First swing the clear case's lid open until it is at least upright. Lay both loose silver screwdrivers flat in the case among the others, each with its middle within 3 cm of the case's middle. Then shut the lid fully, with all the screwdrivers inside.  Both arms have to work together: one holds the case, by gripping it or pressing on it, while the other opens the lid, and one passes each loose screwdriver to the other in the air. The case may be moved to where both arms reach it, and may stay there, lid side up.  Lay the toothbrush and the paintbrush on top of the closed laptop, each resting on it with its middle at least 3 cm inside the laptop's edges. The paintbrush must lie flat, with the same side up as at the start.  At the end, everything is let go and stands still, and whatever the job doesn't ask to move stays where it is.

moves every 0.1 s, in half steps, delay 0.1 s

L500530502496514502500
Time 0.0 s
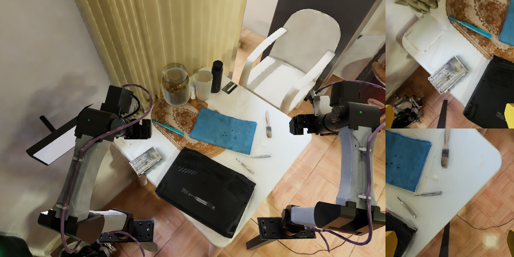C559 R605669352500590544600500501093 L454665349499588548600500501094

L498558504490528505500
L497580506488540505500
L499572508494548503500
L505566510498552502500
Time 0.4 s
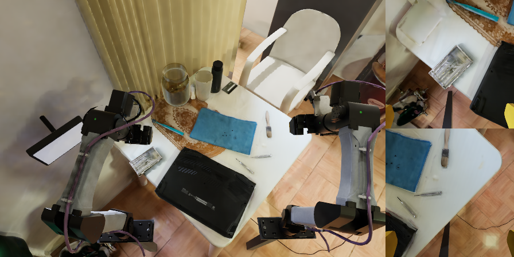C559 R605669352500590544600500501093 L453677349501592538600503491094

L509562511500556502500
L509564513500556502500
L507566513498558502500
L507570515496556502500
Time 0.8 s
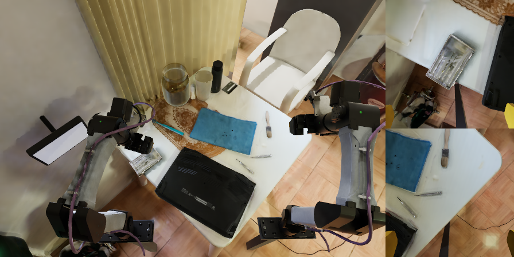C559 R605669352500590544600500501093 L452691349507595530595503468094

L507576517494556501500
L507584515492556501500
L505586512490556501500
L505584512492554501500
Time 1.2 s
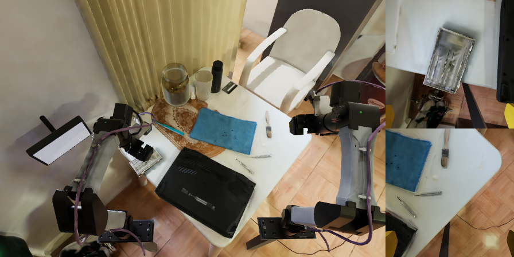C559 R605669352500590544600500501093 L452704349511597521584502446094

L505580514494550501500
L505568510496542500500
L503556510498530498500
L503546508500522496500
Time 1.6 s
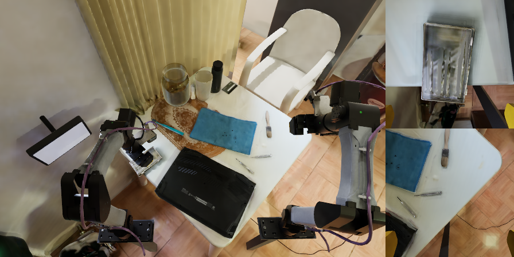C559 R605669352500590544600500501093 L451717351513598513571500430094

L503540506500514496500
L504536502498512496500
L504530502498508496500
L504526500498508496500
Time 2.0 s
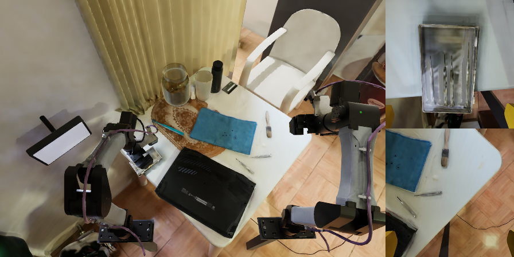C559 R605669352500590544600500501093 L451723352513598513567501425094

L504524498498506496500
L504524496496506496500
L502524496496506496500
L502522496496504496500
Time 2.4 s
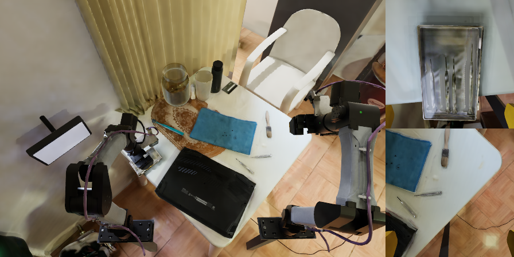C559 R605669352500590544600500501093 L451726352513598513565501424094

L503516494496504496500
L505512494496504496500
L505508492494504495500
L505508490494504495500
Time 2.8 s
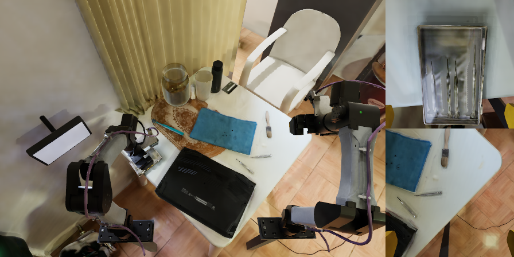C559 R605669352500590544600500501093 L451728353513598514565502424094

L505508490494504495500
L505506490494504495500
L505506490494502495500
L503504490
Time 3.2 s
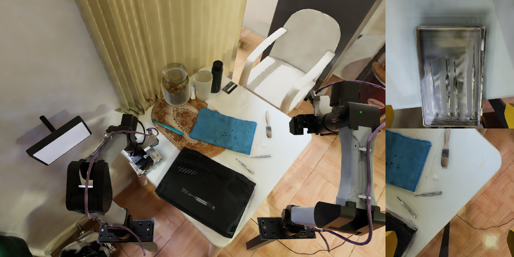C559 R605669352500590544600500501093 L451728353514598513564501423094

L503502492
L501502494
L500502496
L498502496
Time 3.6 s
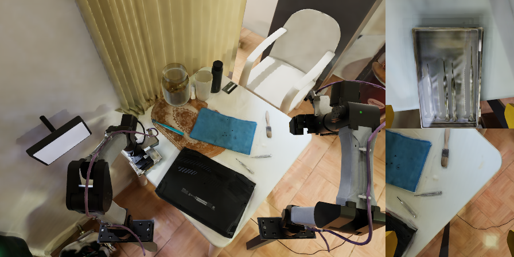C559 R605669352500590544600500501093 L452728353516598512564499423094

L498502496
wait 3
L500514498
L500526500500498502500
L502532502500496502500
L501522510
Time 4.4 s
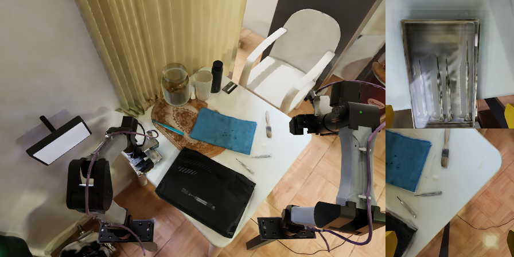C559 R605669352500590544600500501093 L451731350516598508564496423094

L502514520508496501500
L500512522510494501500
L500516520508494501500
L502516520508494501500
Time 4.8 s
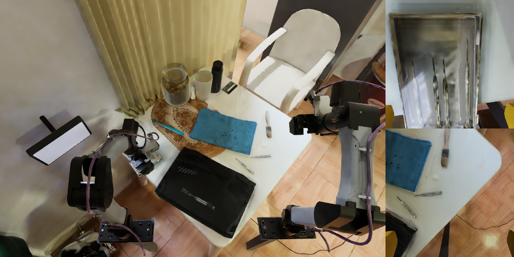C559 R605669352500590544600500501093 L451735349516598508564496423094

L502516520508494501500
L502514520508494501500
L502510520508494501500
L502504520508494501500
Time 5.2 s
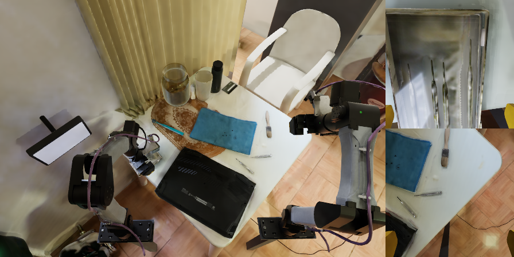C559 R605669352500590544600500501093 L451737350516598508565496424093

L500504518508494501500
L501504516506496503500
L501502516506496503500
L501502516506496503500
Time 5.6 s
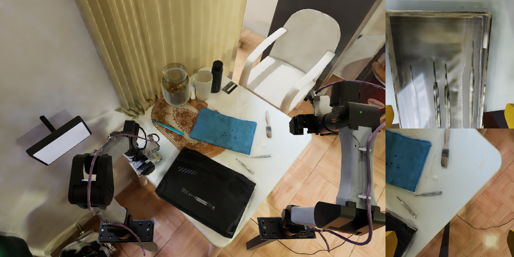C559 R605669352500590544600500501093 L451737350516598509565496424093

L499502516506496503500
L499502514506498503500
L499500506
L500496502
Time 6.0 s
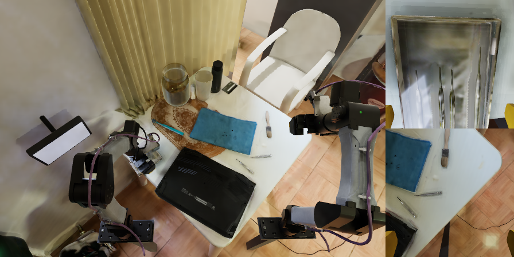C559 R605669352500590544600500501093 L451738352516598511567498426093

L500496498
L500496498
L498496498
L500496498
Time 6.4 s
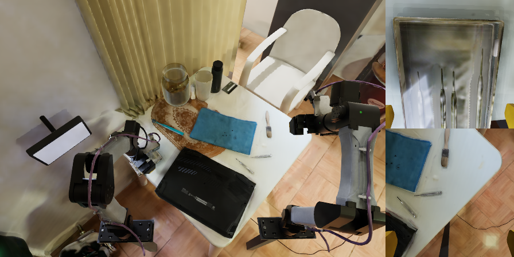C559 R605669352500590544600500501093 L451738352515598512567499426093

L500496498
L500496498
L500496500
L500494500
L500494500
L500496500
L500496500
L500496500
L500496500
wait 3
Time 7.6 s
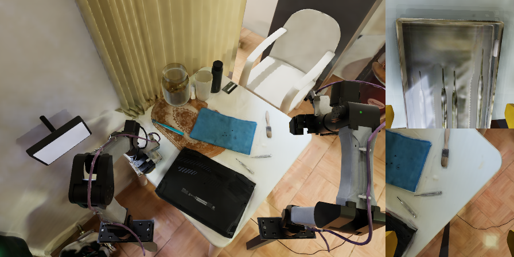C559 R605669352500590544600500501093 L451738353515598512567500426093

hold
L500510498
L500516498
L500522500
L502520502
L501522506
L501528506
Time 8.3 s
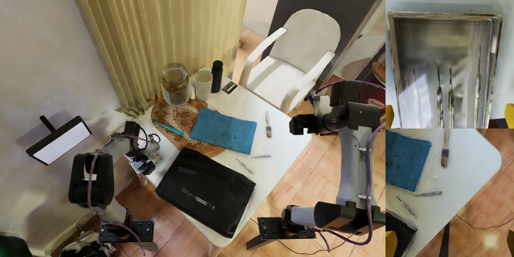C559 R605669352500590544600500501093 L451739351514598511567499426093

L501532506
L502536504
L501532506
L502528504
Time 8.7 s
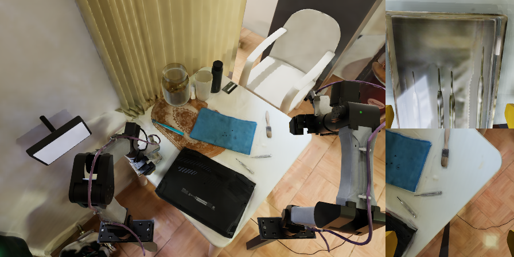C559 R605669352500590544600500501093 L451741352515598512567500426093

L502522504
L502522502
L502522502
L502522502
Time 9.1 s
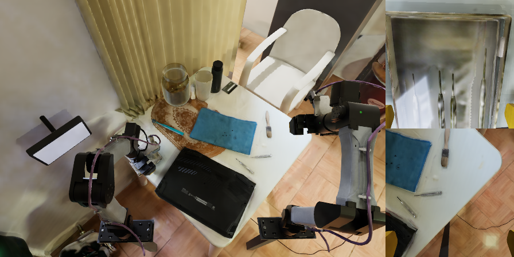C559 R605669352500590544600500501093 L451741352515598513567500426093

L502518500
L502510500
L502506500
L500506498
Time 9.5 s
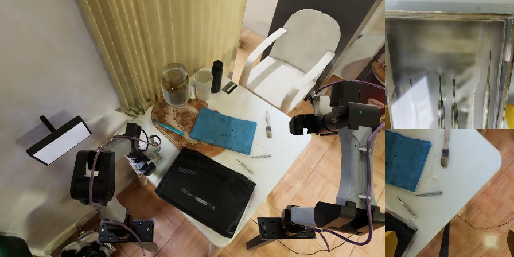C559 R605669352500590544600500501093 L452743352514598513567500425093

L500506498
L500506498
R477516488502494500460 L500502498498498498467
R454530476506488499460 L500498498498498498467
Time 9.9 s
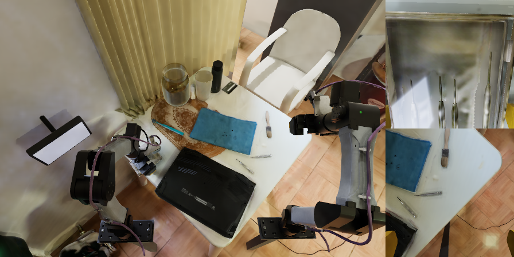C559 R605670352500590543600500501084 L452743353514598513567500425086

R452528474508488499460 L500494496496498500483
R446516473516488499460 L499492494496498500483
R450514478520492498460 L498492496496498500483
R455518482516494497475 L498492496
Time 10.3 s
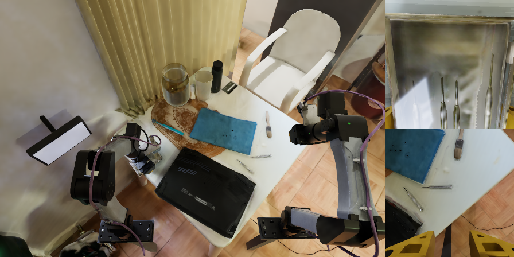C559 R596677347495590543599501510017 L452743353515598513566500425077

R455520482516494497493 L500492496
R453522484518494498500 L500492496
R459520484516496497500 L498492496
R457518482516496499500 L502468496
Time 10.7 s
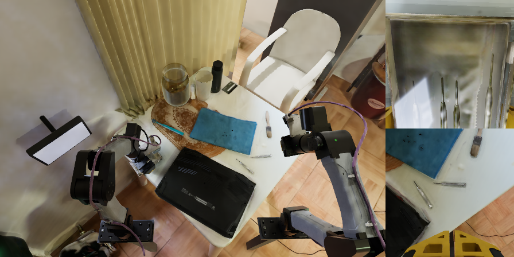C559 R587683342492589545598499519000 L452743353515598513567500425077

R455518486518496500500 L505442494
R459518486516496499500 L504438498
R459518486518498500500 L520420500506494499490
R457518486520498500500 L532408497508490499490
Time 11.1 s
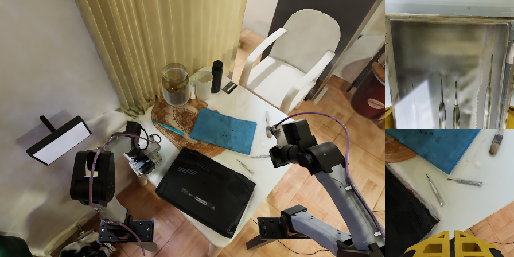C559 R578689337488587548596498527000 L452739351514599508567496426077

R461518489518498502500 L536410497508488499490
R461518489518500502500 L545416494508484501490
R460516493518502504500 L551426486508482501490
R457516490518500504500 L556432481506482501490
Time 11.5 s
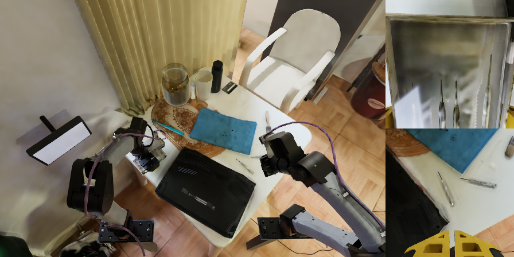C559 R570694332486585550594495535000 L459730349514599509569497428077

R457516490518500504500 L560432483508478501490
R457516490520502504500 L564434485510476499490
R457516490520500506500 L565436486510476499490
R457518492518500506500 L570442484510474499490
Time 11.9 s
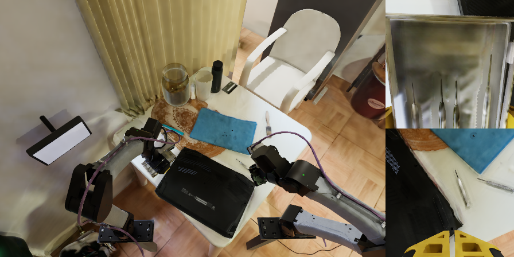C559 R561700328482584552590493542000 L471724344513599508572496431077

R455518492518502506500 L571448486512472499490
R453518492518500506500 L571452486512472497490
R451522492518500506500 L571464486512472497490
R451522492518500506500 L573474488512472497490
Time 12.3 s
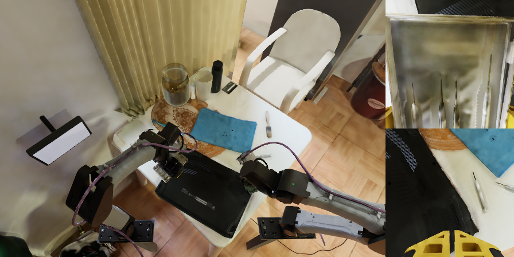C559 R553705323478581555587491548000 L483721338511599509577497436077

R452520494516500505500 L571484492510472497490
R466508501515502507500 L550488502510476497490
R472502504513504507500 L543492510510478497490
R476502502513504507500 L541490514512482495490
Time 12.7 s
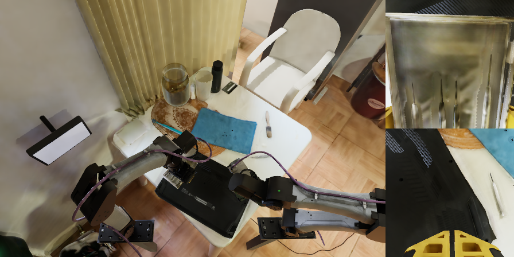C559 R546711320476579556585489552000 L493721332509599509582498443077

R474506500512502505500 L545492512512486495490
R480506500512502503500 L543490516513488493490
R484502505510502503500 L540486522515488493490
R488500505510502503500 L538484525515490491490
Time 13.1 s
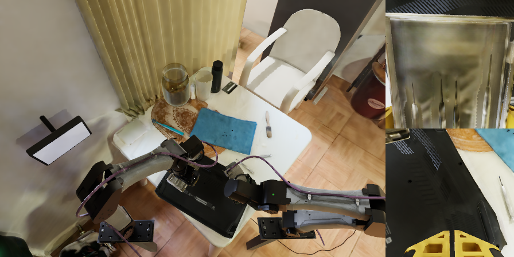C559 R542713318474578557584488553000 L496723330506599509585499447077

R490500505510504503500 L538484523515490491490
R490500503510502503500 L536484523515492491490
R490500503510502501500 L536484521515492491490
R492500503508502503500 L536484523515494491490
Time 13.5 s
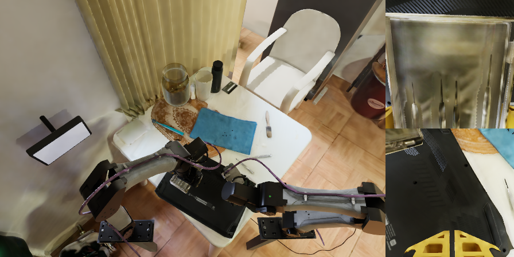C559 R540714318473577558583488554000 L499724329506599509586500449077

R495498506508504501500 L530482525515494491490
R499496506508504503500 L526480528513496491490
R501496508508506501500 L522478528513496491490
R503494508508504501500 L522480528513498491490
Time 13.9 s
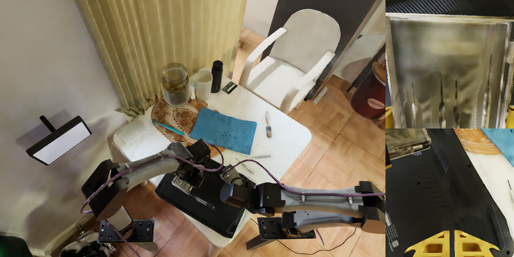C559 R539714317473577558583488555000 L501724329506599510587500451077

R503494508508504501500 L520480526513498493490
R503494506506504501500 L520480526513498493490
R503494506506504501500 L516484523511498493490
R502496504 L511490517508498495490
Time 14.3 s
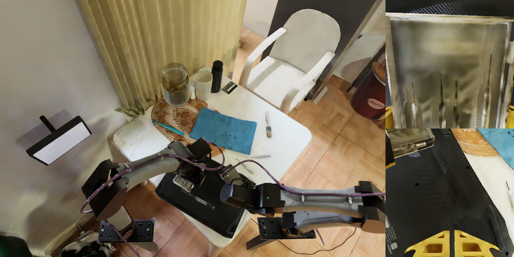C559 R539714318473576560583487554000 L502723330507599513587500451077

L505496508
L502496504
hold
hold
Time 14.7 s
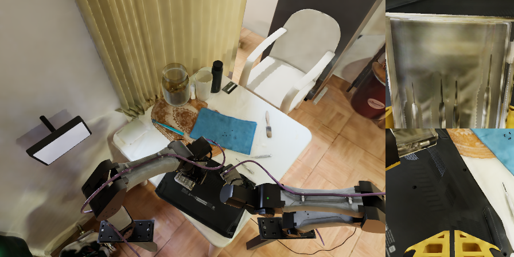C559 R539713318474574561584486552000 L503722332509598516588500452077

hold
R477516488 L500526500
R454532474 L500552500
R460530478 L498552498
R455522482 L491566491
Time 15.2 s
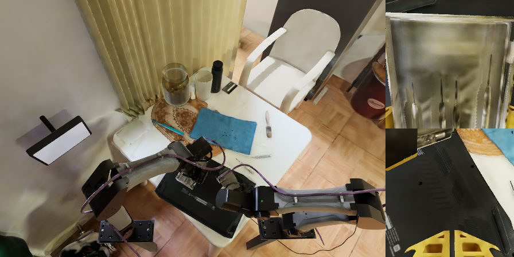C559 R536718316475576560582484554000 L505724333511598517588499452078

R455510488501506510500 L491562493
R451514484501504508500 L491562493
R459504488499504508500 L491550491
R459494492501504510500 L491538491
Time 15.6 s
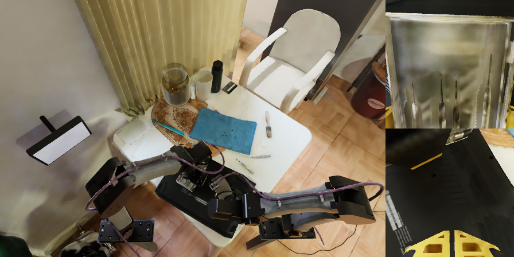C559 R532724312476576560582483554000 L505731333510598517588499452078

R458490494501504512500 L489532491
R460494493501502508500 L487532489495500506490
R464494493501502508500 L483534486495500506490
R466492495501502506500 L483534486493500507490
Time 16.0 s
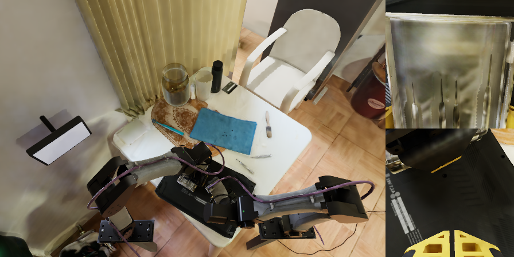C559 R528726311475576561583484553000 L505732334512598518588498452078

R468490495501502506500 L481532486493500507490
R468492495501502506500 L483532486495500506490
R470492495 L483530486495500506490
R474490498 L483528486495500506490
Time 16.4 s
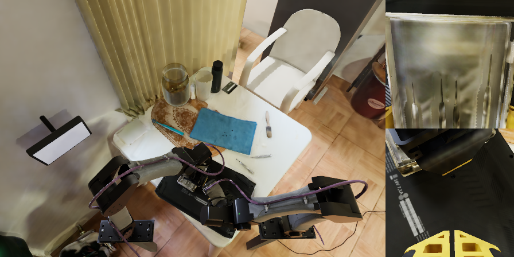C559 R525727310475575561583485553000 L505734334512598518588499452078

R478488500 L483526486495502506490
R482486500 L483526486495502508490
R484486501 L481526484493502507490
R484486501 L481524484493500507490
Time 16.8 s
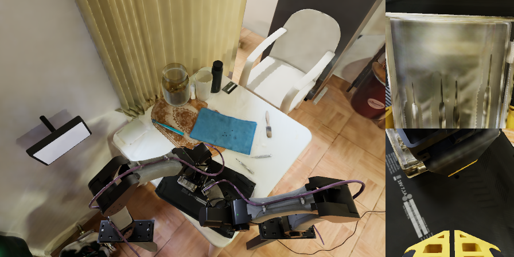C559 R524727309475575561584485553000 L505734334512598518588498452078

R484486501 L483520486494500505490
R488488501 L489512491
R496494500 L494506495
R502500500 L498504496
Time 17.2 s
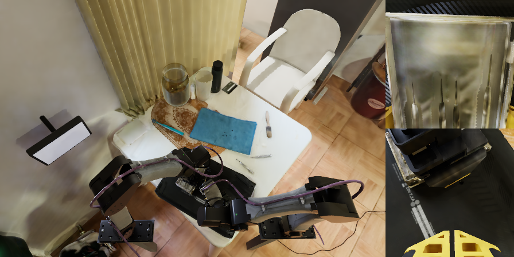C559 R522725309473574561584487552000 L504737332509598516588500452078

R504502500 L498504496
R504502500 L498504496
R504502500 L498502498
R504502500 L498502496
L498502496
L498502496
L498502498
L498498498500500502516
L498494498500500502516
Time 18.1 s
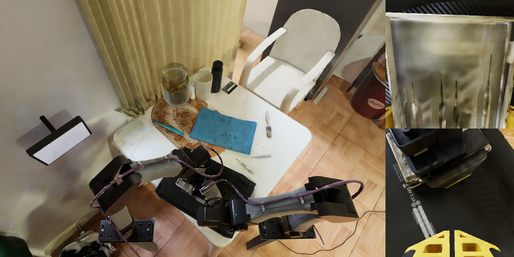C559 R522725309473574562584487552000 L504737332509598516588500452079

L502482504496500504513
L507470513494500505500
R479514514 L518470528487500507500
R460526527 L525472538483500509500
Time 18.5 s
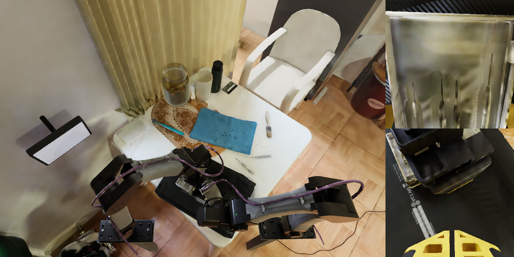C559 R522726309473574562584487552000 L504736333507599515588501452092

R449530532 L521478538481500508500
R445524533497496506500 L514482529479502510500
R446516525497494510500 L510482521479504510500
R448516518497494510500 L511482517481504510500
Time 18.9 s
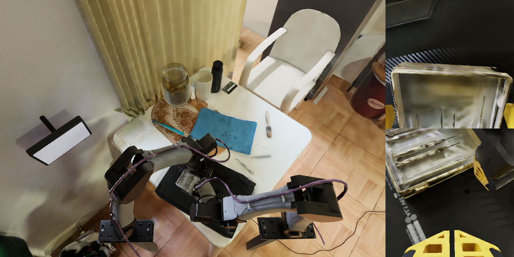C559 R518731314478575563584482551000 L508735340503600508589501454092

R453516512495494510500 L507482513483504509500
R459514510493494509500 L503482508485504507500
R467512507493496509500 L500482504490504505500
R471514506493496509500 L498484500492504503500
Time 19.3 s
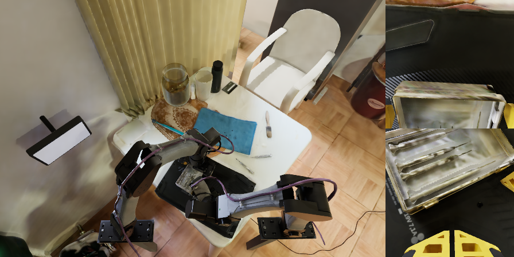C559 R514734316477574563584482552000 L510735343500600502588501453092

R474516502493496507500 L498484498494504501500
R476518502493496507500 L502484500
R478516502493496507500 L502484502
R480512502493496507500 L504484502
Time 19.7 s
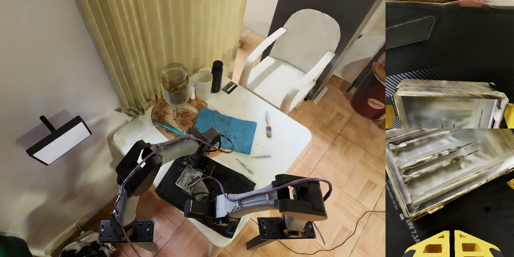C559 R512736317476574563584482552000 L509735342499600500588501452092

R482512500493496507500 L502486502
R486512501494496505500 L500492500
R488512501494496505500
R488512499494496505500
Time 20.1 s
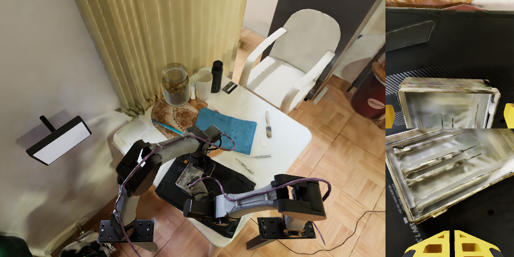C559 R511736317475573563584483552000 L510733343499600499587500451092

R490512499494498503500
R494512499494498503500
R496512500494498501500
R498512500
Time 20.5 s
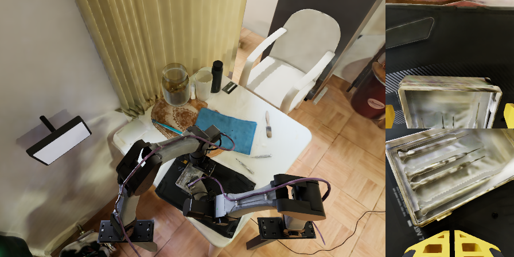C559 R510736317474573563584485553000 L510733342499600498587500451092

R498512498
R498512498
R494498495 L502500502502498500480
R489484493 L502500502502498500480
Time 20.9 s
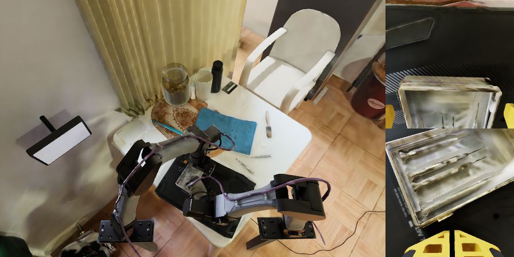C559 R510736317473573563584485553000 L510733342499600498587500451088

R482484498 L502500502502498500489
R480486504 L502500502500498500493
R488496505 L502500502500500500493
R491502507 L502500500500500500493
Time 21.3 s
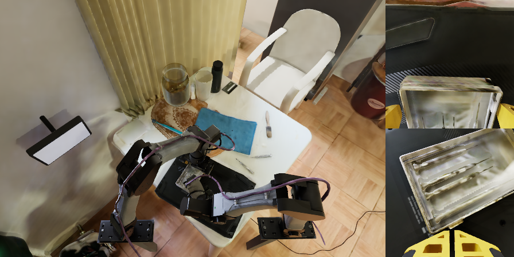C559 R507734317472574561584487553000 L510733343498600498587501451080

R489500507 L502498500497498490490
R485498509 L502496500492498481490
R485496507 L502490500483498466490
R486494505 L502486496476498456490
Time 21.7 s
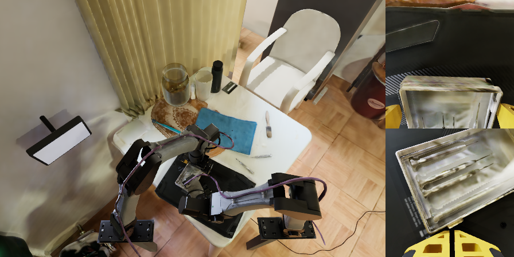C559 R507735318474575561583485553000 L509733343500600496587498451080

R486494505 L503482494472498447490
R486494505 L505482492473500443490
R486492505 L505482492473502443490
R484490505 L503482492473500443490
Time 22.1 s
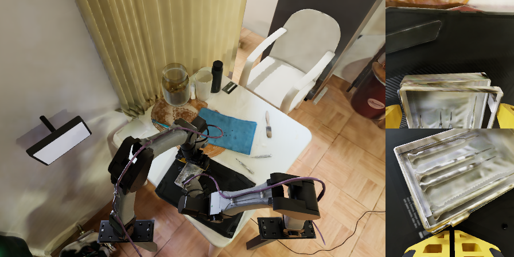C559 R507736318475575561583484553000 L508730344522596483585472455080

R482488504 L503484492473500443490
R481488506499500506500 L501484494473500443490
R482486504499500508500 L501486494473500443490
R484488505501500508500 L500486496471498443490
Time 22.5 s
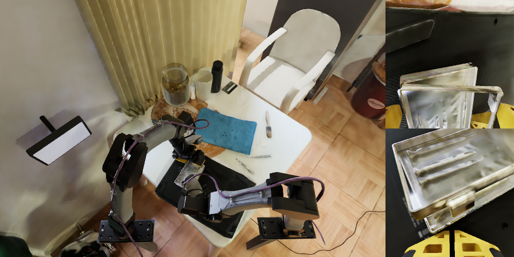C559 R507736318476576560583484554000 L506728345545585472575447461080

R488490501501500506500 L505486488469502439490
R492496497 L508486483467504437490
R501494492 L512490481474504452490
R511494487 L516494479483504466490
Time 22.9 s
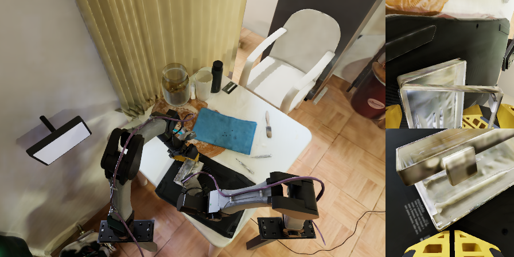C559 R506735319475576561583485553000 L504726348564568464561426470080

R511484487 L518498479490504481490
R513474491 L518498477491504487490
R511466493 L518498479491504487490
R506460495 L518500479491504487490
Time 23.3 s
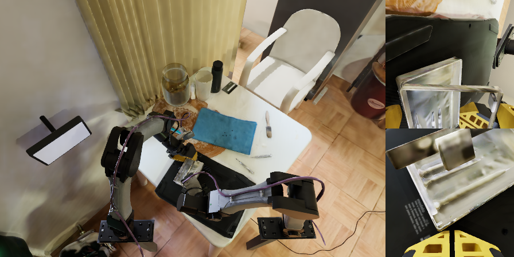C559 R506734319475575561583485553000 L503725348568563462556422472080

R508468495 L516500479491504489490
R512482499 L512500481495504492490
R520496504501500494500 L507502485496504496490
R519500508499500492500 L503502488
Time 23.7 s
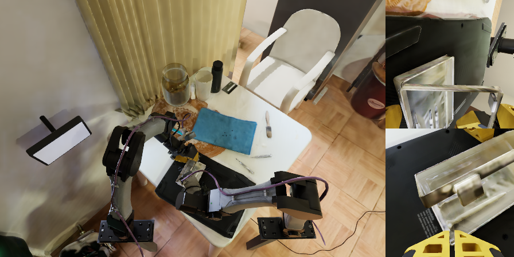C559 R503731319471574561584489553000 L505725347570559460552419473080

R515502509499500492500 L499502494
R513504513499500494500 L497502494
R513506511499500494500 L496502496
R516508505499498492500 L496502496
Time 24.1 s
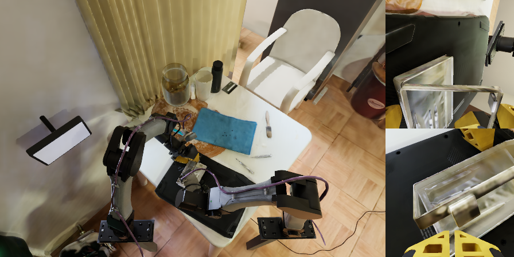C559 R503730321471573561584490553000 L506725346571557459551418474080

R518510500499498490500 L496502498
R518512498499498490500 L496502498
R518512498499500490500 L496502498
R520512498499500490500 L496502498
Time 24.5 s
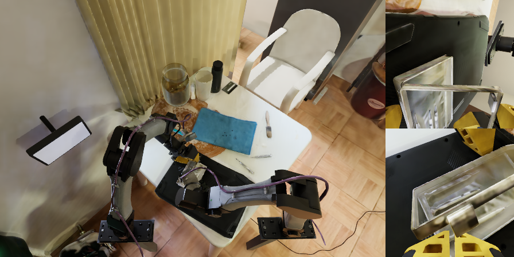C559 R502730321470573561584490553000 L506725346571557459551418474080

R520512498499500490500 L496502498
R518512498499500490500 L496502498
R518512498499500492500 L496502498
R516510497499500492500 L496502498
R512508497 L496502498
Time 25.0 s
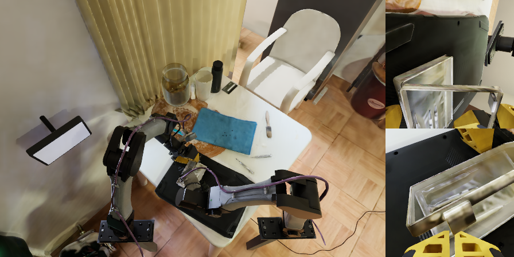C559 R503730321471574561584488554000 L506725346571557459551418474080

R510506499 L496502498
R506504499 L496502498
R504502498 L496502498
L496502498
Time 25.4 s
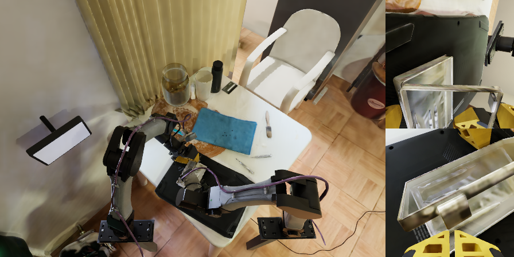C559 R504731321473575561583486554000 L506725346571557459551418474080

L496502498
R514506499 L496502498500500502514
R526510500500496502500 L496502498500500502514
R522514500 L502500498507498517510
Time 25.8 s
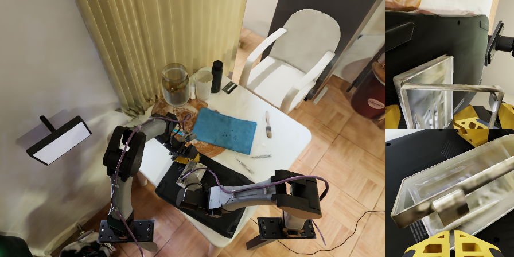C559 R506732321474575561583485554000 L506725345571557459551418474087

R506506503501498508500 L508498503517498530500
R500508502 L510500501524498542500
R500510500 L508498503530496549500
R500510500 L501494516534494549500
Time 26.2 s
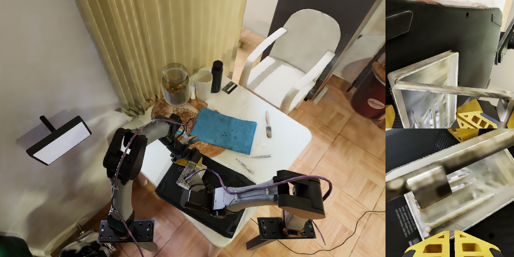C559 R508733321472574561583486554000 L507727342562567459560426469092

R500510500 L494488528536492549500
R502510500 L489482535538490547500
R502510500 L486472543542490548500
R502510500 L484460549544490548500
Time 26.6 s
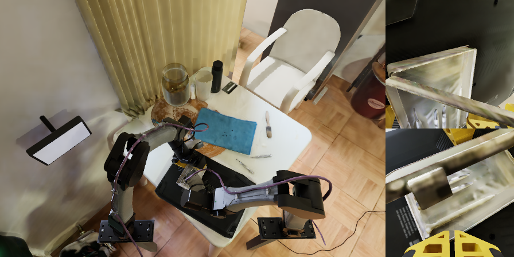C559 R507733321472574561583487554000 L507730340542584465575446461092

R502510500 L482452551546492546500
R504508498 L473438552544492546500
R504508498 L465430553544492546500
R504508498 L455420556544490544500
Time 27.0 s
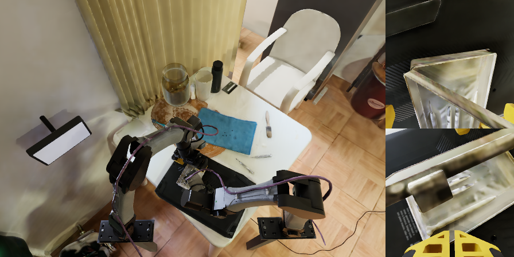C559 R507733321471573561583488554000 L505729342520595478583471453092

R504508498 L445416555542490544500
R504508498 L435422557533490531500
R504508498 L429428560528492519500
R504508498 L424442562523492510500
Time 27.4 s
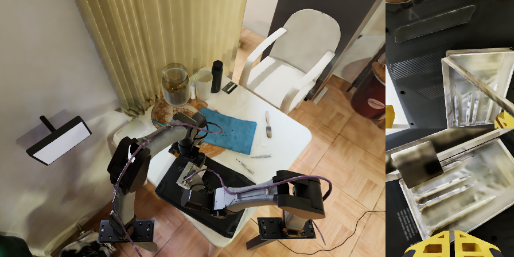C559 R507733321471573561583488554000 L500724346502599488587492451092

R504508498 L420450567522494506500
R504508498 L426464566520498502500
R504506498 L433474558518500502500
R504506498 L448478548518502500500
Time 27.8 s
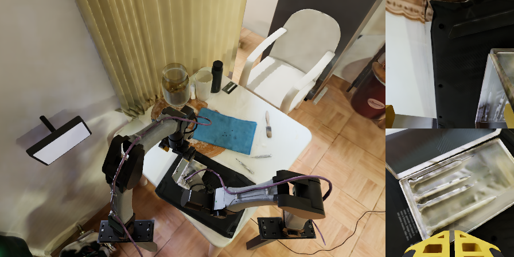C559 R507733321471573561583488554000 L489723353500599490589496454092

R504506498 L462480541518502500500
R504506498 L481462534520502500500
R502506498 L495442532522500500500
R502506498 L501430530522498500500
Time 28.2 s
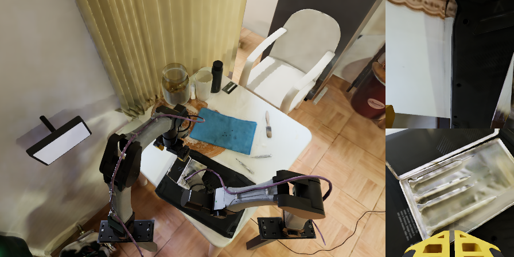C559 R507733321471573561583488554000 L484725354499599489588495453092

R502506498 L504420528522498500500
R502506498 L504418526520498498500
R502506498 L504424520518498500500
R502506498 L503428516518496500500
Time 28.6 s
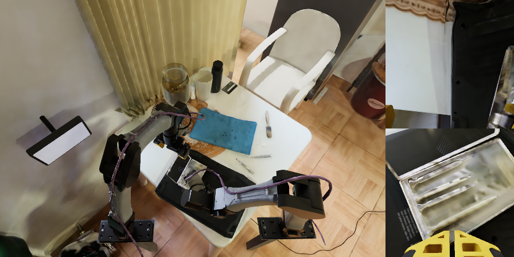C559 R507733321471573561583488554000 L484721355499600490588496452092

R502504498 L505432516518496500500
R502504498 L503432516518496500500
R504504498 L502432518518494500500
R504506498 L502436518518494500500
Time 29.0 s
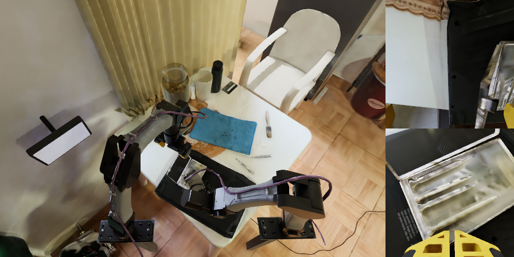C559 R507733321471573561583488554000 L486718355499599490587496451092

R504504498 L498442518518494500500
R504506498 L496448520518494500500
R504506498 L496450522518492500500
R504506498 L498450522520492498500
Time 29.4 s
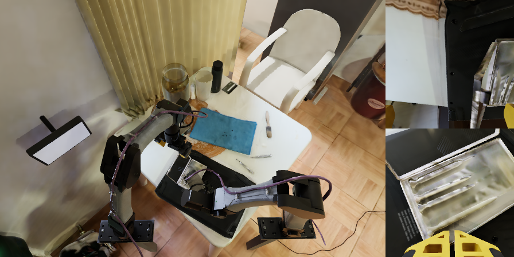C559 R507733321470573561583488554000 L486716354499599489587496451092

R504504498 L498450524520492498500
R504504498 L498456520518494498500
R504506498 L497470514512496499500
R504506498 L497490506
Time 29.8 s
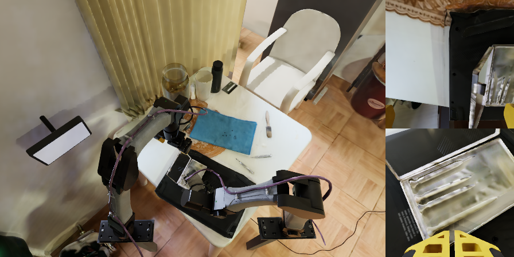C559 R507733321470573561583488554000 L486710357500600497588498452092

R504504498 L498504502
R504504498 L498506502
R504504498 L500506502
R504504498 L500506500
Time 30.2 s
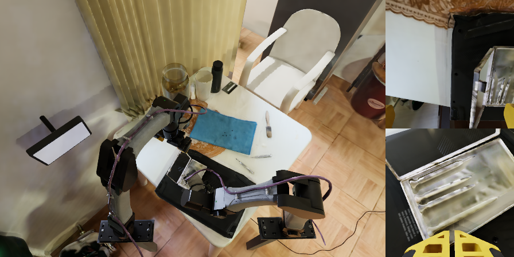C559 R507733321470573561583489554000 L486709357500600499588500453092

R504504498 L500506500
R504504498 L500506500
R504504498 L500506500
R506504499 L500506500
R504504498 L500504500
R506504499 L502504500
R506504499 L502504500
R506504499 L502504500
R506504499 L500504500
R506504499 L500504500
R506504499 L500504500
R506504499 L502504500
R506504499 L500504500
R508474501498498496528 L497506514502486500460
R510444501498498496528 L494506528504474502460
R512438501499498494519 L495506530504472502465
R527430510496486496500 L493508540508464503485
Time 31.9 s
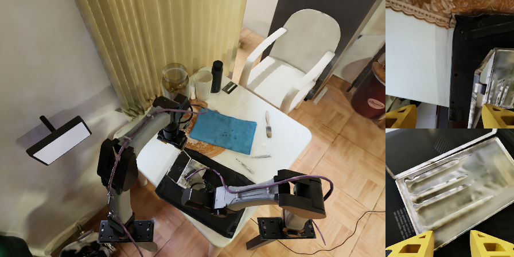C559 R509733322472575560583487555027 L486710358499600498590500457049

R540424524498478500500 L490508545512456501493
R534426527499480506500 L492504541512462501500
R538438527501474508500 L494506548514460501500
R538452527499468506500 L493508552514458501500
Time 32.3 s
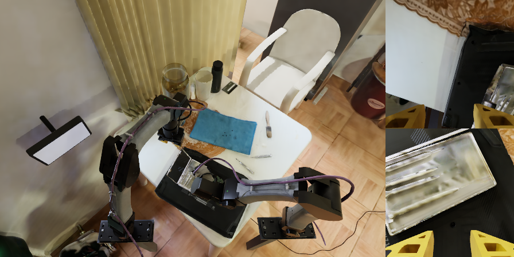C559 R518729325474580554578485561028 L484712361498600499596502473038

R532458525501472508500 L494508546514464501500
R525452530503468512500 L492510549514460501500
R525452530503462512500 L492510549514456501500
R519452532505468514500 L494508548514462501500
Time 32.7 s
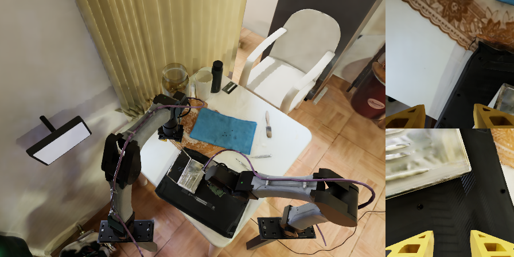C559 R529730328472585546570485570028 L483714365496600501599504490038

R521450534507466515500 L492510549514460503500
R525452532505460512500 L492510551516456503500
R523454530507466513500 L492508547514462503500
R527456530507462511500 L490512547514458503500
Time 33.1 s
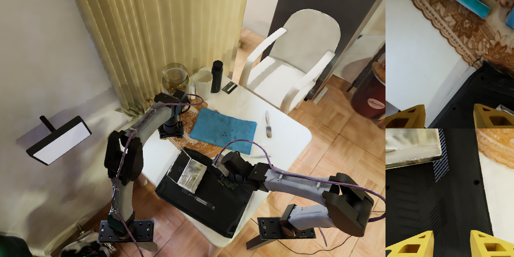C559 R539729334468587538562488578028 L483717370494600503600505507038

R532460529505458510500 L488512551516456503500
R528460529505464508500 L490510547516462501500
R534460529507462509500 L490510549516460503500
R533458531507456509500 L490510551516456503500
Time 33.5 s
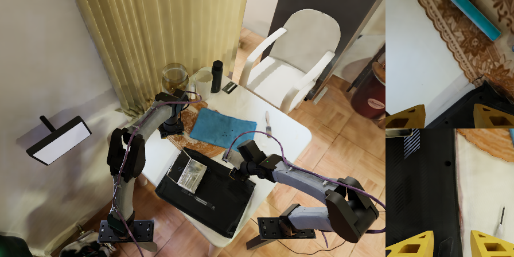C559 R549730338464589530552493585028 L481719374492600505597506525038

R525454534509462509500 L490510547514462503500
R528452543511458507500 L486512547514458503500
R530452545511454507500 L484514549514456503500
R526454544511462507500 L488510545514462503500
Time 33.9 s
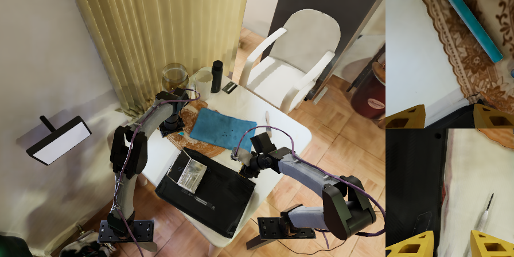C559 R558730341461590520540497592028 L480722379490599507591507542038

R534458545510460505500 L486512547514458503500
R538460543510456505500 L486512547516456505500
R535460541510462505500 L486510543514462505500
R543462540510462503500 L484514543514458505500
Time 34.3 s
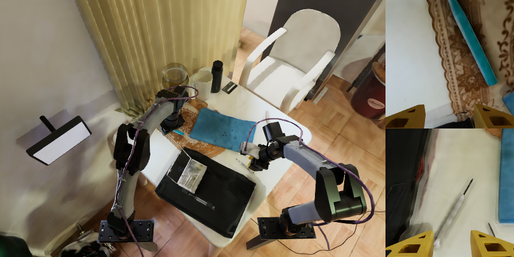C559 R567730347459590512527499596028 L480724384487599508582506557038

R545464538508458503500 L482514545514456505500
R541466538508464503500 L482512541512460505500
R543468538506464503500 L481514538510460505500
R540470530506464501500 L479514534509462507500
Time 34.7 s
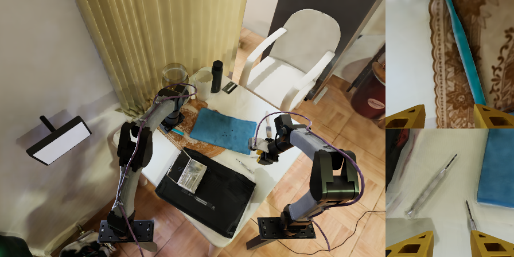C559 R576730352458591504512501599028 L479727390485598510570503571038

R541470534506468501500 L479514530507464507500
R528470525506474501500 L480512520505470508500
R521476518506480501500 L480514518503474508500
R517482516506484501500 L479516516501478508500
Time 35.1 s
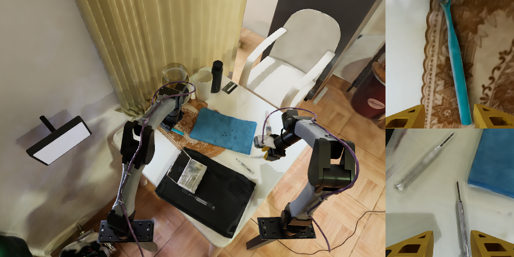C559 R583731356458591498500502600028 L478729394483598512559501580038

R519486518504488500500 L478518518501480506500
R518486522506490499500 L479518514501484506500
R514484523506492499500 L479514512501484506500
R514482521506492497500 L483512513501486506500
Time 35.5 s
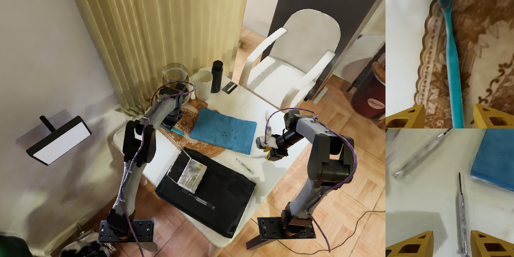C559 R586733357457590495495503600028 L477732396482598511553500585038

R514482521506494497500 L483510515501488506500
R516482521506494497500 L481512514501488508500
R514482519506494497500 L481512508499488508500
R512478519506496497500 L482508504499490508500
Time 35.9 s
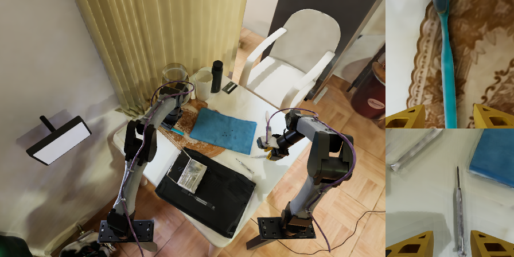C559 R587734358457590494493503600028 L477733399482598511550499587038

R509476517506496497500 L482504500499492508500
R507474515506498497500 L482502500499494506500
R505474514506498497500 L484502501499496506500
R505474514504498496500 L484502501499496506500
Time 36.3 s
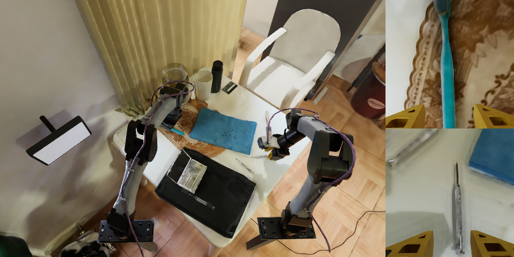C559 R588735358457590494492502600028 L477734399481598511548499588038

R505474514504498496500 L486502501499496506500
R503478512504498496500 L490502501
R502486504 L496502500
R500492498
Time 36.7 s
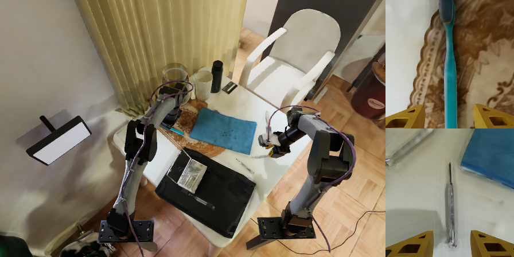C559 R589733360457590495491501600028 L475734399478597511547501588038

R500492500
R500494504
R500494504
R498494504
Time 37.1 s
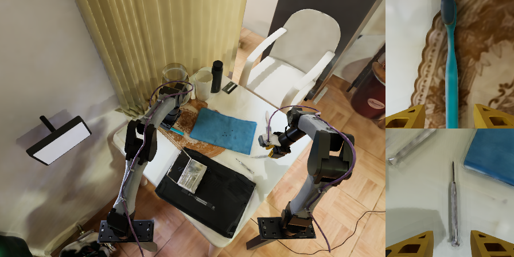C559 R589732359458591494491502600028 L475734399478597510546501589038

R500494504
R500494504
R500494504
R500496502
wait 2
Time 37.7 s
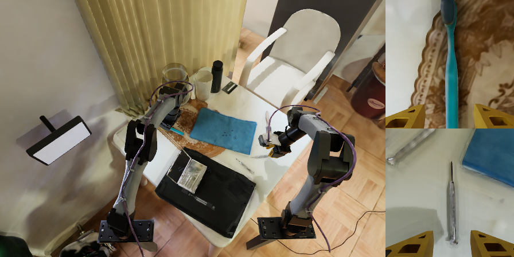C559 R589732360458591495491501600028 L475734399478597510546501589038

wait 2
R500520500 L500516500
R500536500 L498530502
R500538500 L498534502
R498548498498498500500 L498540502
R498552496 L500540504
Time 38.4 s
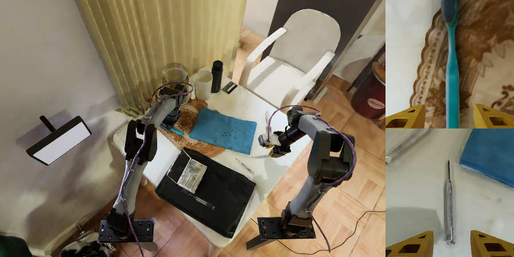C559 R589732360459591497491499600028 L475736399478597510546501589038

R501556494 L498540504
R501558492494498499500 L498538504
R499552490494498499500 L498532502
R499550492 L498530502
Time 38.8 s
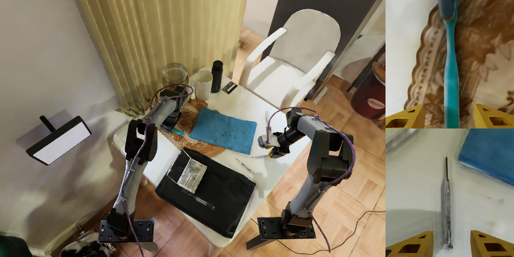C559 R589735361459591498490498599028 L475739399478597510546501589038

R499550492494500501500 L498530502
R499552492492500501500 L498534502
R499554490492500501500 L498534502
R499546490492500501500 L496530500
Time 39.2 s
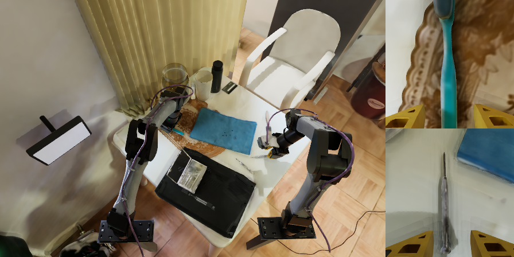C559 R589738362459591498490497599028 L475741400478597511546501589038

R499540488494500501500 L496526500
R497536488494500501500 L496520500
R497536486492500501500 L496520500
R497534486492500501500 L496520498
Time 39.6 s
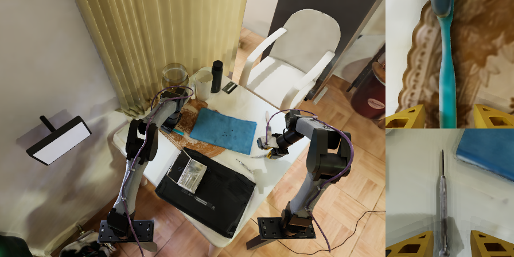C559 R589739362459591498490497599028 L475742400478597511546500589038

R497534486492500501500 L496520498
R497530488494500501500 L496516498
R499518494 L496514498
R500506500 L496514496
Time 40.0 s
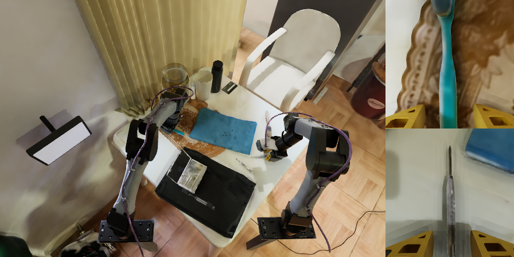C559 R589743360459591495490500599028 L475743400478597511546501589038

R500504500 L496512496
R500506500 L496512496
R500502500500500500472 L496504496498498500467
R498498500500500500472 L496496498498498500467
R498498496498500500490 L497498494496500500485
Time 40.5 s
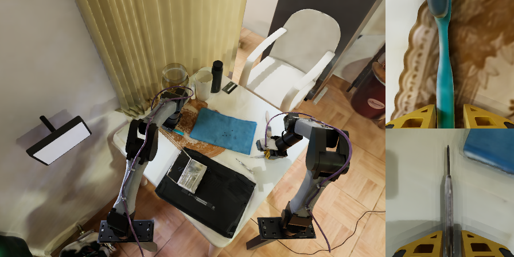C559 R589743361459591496489499599008 L475743400478597512546500589017

R500500496496500500495 L497498494496500500493
R500498496498500500495 L497498494496500500493
R500498496498500500495 L497498494496500500493
R499472492492510505495 L501466486496508500490
R499446488487520511495 L508432479496514500490
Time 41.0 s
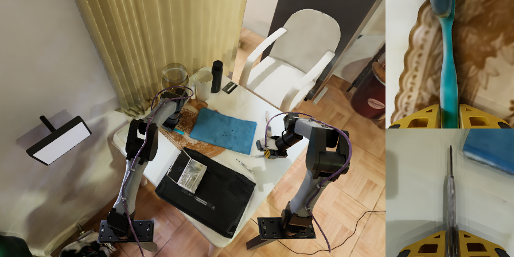C559 R589743361458591496490499599006 L475743400478597512546500589013

R497434486482532519495 L515408465496526500490
R497426492484540525495 L524384456498536500490
R494432497490536523495 L525384468504532496490
R486430501490536525495 L533374465506536495490
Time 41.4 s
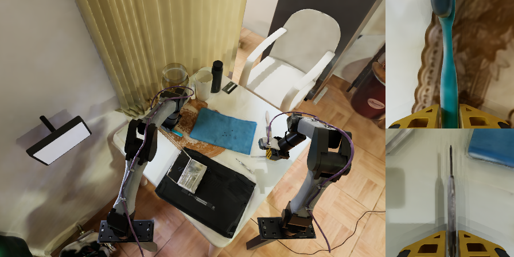C559 R590739357454588492500509600006 L475738397477597509553505584013

R480430504490538527495 L538380461506540495490
R481436506492534523495 L529404462502534496490
R479434508492538525495 L532398459502536496490
R475434510490542527495 L532392457503540494490
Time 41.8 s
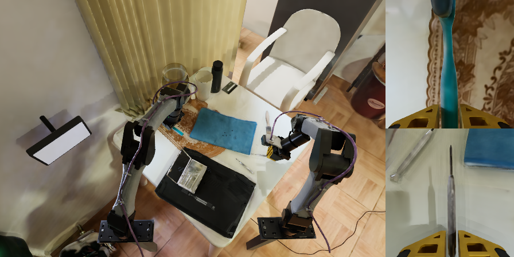C559 R589736356446584494514516598006 L478727393479597514565503576013

R477440510492536525495 L528402460503534494490
R471440508490538527495 L534398455505536494490
R465442505487542529495 L537398447505540494490
R459440504483548533495 L544406434503546494490
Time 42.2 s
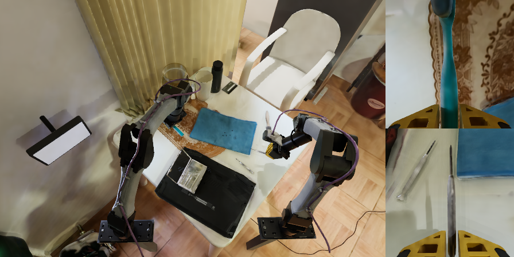C559 R586731357439579498527523593006 L481718389481597516576504565013

R455442506483550535495 L549412426503550492490
R453444514485552535495 L551428420505550492490
R450446520487552535495 L553442420505550492490
R450446526489552535495 L559460421507548491490
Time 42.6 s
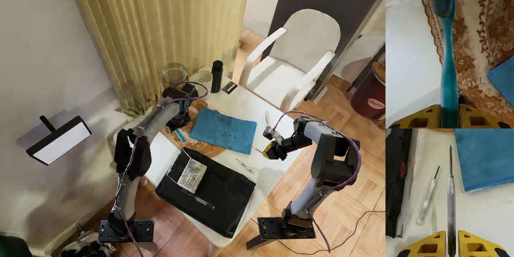C559 R582728356431572504544538581006 L486711378484597516588506547013

R447446530491550535495 L565472427509548489490
R457450528495536530495 L554472453511536487490
R459450531498536528495 L556472457513536485490
R459448533497538530495 L558474453516536483490
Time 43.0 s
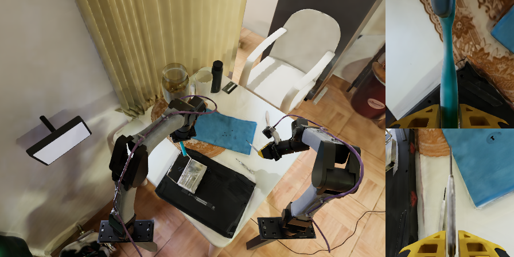C559 R576725357426565513556550566006 L493713366486598516595509529013

R464452525500530526495 L550472458514532483490
R461448529500532528495 L558472451514534483490
R461446533499536530495 L560474451514536481490
R464450527502530526495 L552474458512530483490
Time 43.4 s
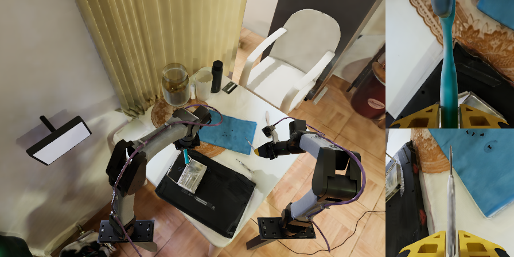C559 R572724357424561521562560551006 L497716358489598518599508514013

R463444531502532528495 L556476451512534483490
R461440537502534528495 L561478447512536481490
R465444531504528526495 L552476454510532483490
R465442531504530526495 L559476449510534483490
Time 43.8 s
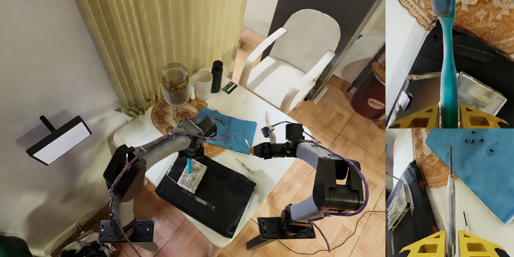C559 R567722357423557529564569535006 L503719349492598519600508499013

R467440535504534526495 L563478447510536481490
R471446532506528523495 L550478454510530483490
R471442536506532523495 L557478447508534483490
R470440542506538523495 L561480445508536481490
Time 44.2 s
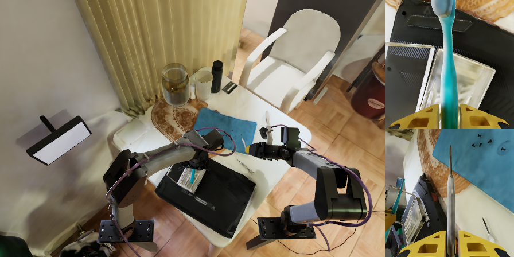C559 R562720358422551536560577521006 L508721340495598519598508484013

R475444536508532519495 L552478452508530481490
R475438538508536519495 L557482445506534480490
R476434542508540521495 L559484443506534480490
R479438536510534519495 L554480451506530480490
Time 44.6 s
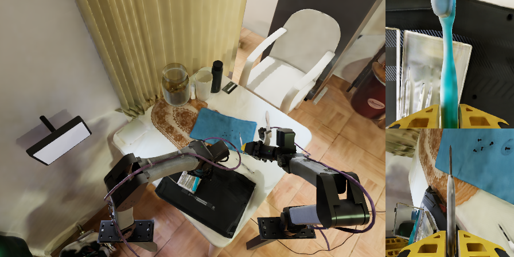C559 R557719359425550544557582506006 L513724332498598519595508470013

R479436536510536521495 L555492449506530480490
R481436538510536521495 L552502454506526480490
R479436534510536521495 L550508456506526480490
R487436535515528517495 L545496468504520480490
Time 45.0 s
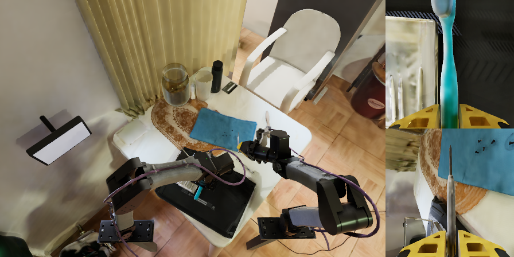C559 R553718360429549551553585492006 L517729324501598519591507458013

R491436533517526518495 L540498481504514480490
R491436531517524516495 L535502491504508482490
R489436529519520516495 L529508488503508484490
R490436527519518516495 L529510486501508486490
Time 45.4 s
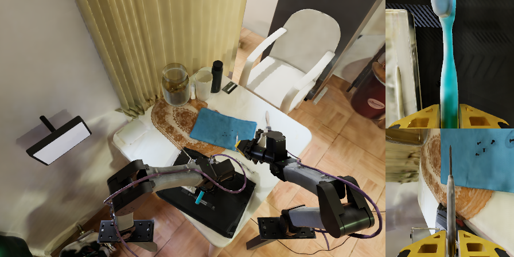C559 R551717361433549556548586483006 L520732322505598520589505455013

R492436527521516514495 L529510488501506486490
R490438525521514514495 L529508488501506488490
R490438523521514514495 L527510488501506488490
R492436523521514514495 L525510488501506490490
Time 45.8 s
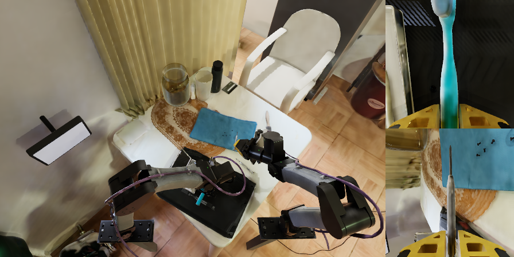C559 R550717361435549558545586478006 L520735322506598521589504454013

R492436523521514514495 L523510488501506490490
R492436523523510512495 L523504490501504490490
R494438522525508512495 L523502490501504490490
R494436522525506510495 L523502490499504490490
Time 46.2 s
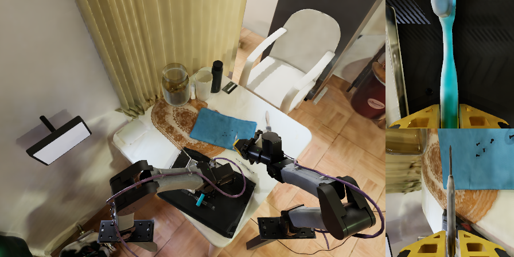C559 R549717362437549560544586475006 L521736321506598521588505453013

R494438522525506510495 L523502490499504490490
R494438520525504510495 L523500488499504490490
R494442520523504510495 L521500488499504490490
R497456516519502508495 L519498490499504492490
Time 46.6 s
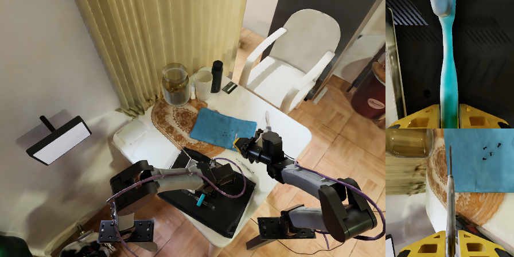C559 R549713363437545563541588478006 L521736321507597522588504453013

R497472512514502505495 L517498491499504492490
R497484508508500503495 L517498491499504492490
R498494502 L517498491499504492490
L517498491499504492490
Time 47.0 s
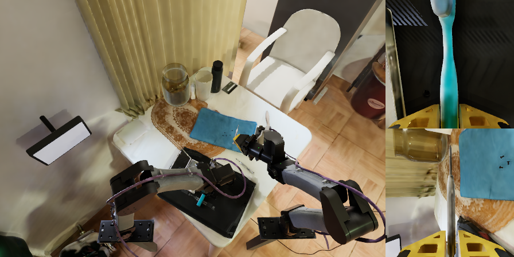C559 R549709365437539567539591484006 L521737321507597522588504453013

L517498491499504492490
L517498491499504492490
L517498491499504492490
L517498491499504492490
L517498491499504492490
L517498491499504492490
L517498491499502492490
L517498491499504492517
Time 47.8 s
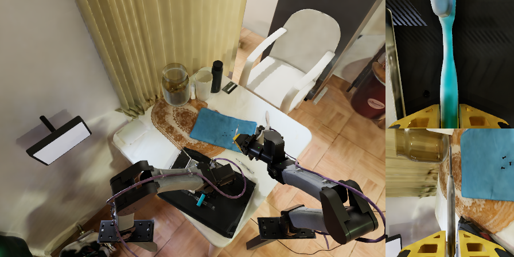C559 R549708365436539567539591484006 L521737321507597522588504453013

L517498491499504492517
L517498491499504492514
L525500488495504488500
L525500488495504488500
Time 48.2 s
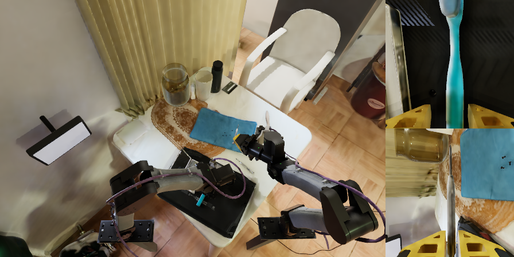C559 R549708365436539567539591484006 L520736322505597524588507453028

L525500488495504488500
R494502499 L525470488495504488500
R488504501 L525440488495504488500
R484504503 L525414488495504488500
R485504507 L521390508493502483500
R485504511 L509378531492500479500
R485504513 L497380538490500479500
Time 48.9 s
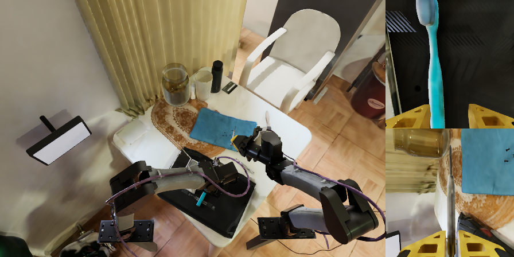C559 R546709363435539565540591485006 L525730321511597520588500452029

R483498515 L489398559484500475500
R480496518 L490416567481502470500
R484492519504506502495 L491434553482504472500
R482490521504506502495 L499436556481506468500
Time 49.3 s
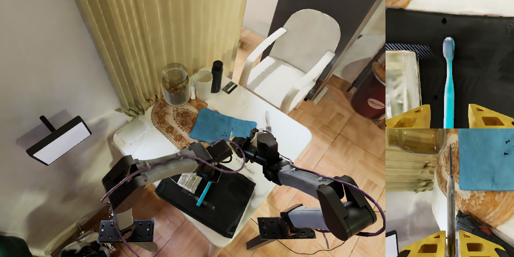C559 R543711362435541564541590483006 L524721332520597513589487457029

R480486522504506502495 L507436559479508462500
R482484525504504504495 L510442549483508466500
R480482526506506505495 L507452559481506466500
R475478528508506505495 L509458561479506466500
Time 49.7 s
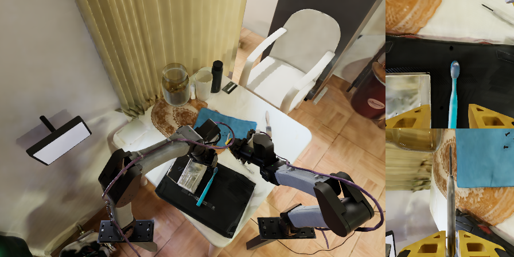C559 R541713362436543564541589482006 L522716342534594504587470461029

R478476526508504505495 L512460549481508468500
R477476528508504505495 L505454559481506466500
R477476528508506505495 L505452559479506464500
R478478526506506505495 L508452549481508468500
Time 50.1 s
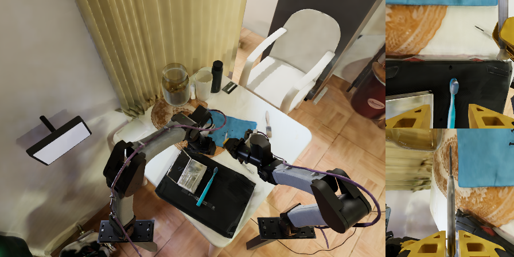C559 R538713362436542564542589482006 L523714353547588496582455465029

R476478526506506505495 L503454554479506466500
R475478528506506505495 L503450554477506464500
R478478526506506505495 L504452543479506466500
R478480526506506505495 L500452546479504466500
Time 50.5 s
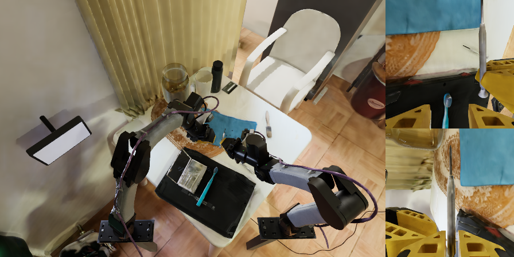C559 R535714363436543564542589482006 L524712364559580489575440471029

R480480526506506505495 L499452538479506468500
R478480526506504505495 L503452538481506468500
R482480525506504505495 L498458526484504475500
R482480525505504506495 L505468508486504479500
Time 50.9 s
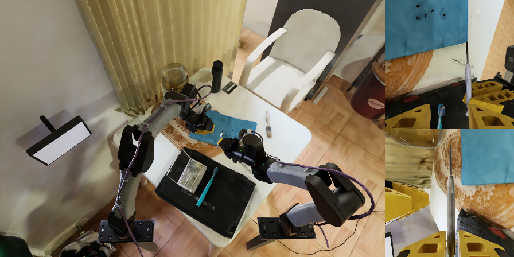C559 R533714363436543564542589482006 L524710374569571483567429477029

R484480525505506506495 L514474499488504481500
R484480525506506505495 L520476502491504483500
R484478525508504505495 L520478504491502485500
R486478525508504505495 L518476506493502485500
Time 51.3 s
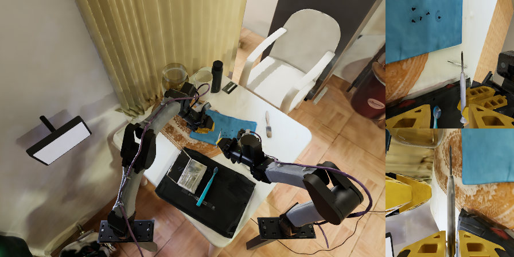C559 R531714363436543564542589482006 L525711376572566479563425480029

R486480523506504505495 L518476506493500485500
R486480523506504505495 L518476504493500487500
R484480523506504505495 L520476506493500487500
R488482523506504505495 L518472506497500488500
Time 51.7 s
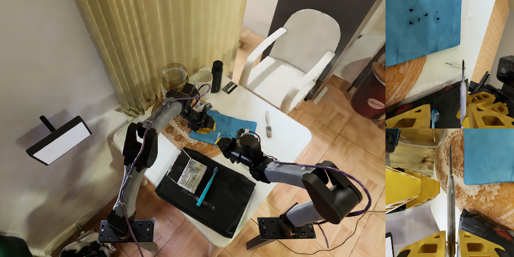C559 R530714363436542564542589483006 L527712376574564477561423483029

R490482523506504505495 L514470501497502488500
R490480523506504505495 L512468499499502490500
R490480523506504505495 L510468501499502490500
R490480523504504504495 L510468501499502490500
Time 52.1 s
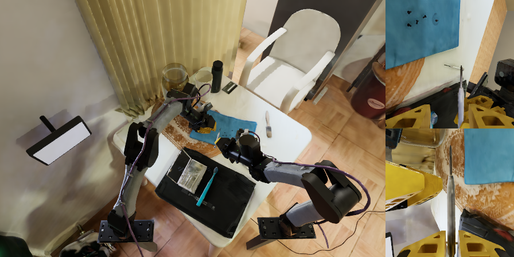C559 R530714364436542564542589483006 L528712377575563477560422483029

R492484517504504504495 L510470499499502490500
R497490510 L506476497499500492500
R500498504 L503486494
L500490496
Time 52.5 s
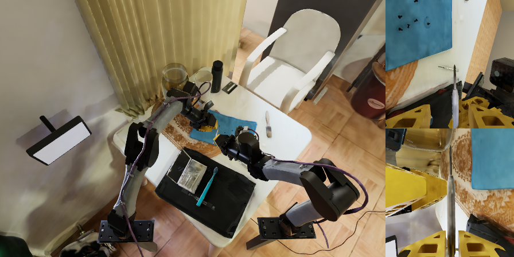C559 R529712366436539566540590484006 L529710377577560477557420483029

L498492496
L498494498
L498494498
L498494498
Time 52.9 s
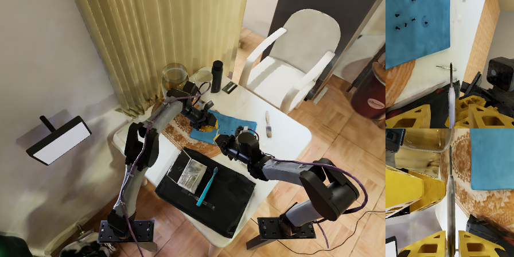C559 R529712366437540566539590484006 L529709377577559476557419484029

L498494498
L498494498
L498492500
L498490500
L500488502
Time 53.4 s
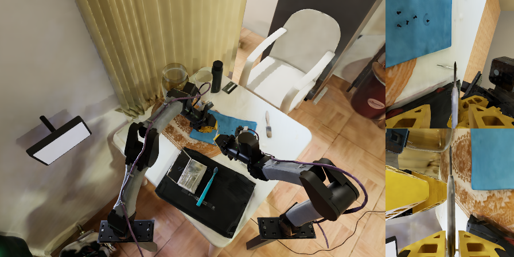C559 R529712366437540566539590484006 L529710377577559476557419485029

L500488502
L500490502
L500494502
L500496502
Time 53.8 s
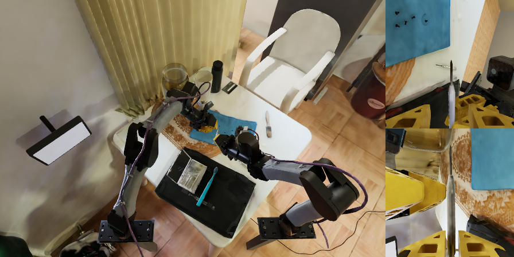C559 R529712366437540566539590484006 L529709377577559476557419484029

hold
hold
hold
L510508503
L518512506
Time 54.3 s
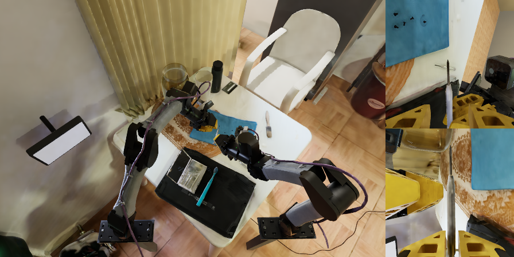C559 R529712366437540566539590484006 L529708377577559477556419484029

L522516506500498502500
L520516506
L517520508
L513526507
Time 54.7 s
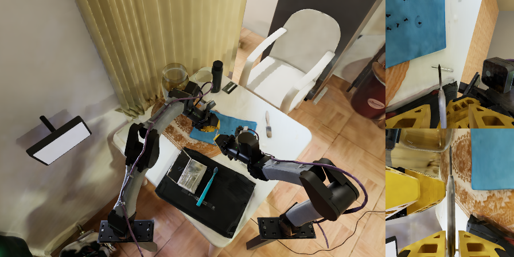C559 R529712366437540566539590484006 L532708376578558477556419483029

L515530507
L516534505
L516538503497498506500
L510538503497498506500
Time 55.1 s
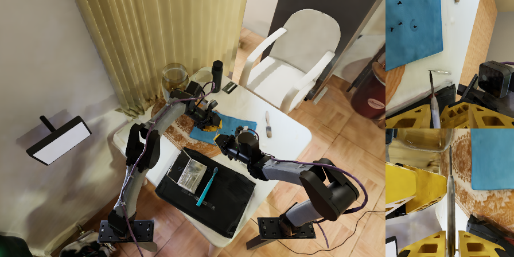C559 R529712366437540566539590484006 L534707376579558478555418482029

L504540504495496506500
L502538504495498506500
R498496500 L502534502497498506500
R498494500 L500530502497498506500
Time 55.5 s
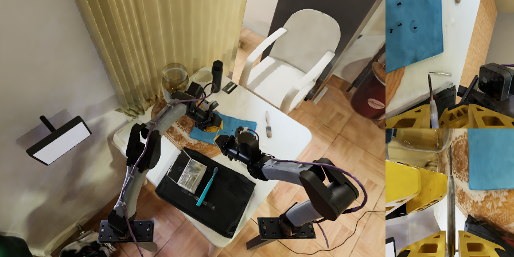C559 R529713366437541566540590483006 L535709376579558478555418483029

R498492500 L500530502497498506500
R498492500 L500526502497498506500
R498492500 L502520502
R498494500 L500518502
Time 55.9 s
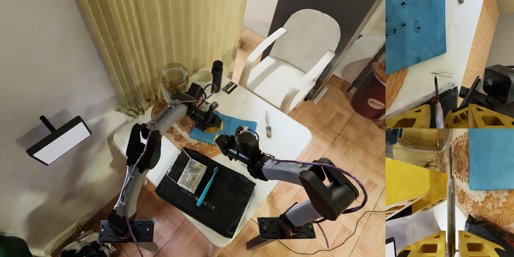C559 R529712366437540567540590483006 L535710377578559479556419483029

L498516502
L498514502
L498514502
L498514502
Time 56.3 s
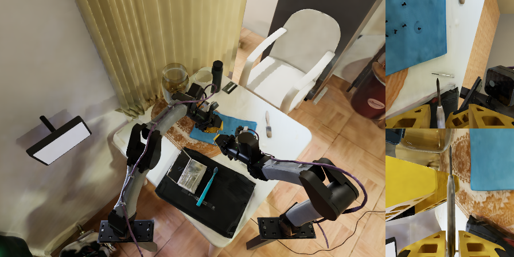C559 R529712366437540567540590483006 L535711377578559479557419483029

L498510502
L498504502
hold
L498496502
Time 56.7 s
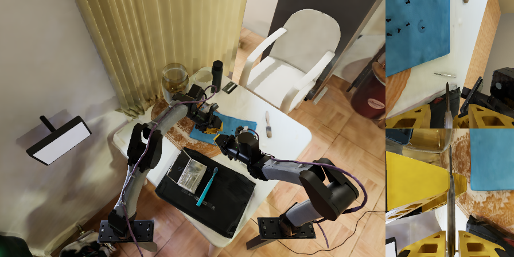C559 R529712366437540567540590484006 L535713377577559478557420484029

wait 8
L502498498500502500471
L500496498500502500471
L500496500500502500490
L500496500500502500494
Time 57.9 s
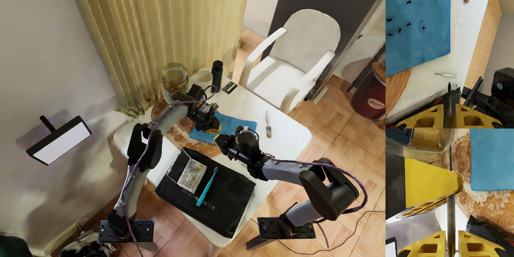C559 R529712366437540567540590484006 L535713377577560478558420484006

L502496500500502498494
L502498498500500498494
hold
hold
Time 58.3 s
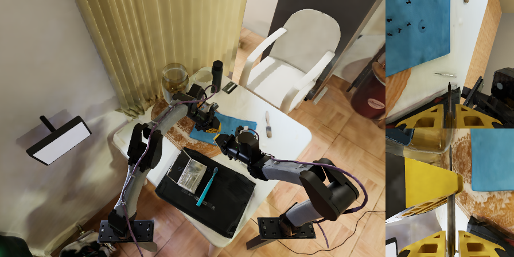C559 R529712367437539567539590484006 L535712377577560478558420484006

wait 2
R500502498500500500516
R500502498500500500516
R500502498500500500513
L500494500
L500492500
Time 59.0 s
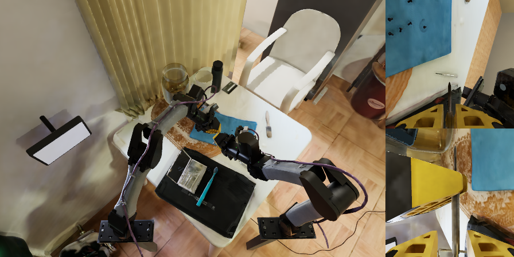C559 R529712366437539567539590484021 L535713377577560478558420484007

L500492500
R511498491 L500490500
R520492482 L500490500
R542490461501496494500 L484484495504502504494
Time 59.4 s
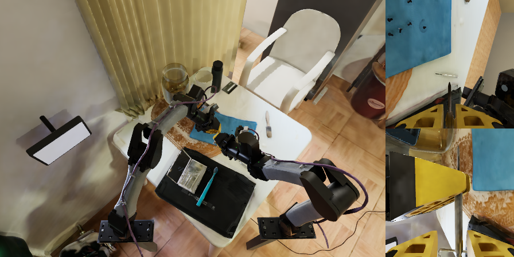C559 R529711366437539567539591484021 L535713376577559477557419484007

R559490447501490488500 L466480493507502513494
R557500447497488486500 L459478490509502515494
R558532457494482473500 L456480476512504523494
R553566462489474461500 L455482466518506528494
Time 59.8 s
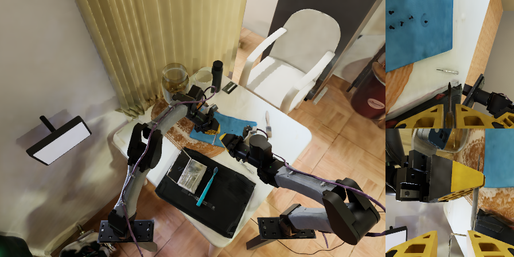C559 R535701360434533568539592493021 L533713375576561476559421484007

R551584462488466453500 L456492452519506534494
R550582460490462451500 L456504448519508540494
R544570460494458451500 L463510445520510542494
R540558461498456454500 L465512445520510542494
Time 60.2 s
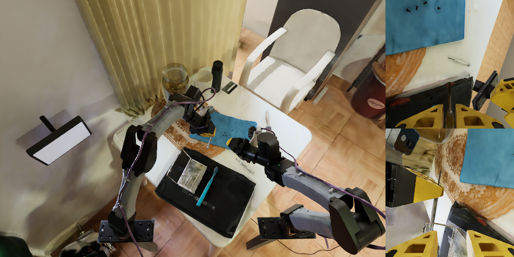C559 R543708357434546559557582499021 L528712370567571480568430478007

R537546467500456456500 L461514444520510542494
R537538469502456458500 L456512448520508542494
R539540467500456458500 L456510452522508542494
R541544465498456458500 L456510452520508544494
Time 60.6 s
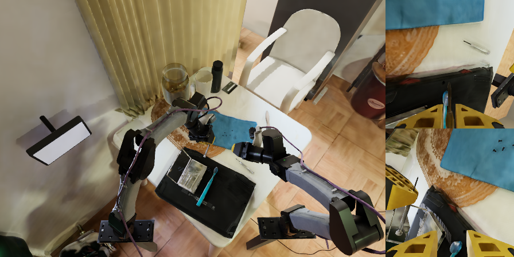C559 R548712354435558549572568514021 L525714361553583483577444470007

R543550464496456457500 L454510454520508544494
R543554464494458455500 L452510454520508544494
R543556462492458455500 L448510451520506546494
R545552462492458457500 L448508453520506546494
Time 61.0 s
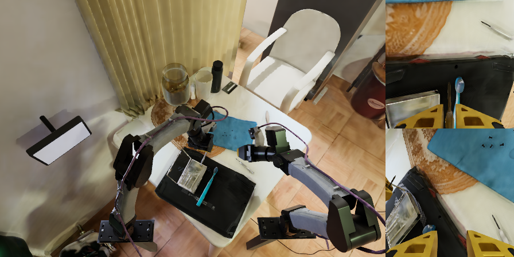C559 R554715352439569540580551533021 L522716353538592488584460462007

R549552462494460457500 L448508453520504546494
R553552462494462455500 L446508455520502546494
R555554463494462453500 L444514457520502546494
R555552467494466453500 L445516461520502544494
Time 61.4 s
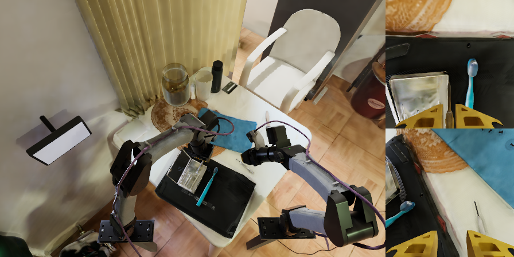C559 R559719349446578532579534551021 L518719344522597494587478455007

R547544472491476463500 L452512474517500538494
R540544475488482471500 L459514488514498529494
R534544479488488477500 L464516499512496521494
R532544481488492481500 L466520501510496519494
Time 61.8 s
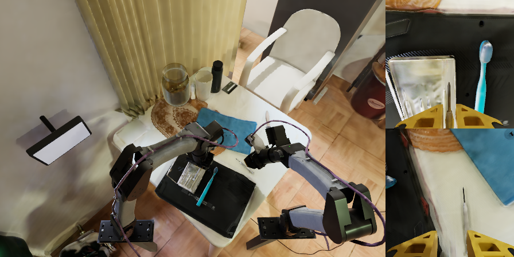C559 R563723347454584527575521563021 L515722339510600497588490453007

R528542480487496483500 L476516504511498515494
R528544478485498485500 L485508507513500511494
R526546476483498486500 L487510507511500509494
R526550476483500486500 L485512507511500509494
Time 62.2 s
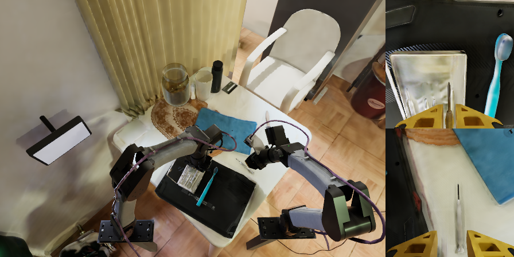C559 R564725347457586527573515567021 L513726338506600498588494453007

R526550474483500486500 L485512507511498511494
R526546474485502489500 L485508507511498509494
R522542476485502491500 L487502507509500509494
R522538478485504493500 L485498509509500509494
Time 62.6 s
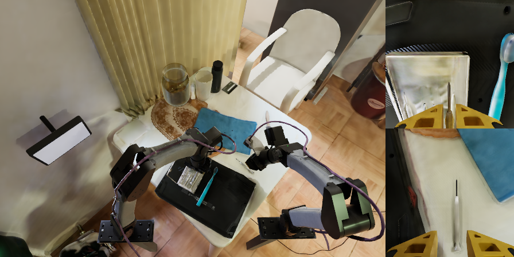C559 R565727347459587526571513569021 L512728337505600498588495453007

R520534480485504493500 L487496509509500509494
R520536478483506492500 L487494509509500509494
R520536478483506492500 L485494509509500509494
R518530477484504495500 L487494507507500509494
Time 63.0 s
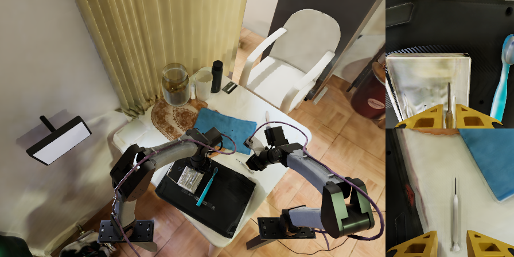C559 R566728347460588525572513569021 L512728338504600500588496453007

R512518483488504495500 L492496503505500506494
R505508486492502497500 L494494501
R503506488 L496496500
R501504490 L496496498
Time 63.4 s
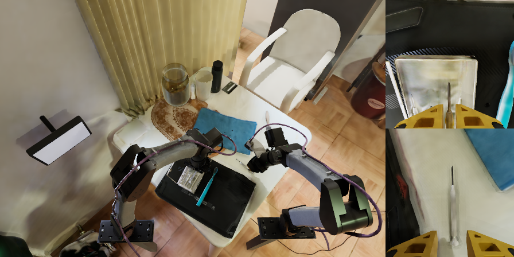C559 R568731345462590522573514567021 L511728339502600503588500453007

R499504494 L496496498
R498502496 L498496496
L498498498
hold
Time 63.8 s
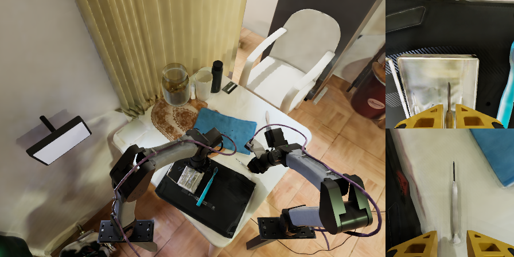C559 R568731344463591520573515566021 L511728339501600503588500453007

hold
hold
hold
hold
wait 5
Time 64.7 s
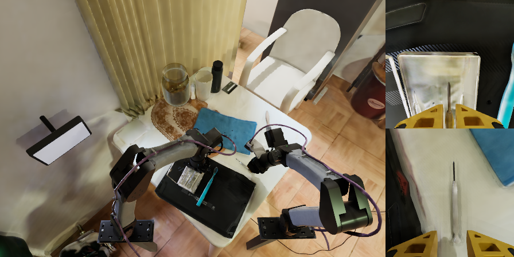C559 R568731344463591520573515566021 L511728338501600503588501453007

hold
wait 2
R500518498 L502520500500498500494
R500532498 L504534500500496500494
R498532500 L504538500
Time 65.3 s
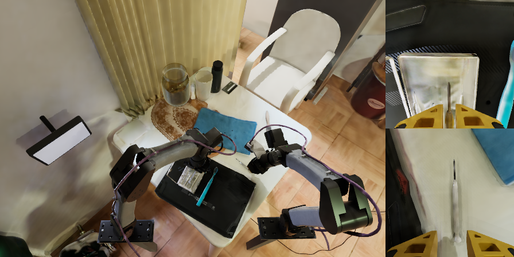C559 R568733343463591519574516566021 L511728339501600503588500453007

R495528510506502503500 L502544498
R494520520510502503500 L498550496
R494520522510502503500 L498552496
R494518520510502503500 L498552496
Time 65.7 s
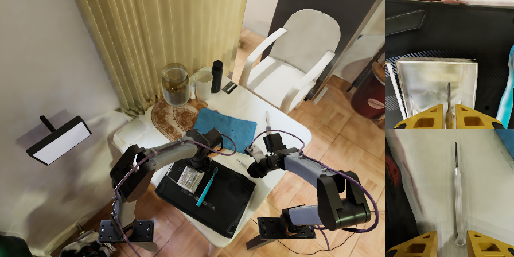C559 R568738341463591517574517565021 L512729339503600504589500454007

R494516522510502503500 L497550494
R492514521510500501500 L495548492495498506494
R492514521510500501500 L493546491495498506494
R492512519510500501500 L495544492495500506494
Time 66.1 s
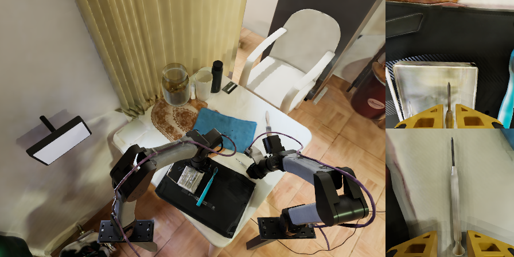C559 R568741342463591518575517564021 L512730340504600505589499455007

R494508518508500501500 L493544491494500505494
R494504518508498501500 L493542491494500505494
R495504514 L495536492495500506494
R495504512 L498520496
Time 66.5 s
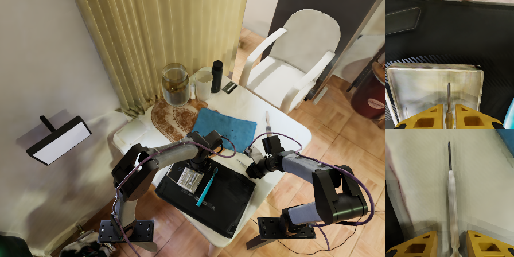C559 R568742343463591520575516564021 L511734339502600503589500455007

R495504510 L502506500
R497504510
R497504510
R497504508
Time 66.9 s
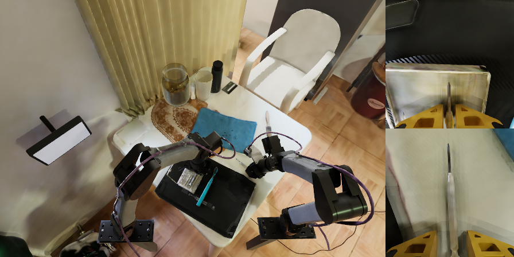C559 R568742343463590521575516564021 L511735339501600503589500455007

R498504504
R498504502
hold
hold
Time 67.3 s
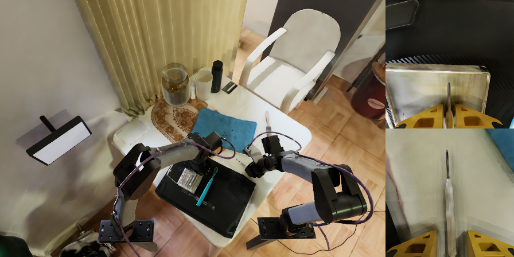C559 R567742344463590522575515565021 L511735339501600503589500455007

R502504496
R502504496
R502502496498500500479 L502502500500500500514
R502502496498500500479 L502502500500500500507
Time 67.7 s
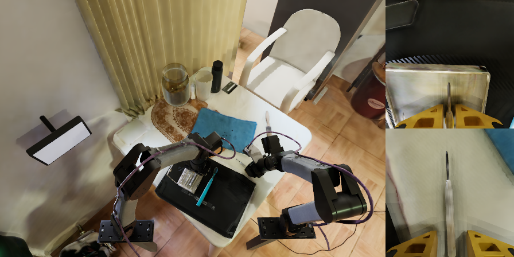C559 R567742345463590523575515565014 L511735339501600503589501455007

R500500496498500500493 L502502500500500500505
R501500494 L504502498
R501500494
R501500494
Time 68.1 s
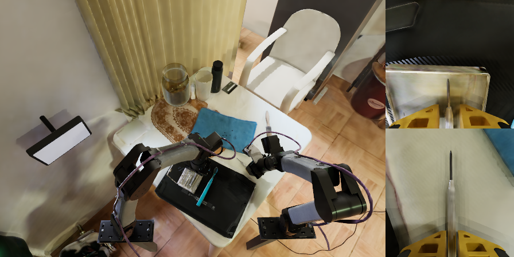C559 R567742345463590523575515565005 L511735339500600504589502455013

R503470490495508508496 L500466498
R505438486494516518496 L500432498
R501420486494526528496 L503400506495498494500
R495410492495534538496 L505374516495498488500
R478418502494536546496 L500384528490498481500
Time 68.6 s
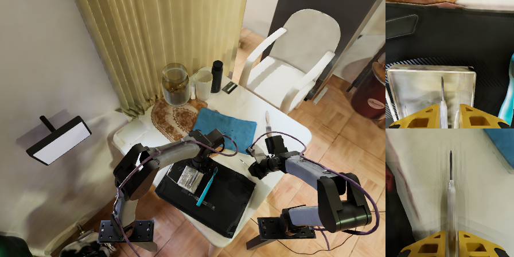C559 R569737342461589523578519559005 L514729340503600504589499455013

R467426507492538547496 L491400535484496475500
R454432516492538549496 L488420541483498470500
R450434524494540550496 L497436540481500468500
R441436533497540552496 L507448537481504466500
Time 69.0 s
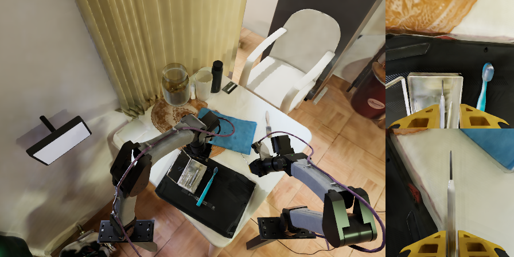C559 R566730342451583527583536542005 L515718348517598499590484461013

R434434540501538552496 L513456537479504464500
R430432548503538552496 L513458537479504462500
R429426554505540553496 L512454541481504460500
R429422558507540553496 L514450541483504460500
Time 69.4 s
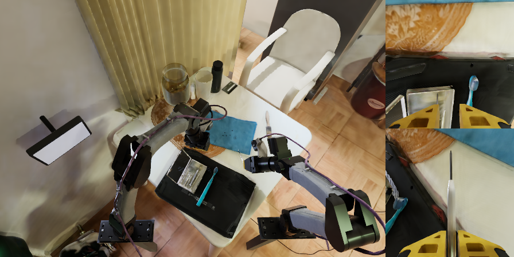C559 R559727344443575533582552523005 L517715357534594491587465466013

R431422560507542553496 L516448542484504458500
R432420564507544553496 L517448540484502458500
R436422567508546551496 L515448539482502458500
R440424567508548549496 L515448539482502456500
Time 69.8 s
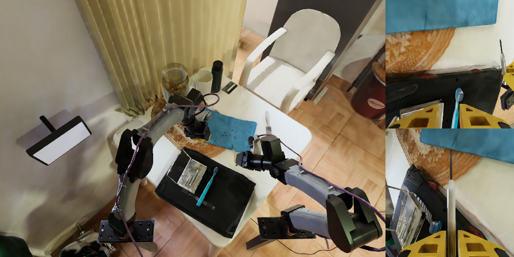C559 R549722348435564541573569506005 L520712366551585486580447471013

R442424567508548549496 L514446541484502456500
R444422569510550549496 L517448538484502456500
R446422570510548549496 L519448536484502456500
R461426561512538541496 L514452519487502467500
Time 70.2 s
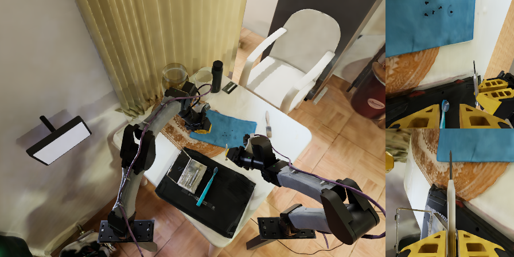C559 R539719353435556551560579490005 L523710375566573481569431478013

R467432561515530535496 L516462505490504475500
R469434562517524530496 L517468493494504481500
R465438559518518526496 L518472496495502484500
R463432557520514524496 L516476497497500488500
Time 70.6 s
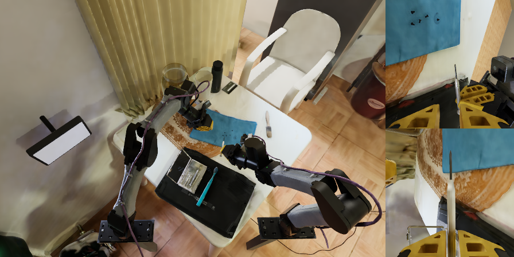C559 R536720357437553557551583480005 L525709377573565477562424481013

R465422557524512522496 L516480499497500490500
R465418555524510522496 L516486497497500490500
R467424551522510522496 L516488495497502490500
R468428549522510520496 L516488495497502490500
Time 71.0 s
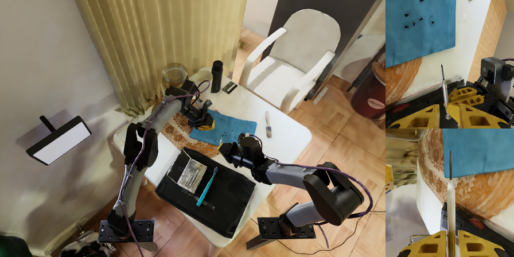C559 R533720360438551560548585478005 L527709378575563478560422483013

R468430545520510520496 L516490495497502492500
R472428544522508520496 L512490495497502494500
R476426540523506518496 L508488495497502494500
R481426538523506518496 L504486496499502494500
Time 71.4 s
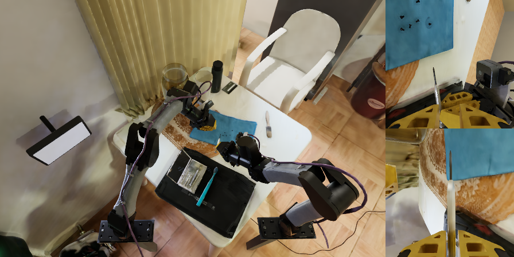C559 R531721361439550561547585477005 L529710378576561477559421483013

R481428536521504518496 L502482496499502494500
R481428534521504516496 L502480496499502494500
R481428534521504516496 L502480496499502494500
R483436531519504514496 L500482496
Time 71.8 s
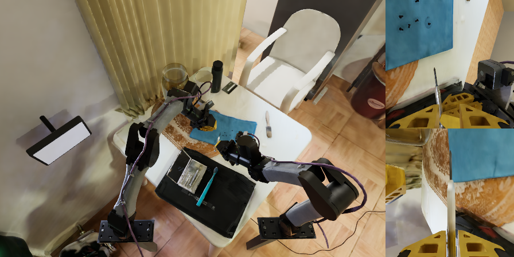C559 R530718363438548563545587478005 L529710378576561477558421483013

R490456519513502511496 L500484498
R495476508507502507496 L498486500
R498488502 L498488500
R500494500 L498492500
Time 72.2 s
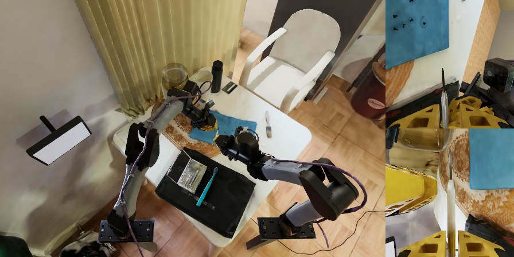C559 R529712366437540566540590483005 L530708377577559476557419483013

L496498500
L498498500
hold
hold
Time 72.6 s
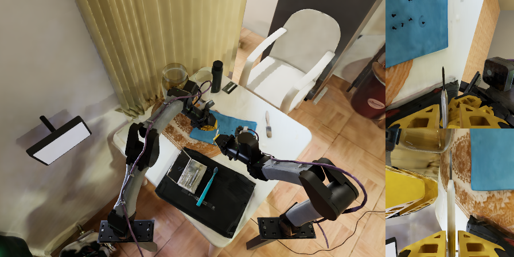C559 R529712366437540567539590483005 L530708377577559476557419484013

hold
hold
hold
hold
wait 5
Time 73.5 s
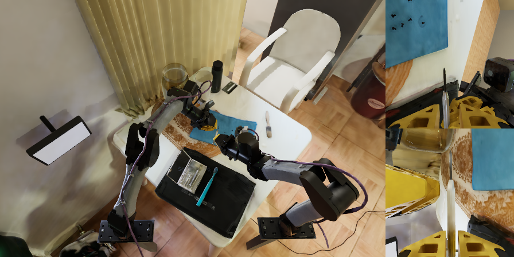C559 R529711366437539567539591484005 L530708377577559476557419483013

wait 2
L506506499502498500513
L510512499502496500513
L512518497502496500507
L512514495
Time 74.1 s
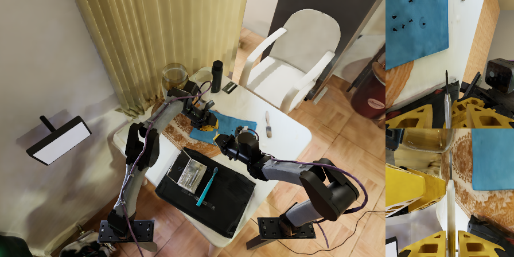C559 R529711366437539567539591484005 L530709377577559476557419484026

L514504495
L516500495
L517502493
L517504493
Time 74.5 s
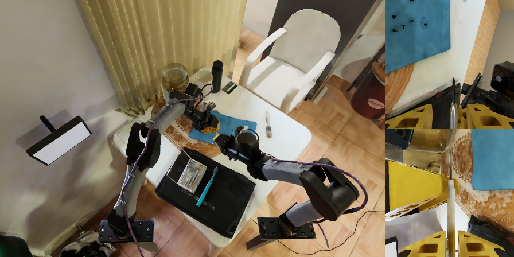C559 R529711366437539567539591484005 L532712377577559476556419484026

L515502493
L510500497
L504498498
L502498498
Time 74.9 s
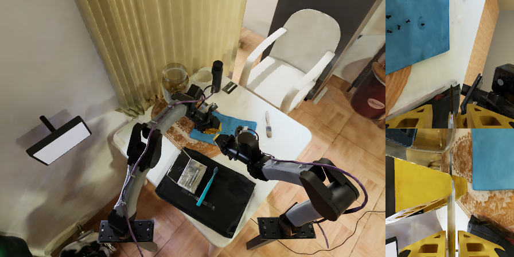C559 R529711366437539567539591484005 L534713376578558476556419483026

hold
hold
L500494498
L502488498
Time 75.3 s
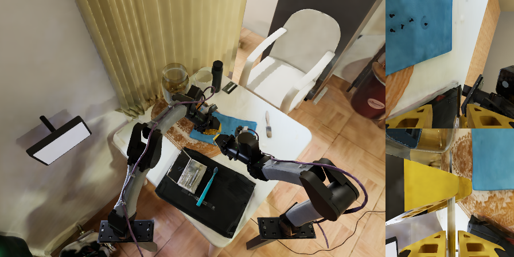C559 R529711366437539567539591484005 L534714376577559476557419485026

L502486500
L500490500
hold
L500504500
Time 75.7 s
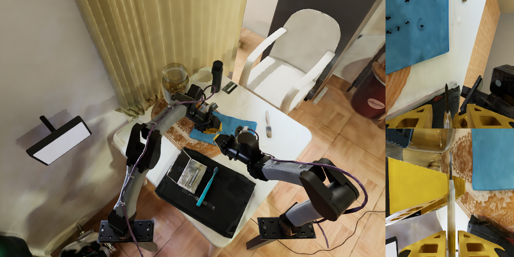C559 R529711366437539567539591484005 L534712376578559478557419483026

L500506498
L500506498
L500506500
L500504500
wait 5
L500502500500500500474
L500502500500500500474
L500504500500500500491
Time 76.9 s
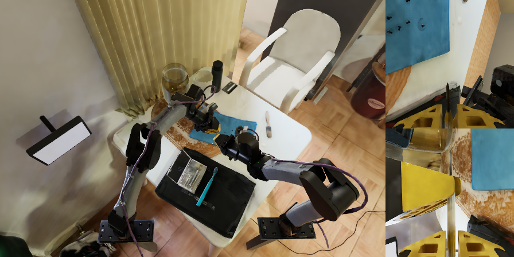C559 R529711366437539567539591484005 L534712376577560478557420483007

L500502498498500498495
L500502498498500498495
L500502498500500498495
hold
hold
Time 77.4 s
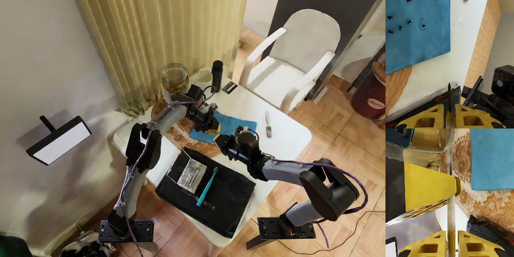C559 R529712366437540567540590483005 L534713376578559478557419484006

R498496502 L500496502
R498496502 L500494502
R498496502 L500494502
R498496502 L500494502
R498496502 L500494502
R498496502 L500494502
R498496502 L500494502
R498496502 L500496502
R498496502 L500496502
R498496502 L500496500
R498496502 L500496502
R498496502 L500496502
R498496502
R498496502
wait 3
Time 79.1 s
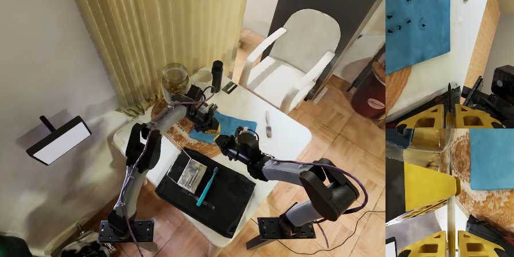C559 R529712366437540567540590483005 L534713376578559478557419484006

R500498502500500500540
R500498502500500500540
R500500502500500500532
R500500502500500500507
hold
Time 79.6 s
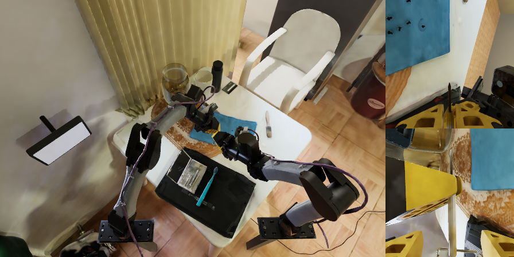C559 R529712366437539567539590484048 L534713376578559479557419483006

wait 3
R509496491
R518490481
R545484470499498494500 L480494494501500508495
R570486458495498490500 L463486489503502514495
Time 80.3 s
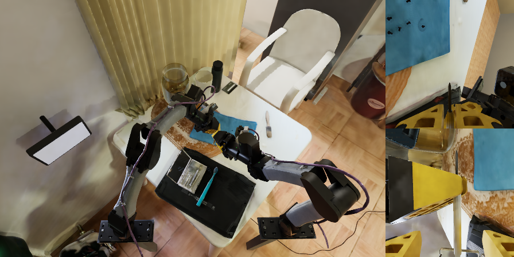C559 R529709366437537568538591485049 L534713376578559479557419483006

R576504454489496483500 L455482486505502516495
R582538481481492470500 L456490474506504523495
R580568503473486460500 L455502468508502529495
R564574508471486461500 L461514468506502529495
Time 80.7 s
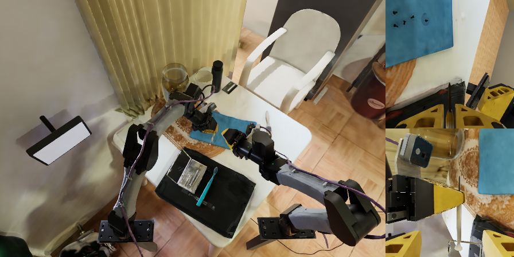C559 R540703364438538569542590487049 L530709374574565481561424477006

R557560513473482462500 L459528460503502534495
R555556515473478460500 L460536454503502538495
R553552513477482464500 L468538455501502534495
R559554511475480464500 L466534453503504534495
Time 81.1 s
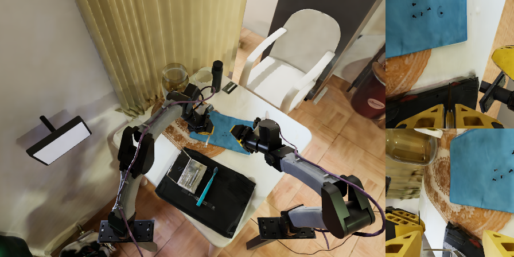C559 R550707371445554563557580481049 L525709370564575485570434472006

R562558507471478461500 L464530455505504537495
R556552507475482468500 L465528461503502532495
R560550507473482466500 L463528459505502537495
R564554506471480463500 L460532454505502539495
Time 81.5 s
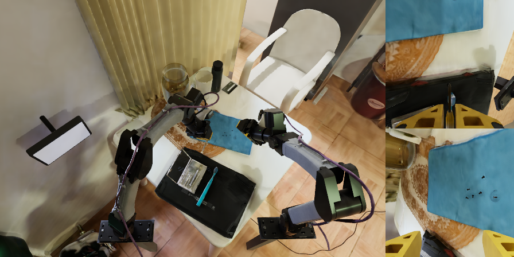C559 R559711377451566557570568480049 L522711365554583488577445467006

R558548505473484468500 L461532458503502536495
R564550506473484466500 L458532456505502537495
R568554502469484463500 L456532456507502539495
R564550502473488466500 L459530462505500537495
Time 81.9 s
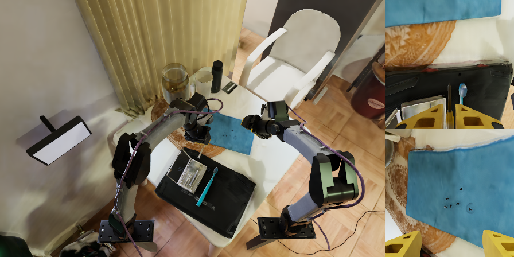C559 R566714383458576549581556481049 L519712360542590491583458463006

R574554504471488463500 L459526462507500537495
R580556503469488459500 L455528460506500541495
R572550502471490463500 L455530462505498537495
R580552501469490461500 L453528460505498539495
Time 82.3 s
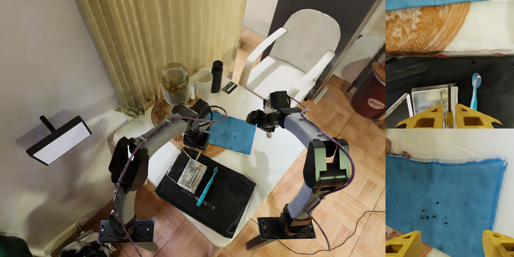C559 R574718391468585543589542483049 L516714354529596496586472457006

R583552497465488459500 L449530459506496541495
R575548496469490463500 L453528464505494539495
R579550495467492463500 L451528462507494539495
R577550487465492463500 L451530464507494539495
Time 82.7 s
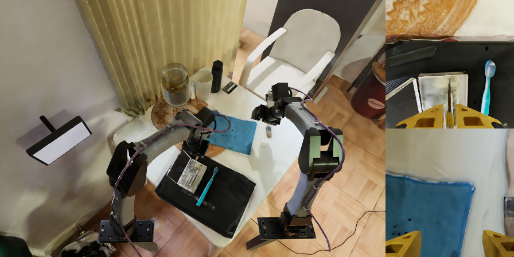C559 R583721397480591537595527486049 L513716349517599501587485454006

R577548493467492465500 L449532463507494539495
R560544479470494473500 L458526476503492530494
R551548468472496477500 L461534483502492526494
R543550466472498481500 L465538487500490522495
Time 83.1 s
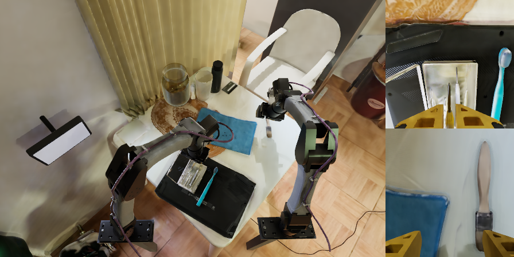C559 R591724402491594532598513488049 L510718345506600505588497452006

R541550471473498484500 L467544487500492520494
R540550473475500484500 L477540490503492516494
R537546471477500486500 L480536494503494514494
R535542471477500488500 L484532497503494512494
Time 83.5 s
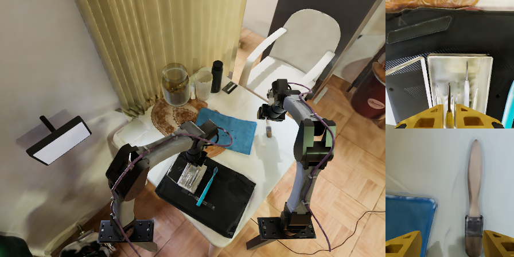C559 R594728403496596528599507490049 L507722343500600504588502453006

R534538475479500488500 L484530497503494512494
R534538475479500488500 L482532494503494512494
R533540471479500488500 L482534494501494512494
R529536468479502490500 L482528494501492512494
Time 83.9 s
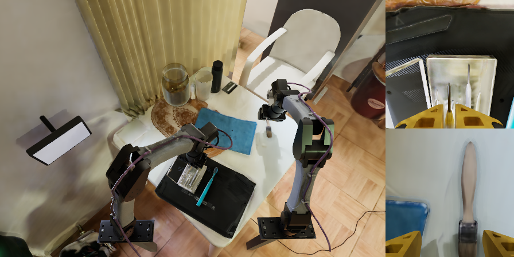C559 R595730404499596527600504491049 L507725343499600505588503452006

R525532468479502492500 L484522499501492510494
R523528470480502494500 L484520497501492512494
R523526468480502494500 L482520496501494512494
R523528464480502494500 L482520494499494512494
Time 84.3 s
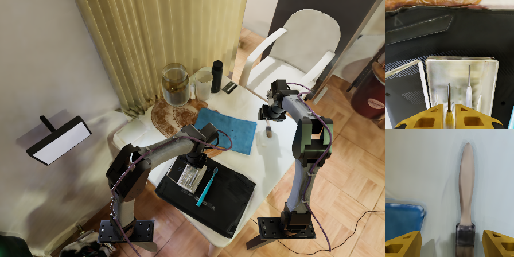C559 R596731404500596527600502491049 L507725343499600506588503453006

R523528464480504494500 L482520494499494512494
R519524468482504496500 L484518495499494510494
R510520473484502497500 L488514497499496508494
R504510480490500499500 L492512497497498506494
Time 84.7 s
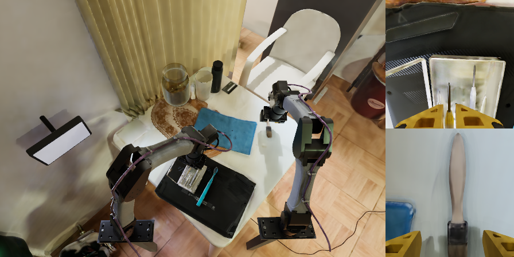C559 R599733402502597523599500490049 L506726343497600507589506455006

R499502490 L496510498
L496510498
L498508498
L498508498
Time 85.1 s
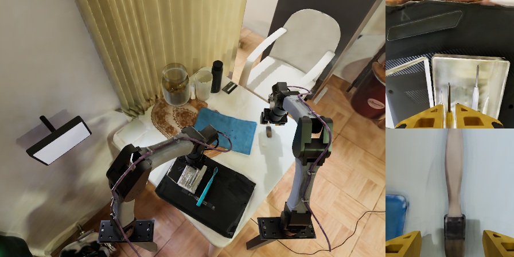C559 R599734400503598519599499490049 L505727343496600508589507455006

L498506498
hold
hold
hold
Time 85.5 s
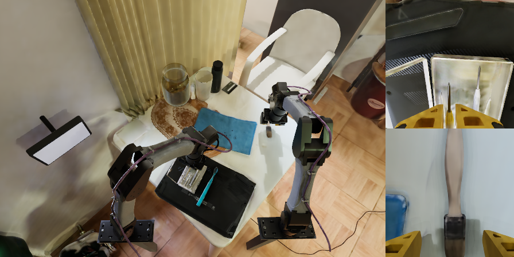C559 R599734400503598519599499490049 L505728342495600507589508455006

hold
R502514500 L498516498
R504526498 L496530496
R504532496 L496534496
R505538494 L502534502
R506538501 L509528509
R506538503 L511524511505500494494
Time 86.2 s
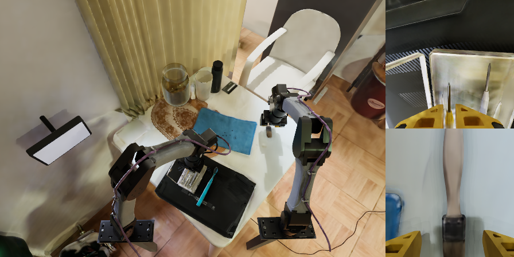C559 R599737399503598518600499490049 L503732341492600505589509455006

R504538502 L509522509
R502542500 L509516509
R502544498 L509510507
R502546498 L507506507
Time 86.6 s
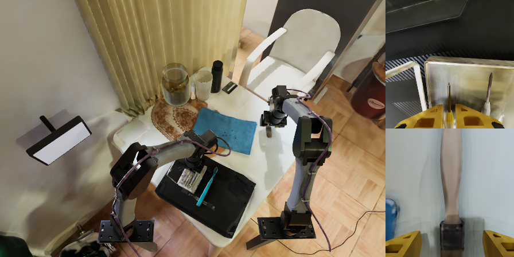C559 R600739400503598520600499490049 L504734341493600505589509455006

R502542498 L506506505
R502534498 L506506505
R502530498 L506506505
R502526498 L506504505
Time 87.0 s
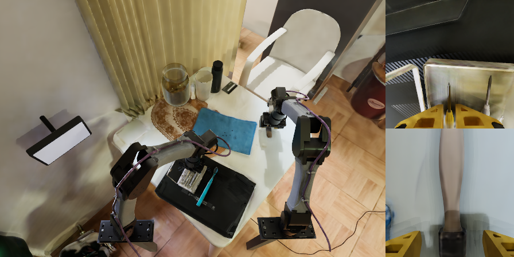C559 R600741400503598520600499490049 L504735342494600506589508455006

R500526496 L504502502
R500526496
R502526496
R501522494
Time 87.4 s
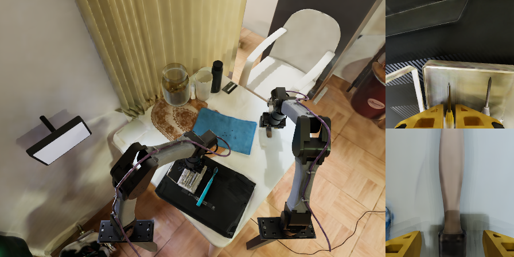C559 R600742400503598520600499490049 L504735342494600506589508455006

R500514496
R500512496
R500512496
R500506496498500500463 L502502500500500500514
R500500496498500500463 L502502500500500500507
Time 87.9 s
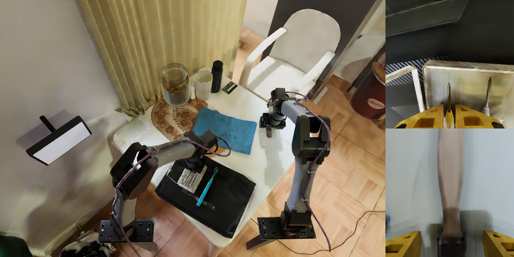C559 R600743400503598520600499490041 L504735342494600506589508455007

R501500494498500500480 L502502500500500498505
R499500494498500502489 L506502499
R499500494498500502489 L504502498
R499500494498500502489
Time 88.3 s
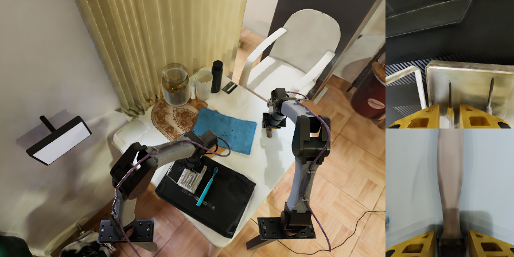C559 R600743400503598520599499490024 L504735342493600507589509455013

R499470490 L502490500
R497440484 L502480500
R498412482 L502468500
R497412484 L504468500
R486398471 L504456502
R477390460508498501490 L504444502
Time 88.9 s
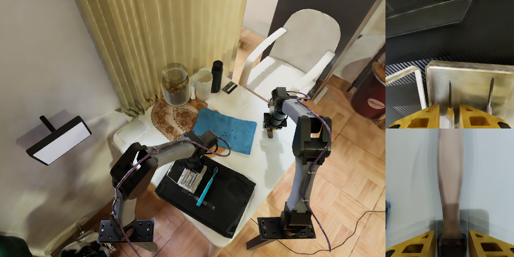C559 R600740398503599516599499490024 L504735342493600507589509455013

R468388447508496501490 L504436502
R456410430 L502430498499500494500
R443440421 L499428494497500492500
R435462412 L497424492497500490500
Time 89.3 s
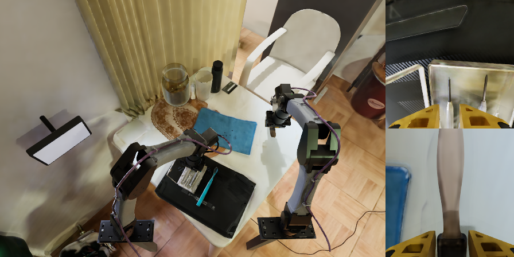C559 R598728391503598519600499491024 L504732342493600506589509455013

R453468438 L501430494499502488500
R459466446506502501490 L500430496497502486500
R459464446508504499490 L498434496497502484500
R450466429508502499490 L496432496495500484500
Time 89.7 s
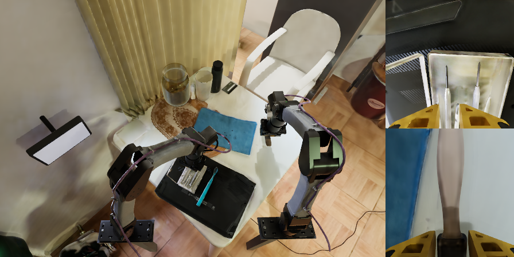C559 R590728379502599515600499493024 L505728341496600504589506455013

R458462456510502499490 L498436496497502486500
R459462458512504499490 L499438494497502486500
R460466454512506499490 L499440494497502484500
R452472432510504499490 L497436494498502482500
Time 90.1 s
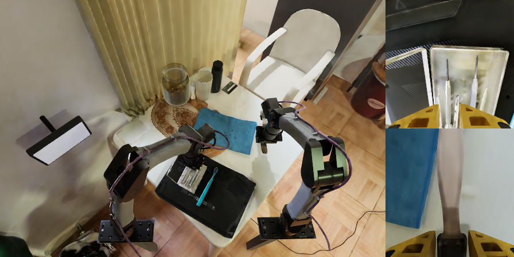C559 R584727369502599515600499495024 L504726341500600502590501456013

R460470452510504499490 L496440496499502484500
R462470455512506501490 L497444492497504484500
R462474449510506499490 L495450488495504484500
R454476430508506499490 L493450487493504483500
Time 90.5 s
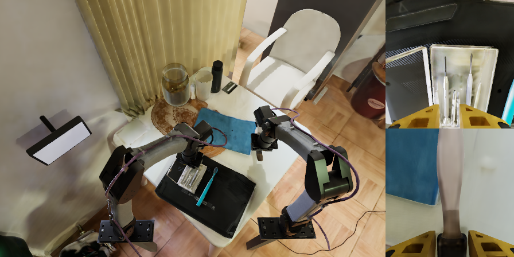C559 R577726360502599515600499496024 L504722341506600501590495456013

R464472451510504501490 L491454487495502486500
R468472451510508501490 L491456485495504486500
R467478443508508499490 L492458481493504485500
R458480426506506499490 L490458481493504485500
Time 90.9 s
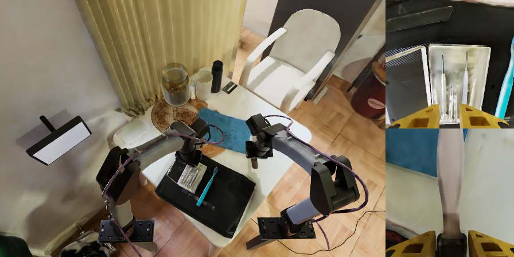C559 R570725352501599517600500497024 L504720341511599500590490457013

R467480443506506499490 L489460483495502488500
R475480442504508498490 L490460481495502488500
R473482435504510498490 L490460481493504485500
R467482419504508496490 L490458481493504483500
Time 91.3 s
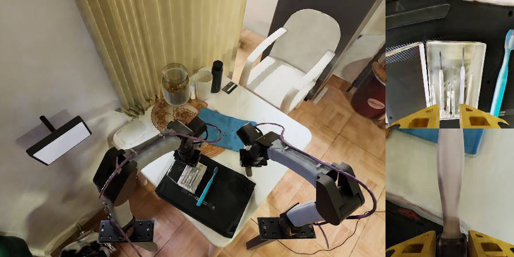C559 R563725343500598518600500498024 L504719340515599498589485457013

R477482438504508498490 L489460483495504486500
R481482440504510498490 L492460481495504486500
R479484436502510496490 L494460481495504484500
R469484421502508496490 L492458481493504483500
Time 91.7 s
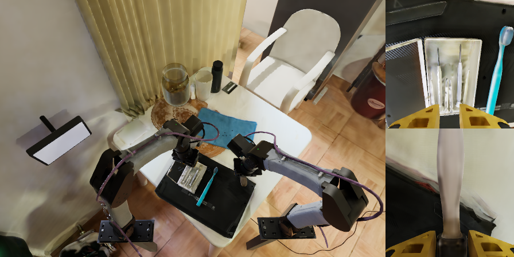C559 R556725333500598519600500499024 L503717340520598495588480458013

R481484438504508498490 L491460483495504486500
R487490443504512498490 L493458483495504484500
R485498438504512498490 L494460479495504484500
R478502432504508496490 L492458479493504483500
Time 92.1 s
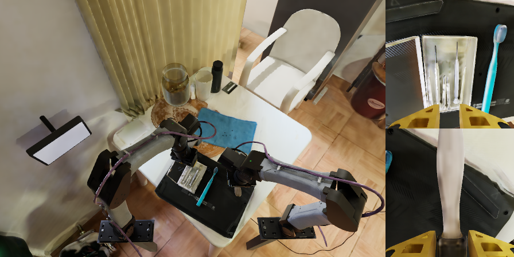C559 R549725323500598518600500500024 L503716339524597493587475458013

R487502447504508496490 L494460481495504486500
R500514472504512496490 L495462484495504486500
R511528487505512494490 L494462481497504486500
R511536493505508494490 L494462481497504486500
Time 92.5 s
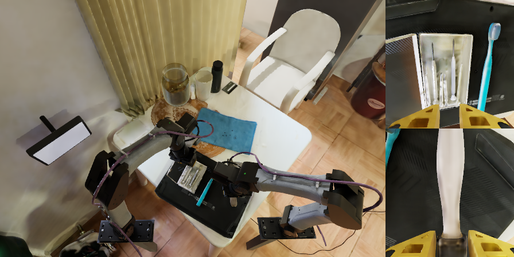C559 R545727315500598517600500500024 L503715339528596491586471459013

R500530496506506499490 L493462483497504488500
R494520499508504503490 L495462486497504488500
R492514501508504503490 L495464486499502490500
R494510501508502503490 L495464486499502490500
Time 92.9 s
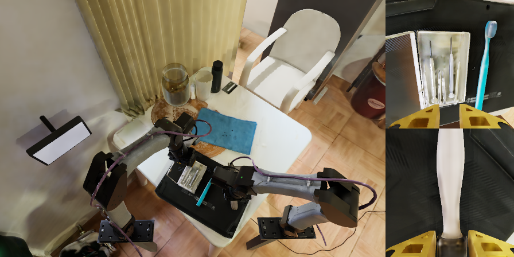C559 R546733314503599517600498497024 L502714338531595490585468459013

R496512502508502501490 L495464484499502490500
R498512500508502501490 L493466483499502490500
R498512500508502501490 L493466485497502490500
R498504500506502501490 L495466488499502490500
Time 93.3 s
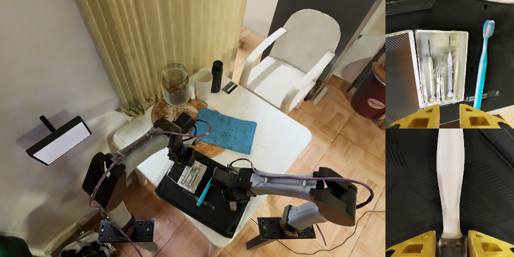C559 R546736313502598517600498497024 L502713338532594490585467459013

R498498502506502501490 L497470488499504492500
L499480490499504494500
L500490496
L502496502
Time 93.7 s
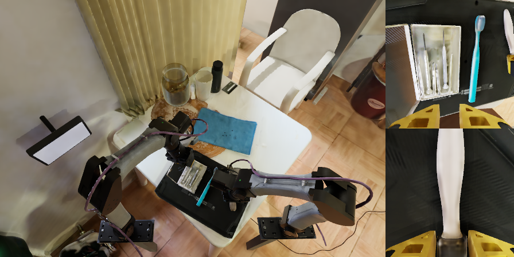C559 R546736313502598518600499497024 L501710336536593489583463459013

L502496504
L504496504
R504498500 L503496506
R504498500 L503496506
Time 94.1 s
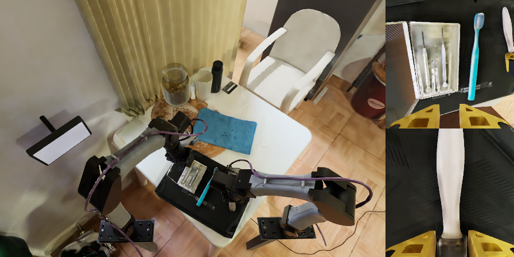C559 R545736313502598519600499497024 L501710335536593488583462459013

R504498500 L503498506
L502500504
hold
hold
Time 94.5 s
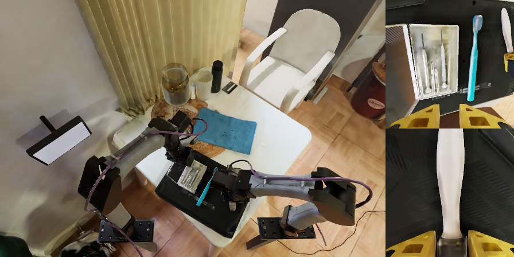C559 R545737314502598520600499496024 L501709336536592488583462458013

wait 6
R500498498500500500527 L475500516502500502532
R502498498500500500527 L447500530502500502532
R502500498500500500519 L441498531502500502516
L435510527
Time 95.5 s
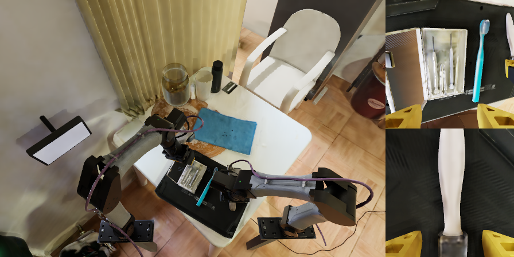C559 R545736314502598520600499496049 L497709340537593491584463460045

L436522521498506502500
L444528515496508502500
R500470500 L457554504494508501500
R500442500 L477582490490510501500
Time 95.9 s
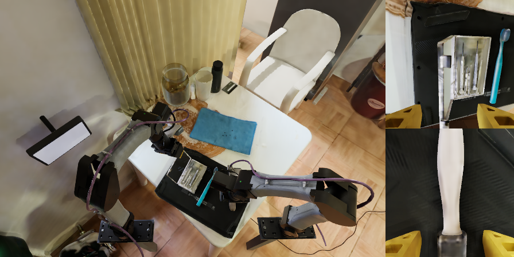C559 R546736313502598520600499496050 L487709347537593495584464460045

R506414503 L504588474490508501500
R507398507 L530578473492506501500
R516418505 L538552481
R536430505499498494500 L540534481
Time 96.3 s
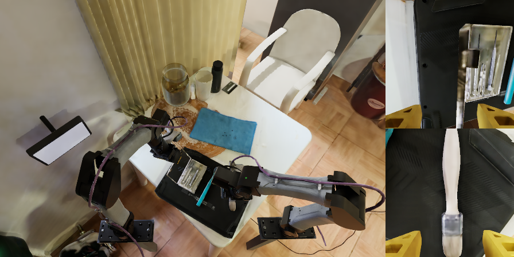C559 R546725313499598521600502496050 L486719344536593490583464458045

R553434511497498492500 L532526481
R561424515499498494500 L528522474494496501500
R543440512 L520522476492496501500
R545442510 L514516477492496503500
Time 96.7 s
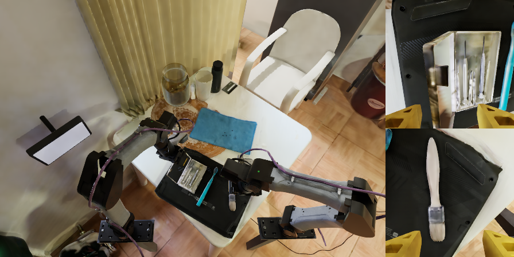C559 R553715315501598521600500494050 L491719343537593491582463456045

R551444510496494496500 L510506481494496503500
R561430515 L512500481494496501500
R543440510498494500500 L510500483494496501500
R524462502496492500500 L524490478
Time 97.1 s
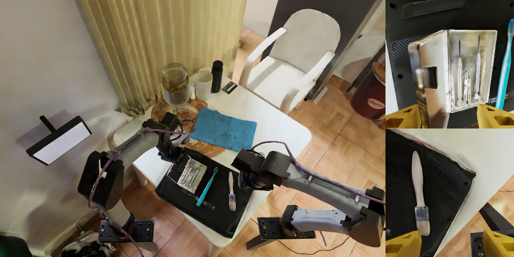C559 R561707317502598522600499493050 L493719342536593490583463457045

R506484497494492499500 L539480469
R498490500496494500500 L557476463
R494490501498496504500 L562478459
R492490503 L562492459498494502500
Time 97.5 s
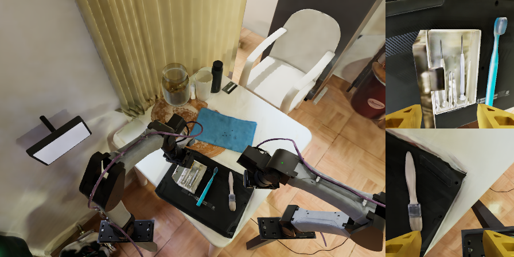C559 R564705317504598521600497496050 L499718338537592489582462457045

R492490503 L559504463500494504500
R492492501 L555518471502492502500
R494498497 L552530478502492502500
R496502498 L535530491502490502500
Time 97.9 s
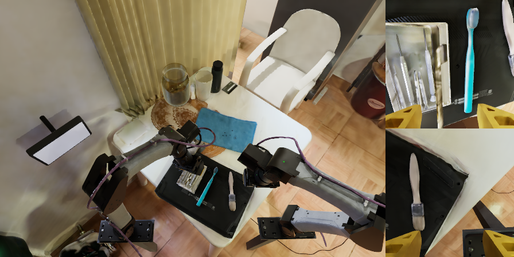C559 R563703317502598521600499497050 L509717331537592487581462456045

L525546492499490506500
L517556489499492508500
L513560487497494508500
L509558489497496508500
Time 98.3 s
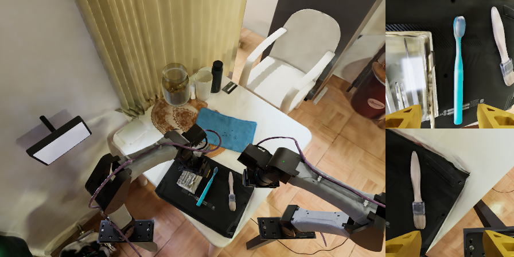C559 R563703317501598520600499497050 L514719330538592489581461457045

L507554493499494506500
L505552492499496506500
L501546490499496508500
L499544494499496508500
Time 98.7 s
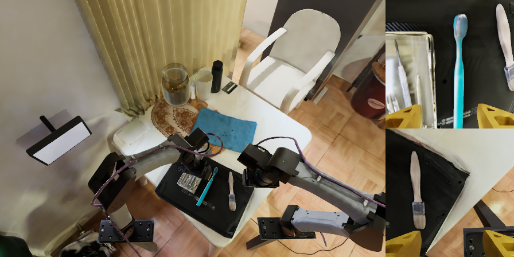C559 R563703317501598520600499497050 L516723330538592489582461458045

L497546494499496508500
L495550492499496508500
L495552490497496508500
L495544490499498508500
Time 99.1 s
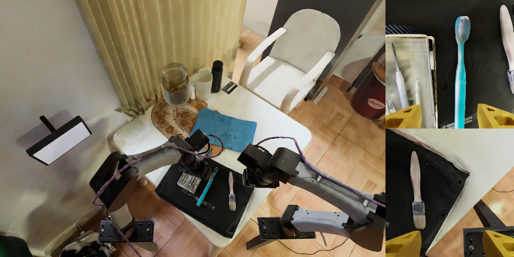C559 R563703317501598520600499497050 L516726330539592489582461458045

L495536492499498508500
L495532492499498508500
L493532491499498508500
L493532491497498508500
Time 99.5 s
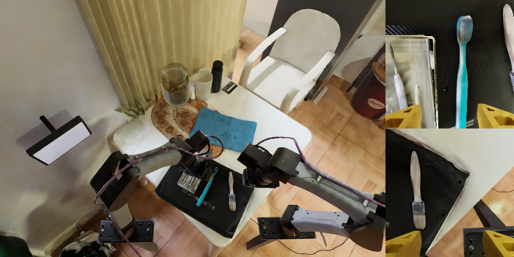C559 R563703317501598520600499497050 L516727330539592490582461458045

L493532491497498510500
L493528491497498508500
L495516494499498506500
L494514495
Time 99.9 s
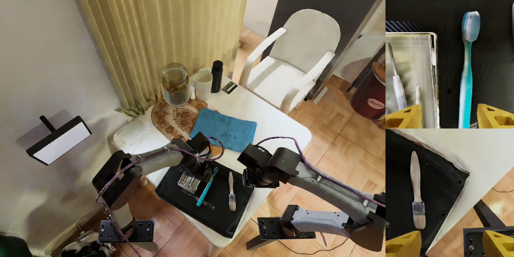C559 R563703317501598520600499497050 L516729329537592489583462458045

L494514495
L492476495
L492438495
L476406500505500514500
L461378509510500519500
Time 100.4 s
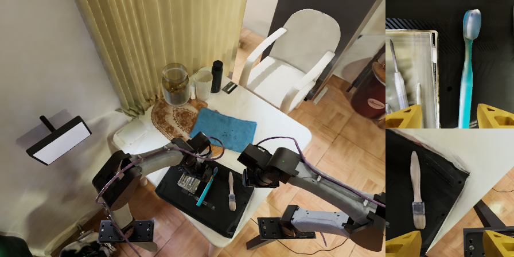C559 R563703317501598520600499497050 L516727329535593489584464459045

L439374511518500528500
L417382507519500536500
L426420500514502529500
L442450493506502521500
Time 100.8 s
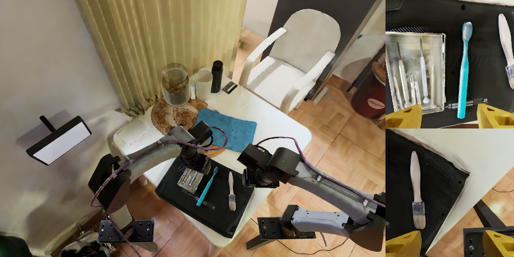C559 R563703317501598520600499497050 L512712333525597497587476458045

L461470491503504512500
L474470494503504506500
L482468498504504502500
L486468499
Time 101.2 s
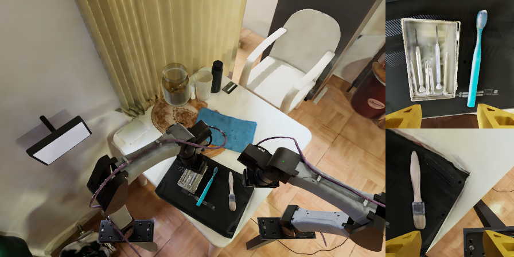C559 R563703317501598520600499497050 L507711331518598496589482458045

L492470499504502498500
L494478499
L498488502
hold
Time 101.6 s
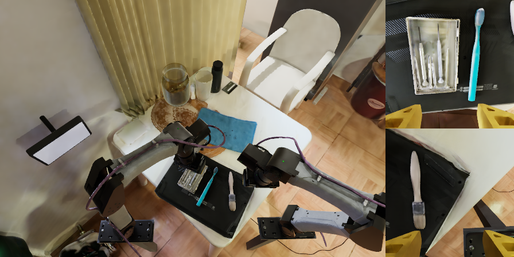C559 R563703317501598520600499497050 L506707331518598498588483456045

hold
L500502504
L502504502
hold
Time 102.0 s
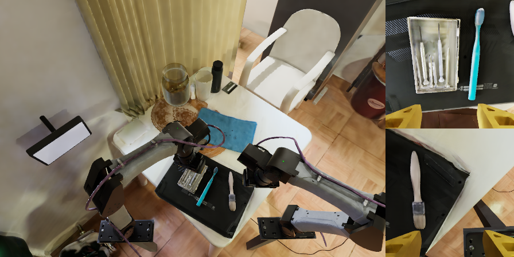C559 R563703317501598520600499497050 L506707331518598498588483456045

hold
hold
hold
hold
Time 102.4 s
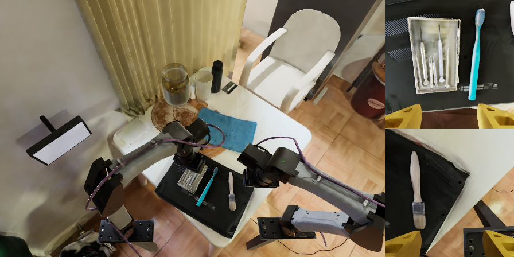C559 R563703317501598520600499497050 L506707331518598498588483456045

hold
hold
hold
hold
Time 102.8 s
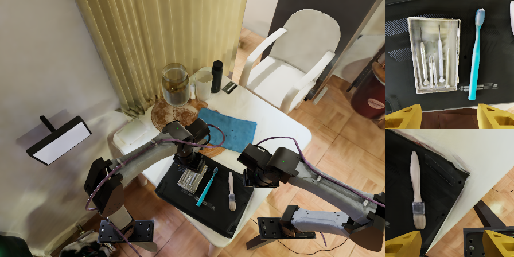C559 R563703317501598520600499497050 L506707331518598498588483456045

hold
hold
hold
hold
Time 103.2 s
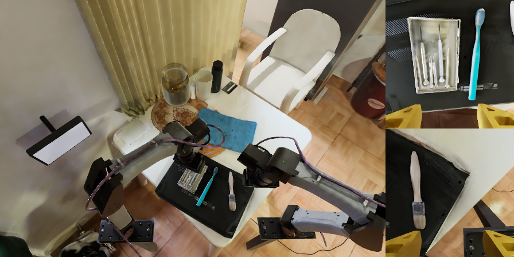C559 R563703317501598520600499497050 L506707331518598498588483456045

done
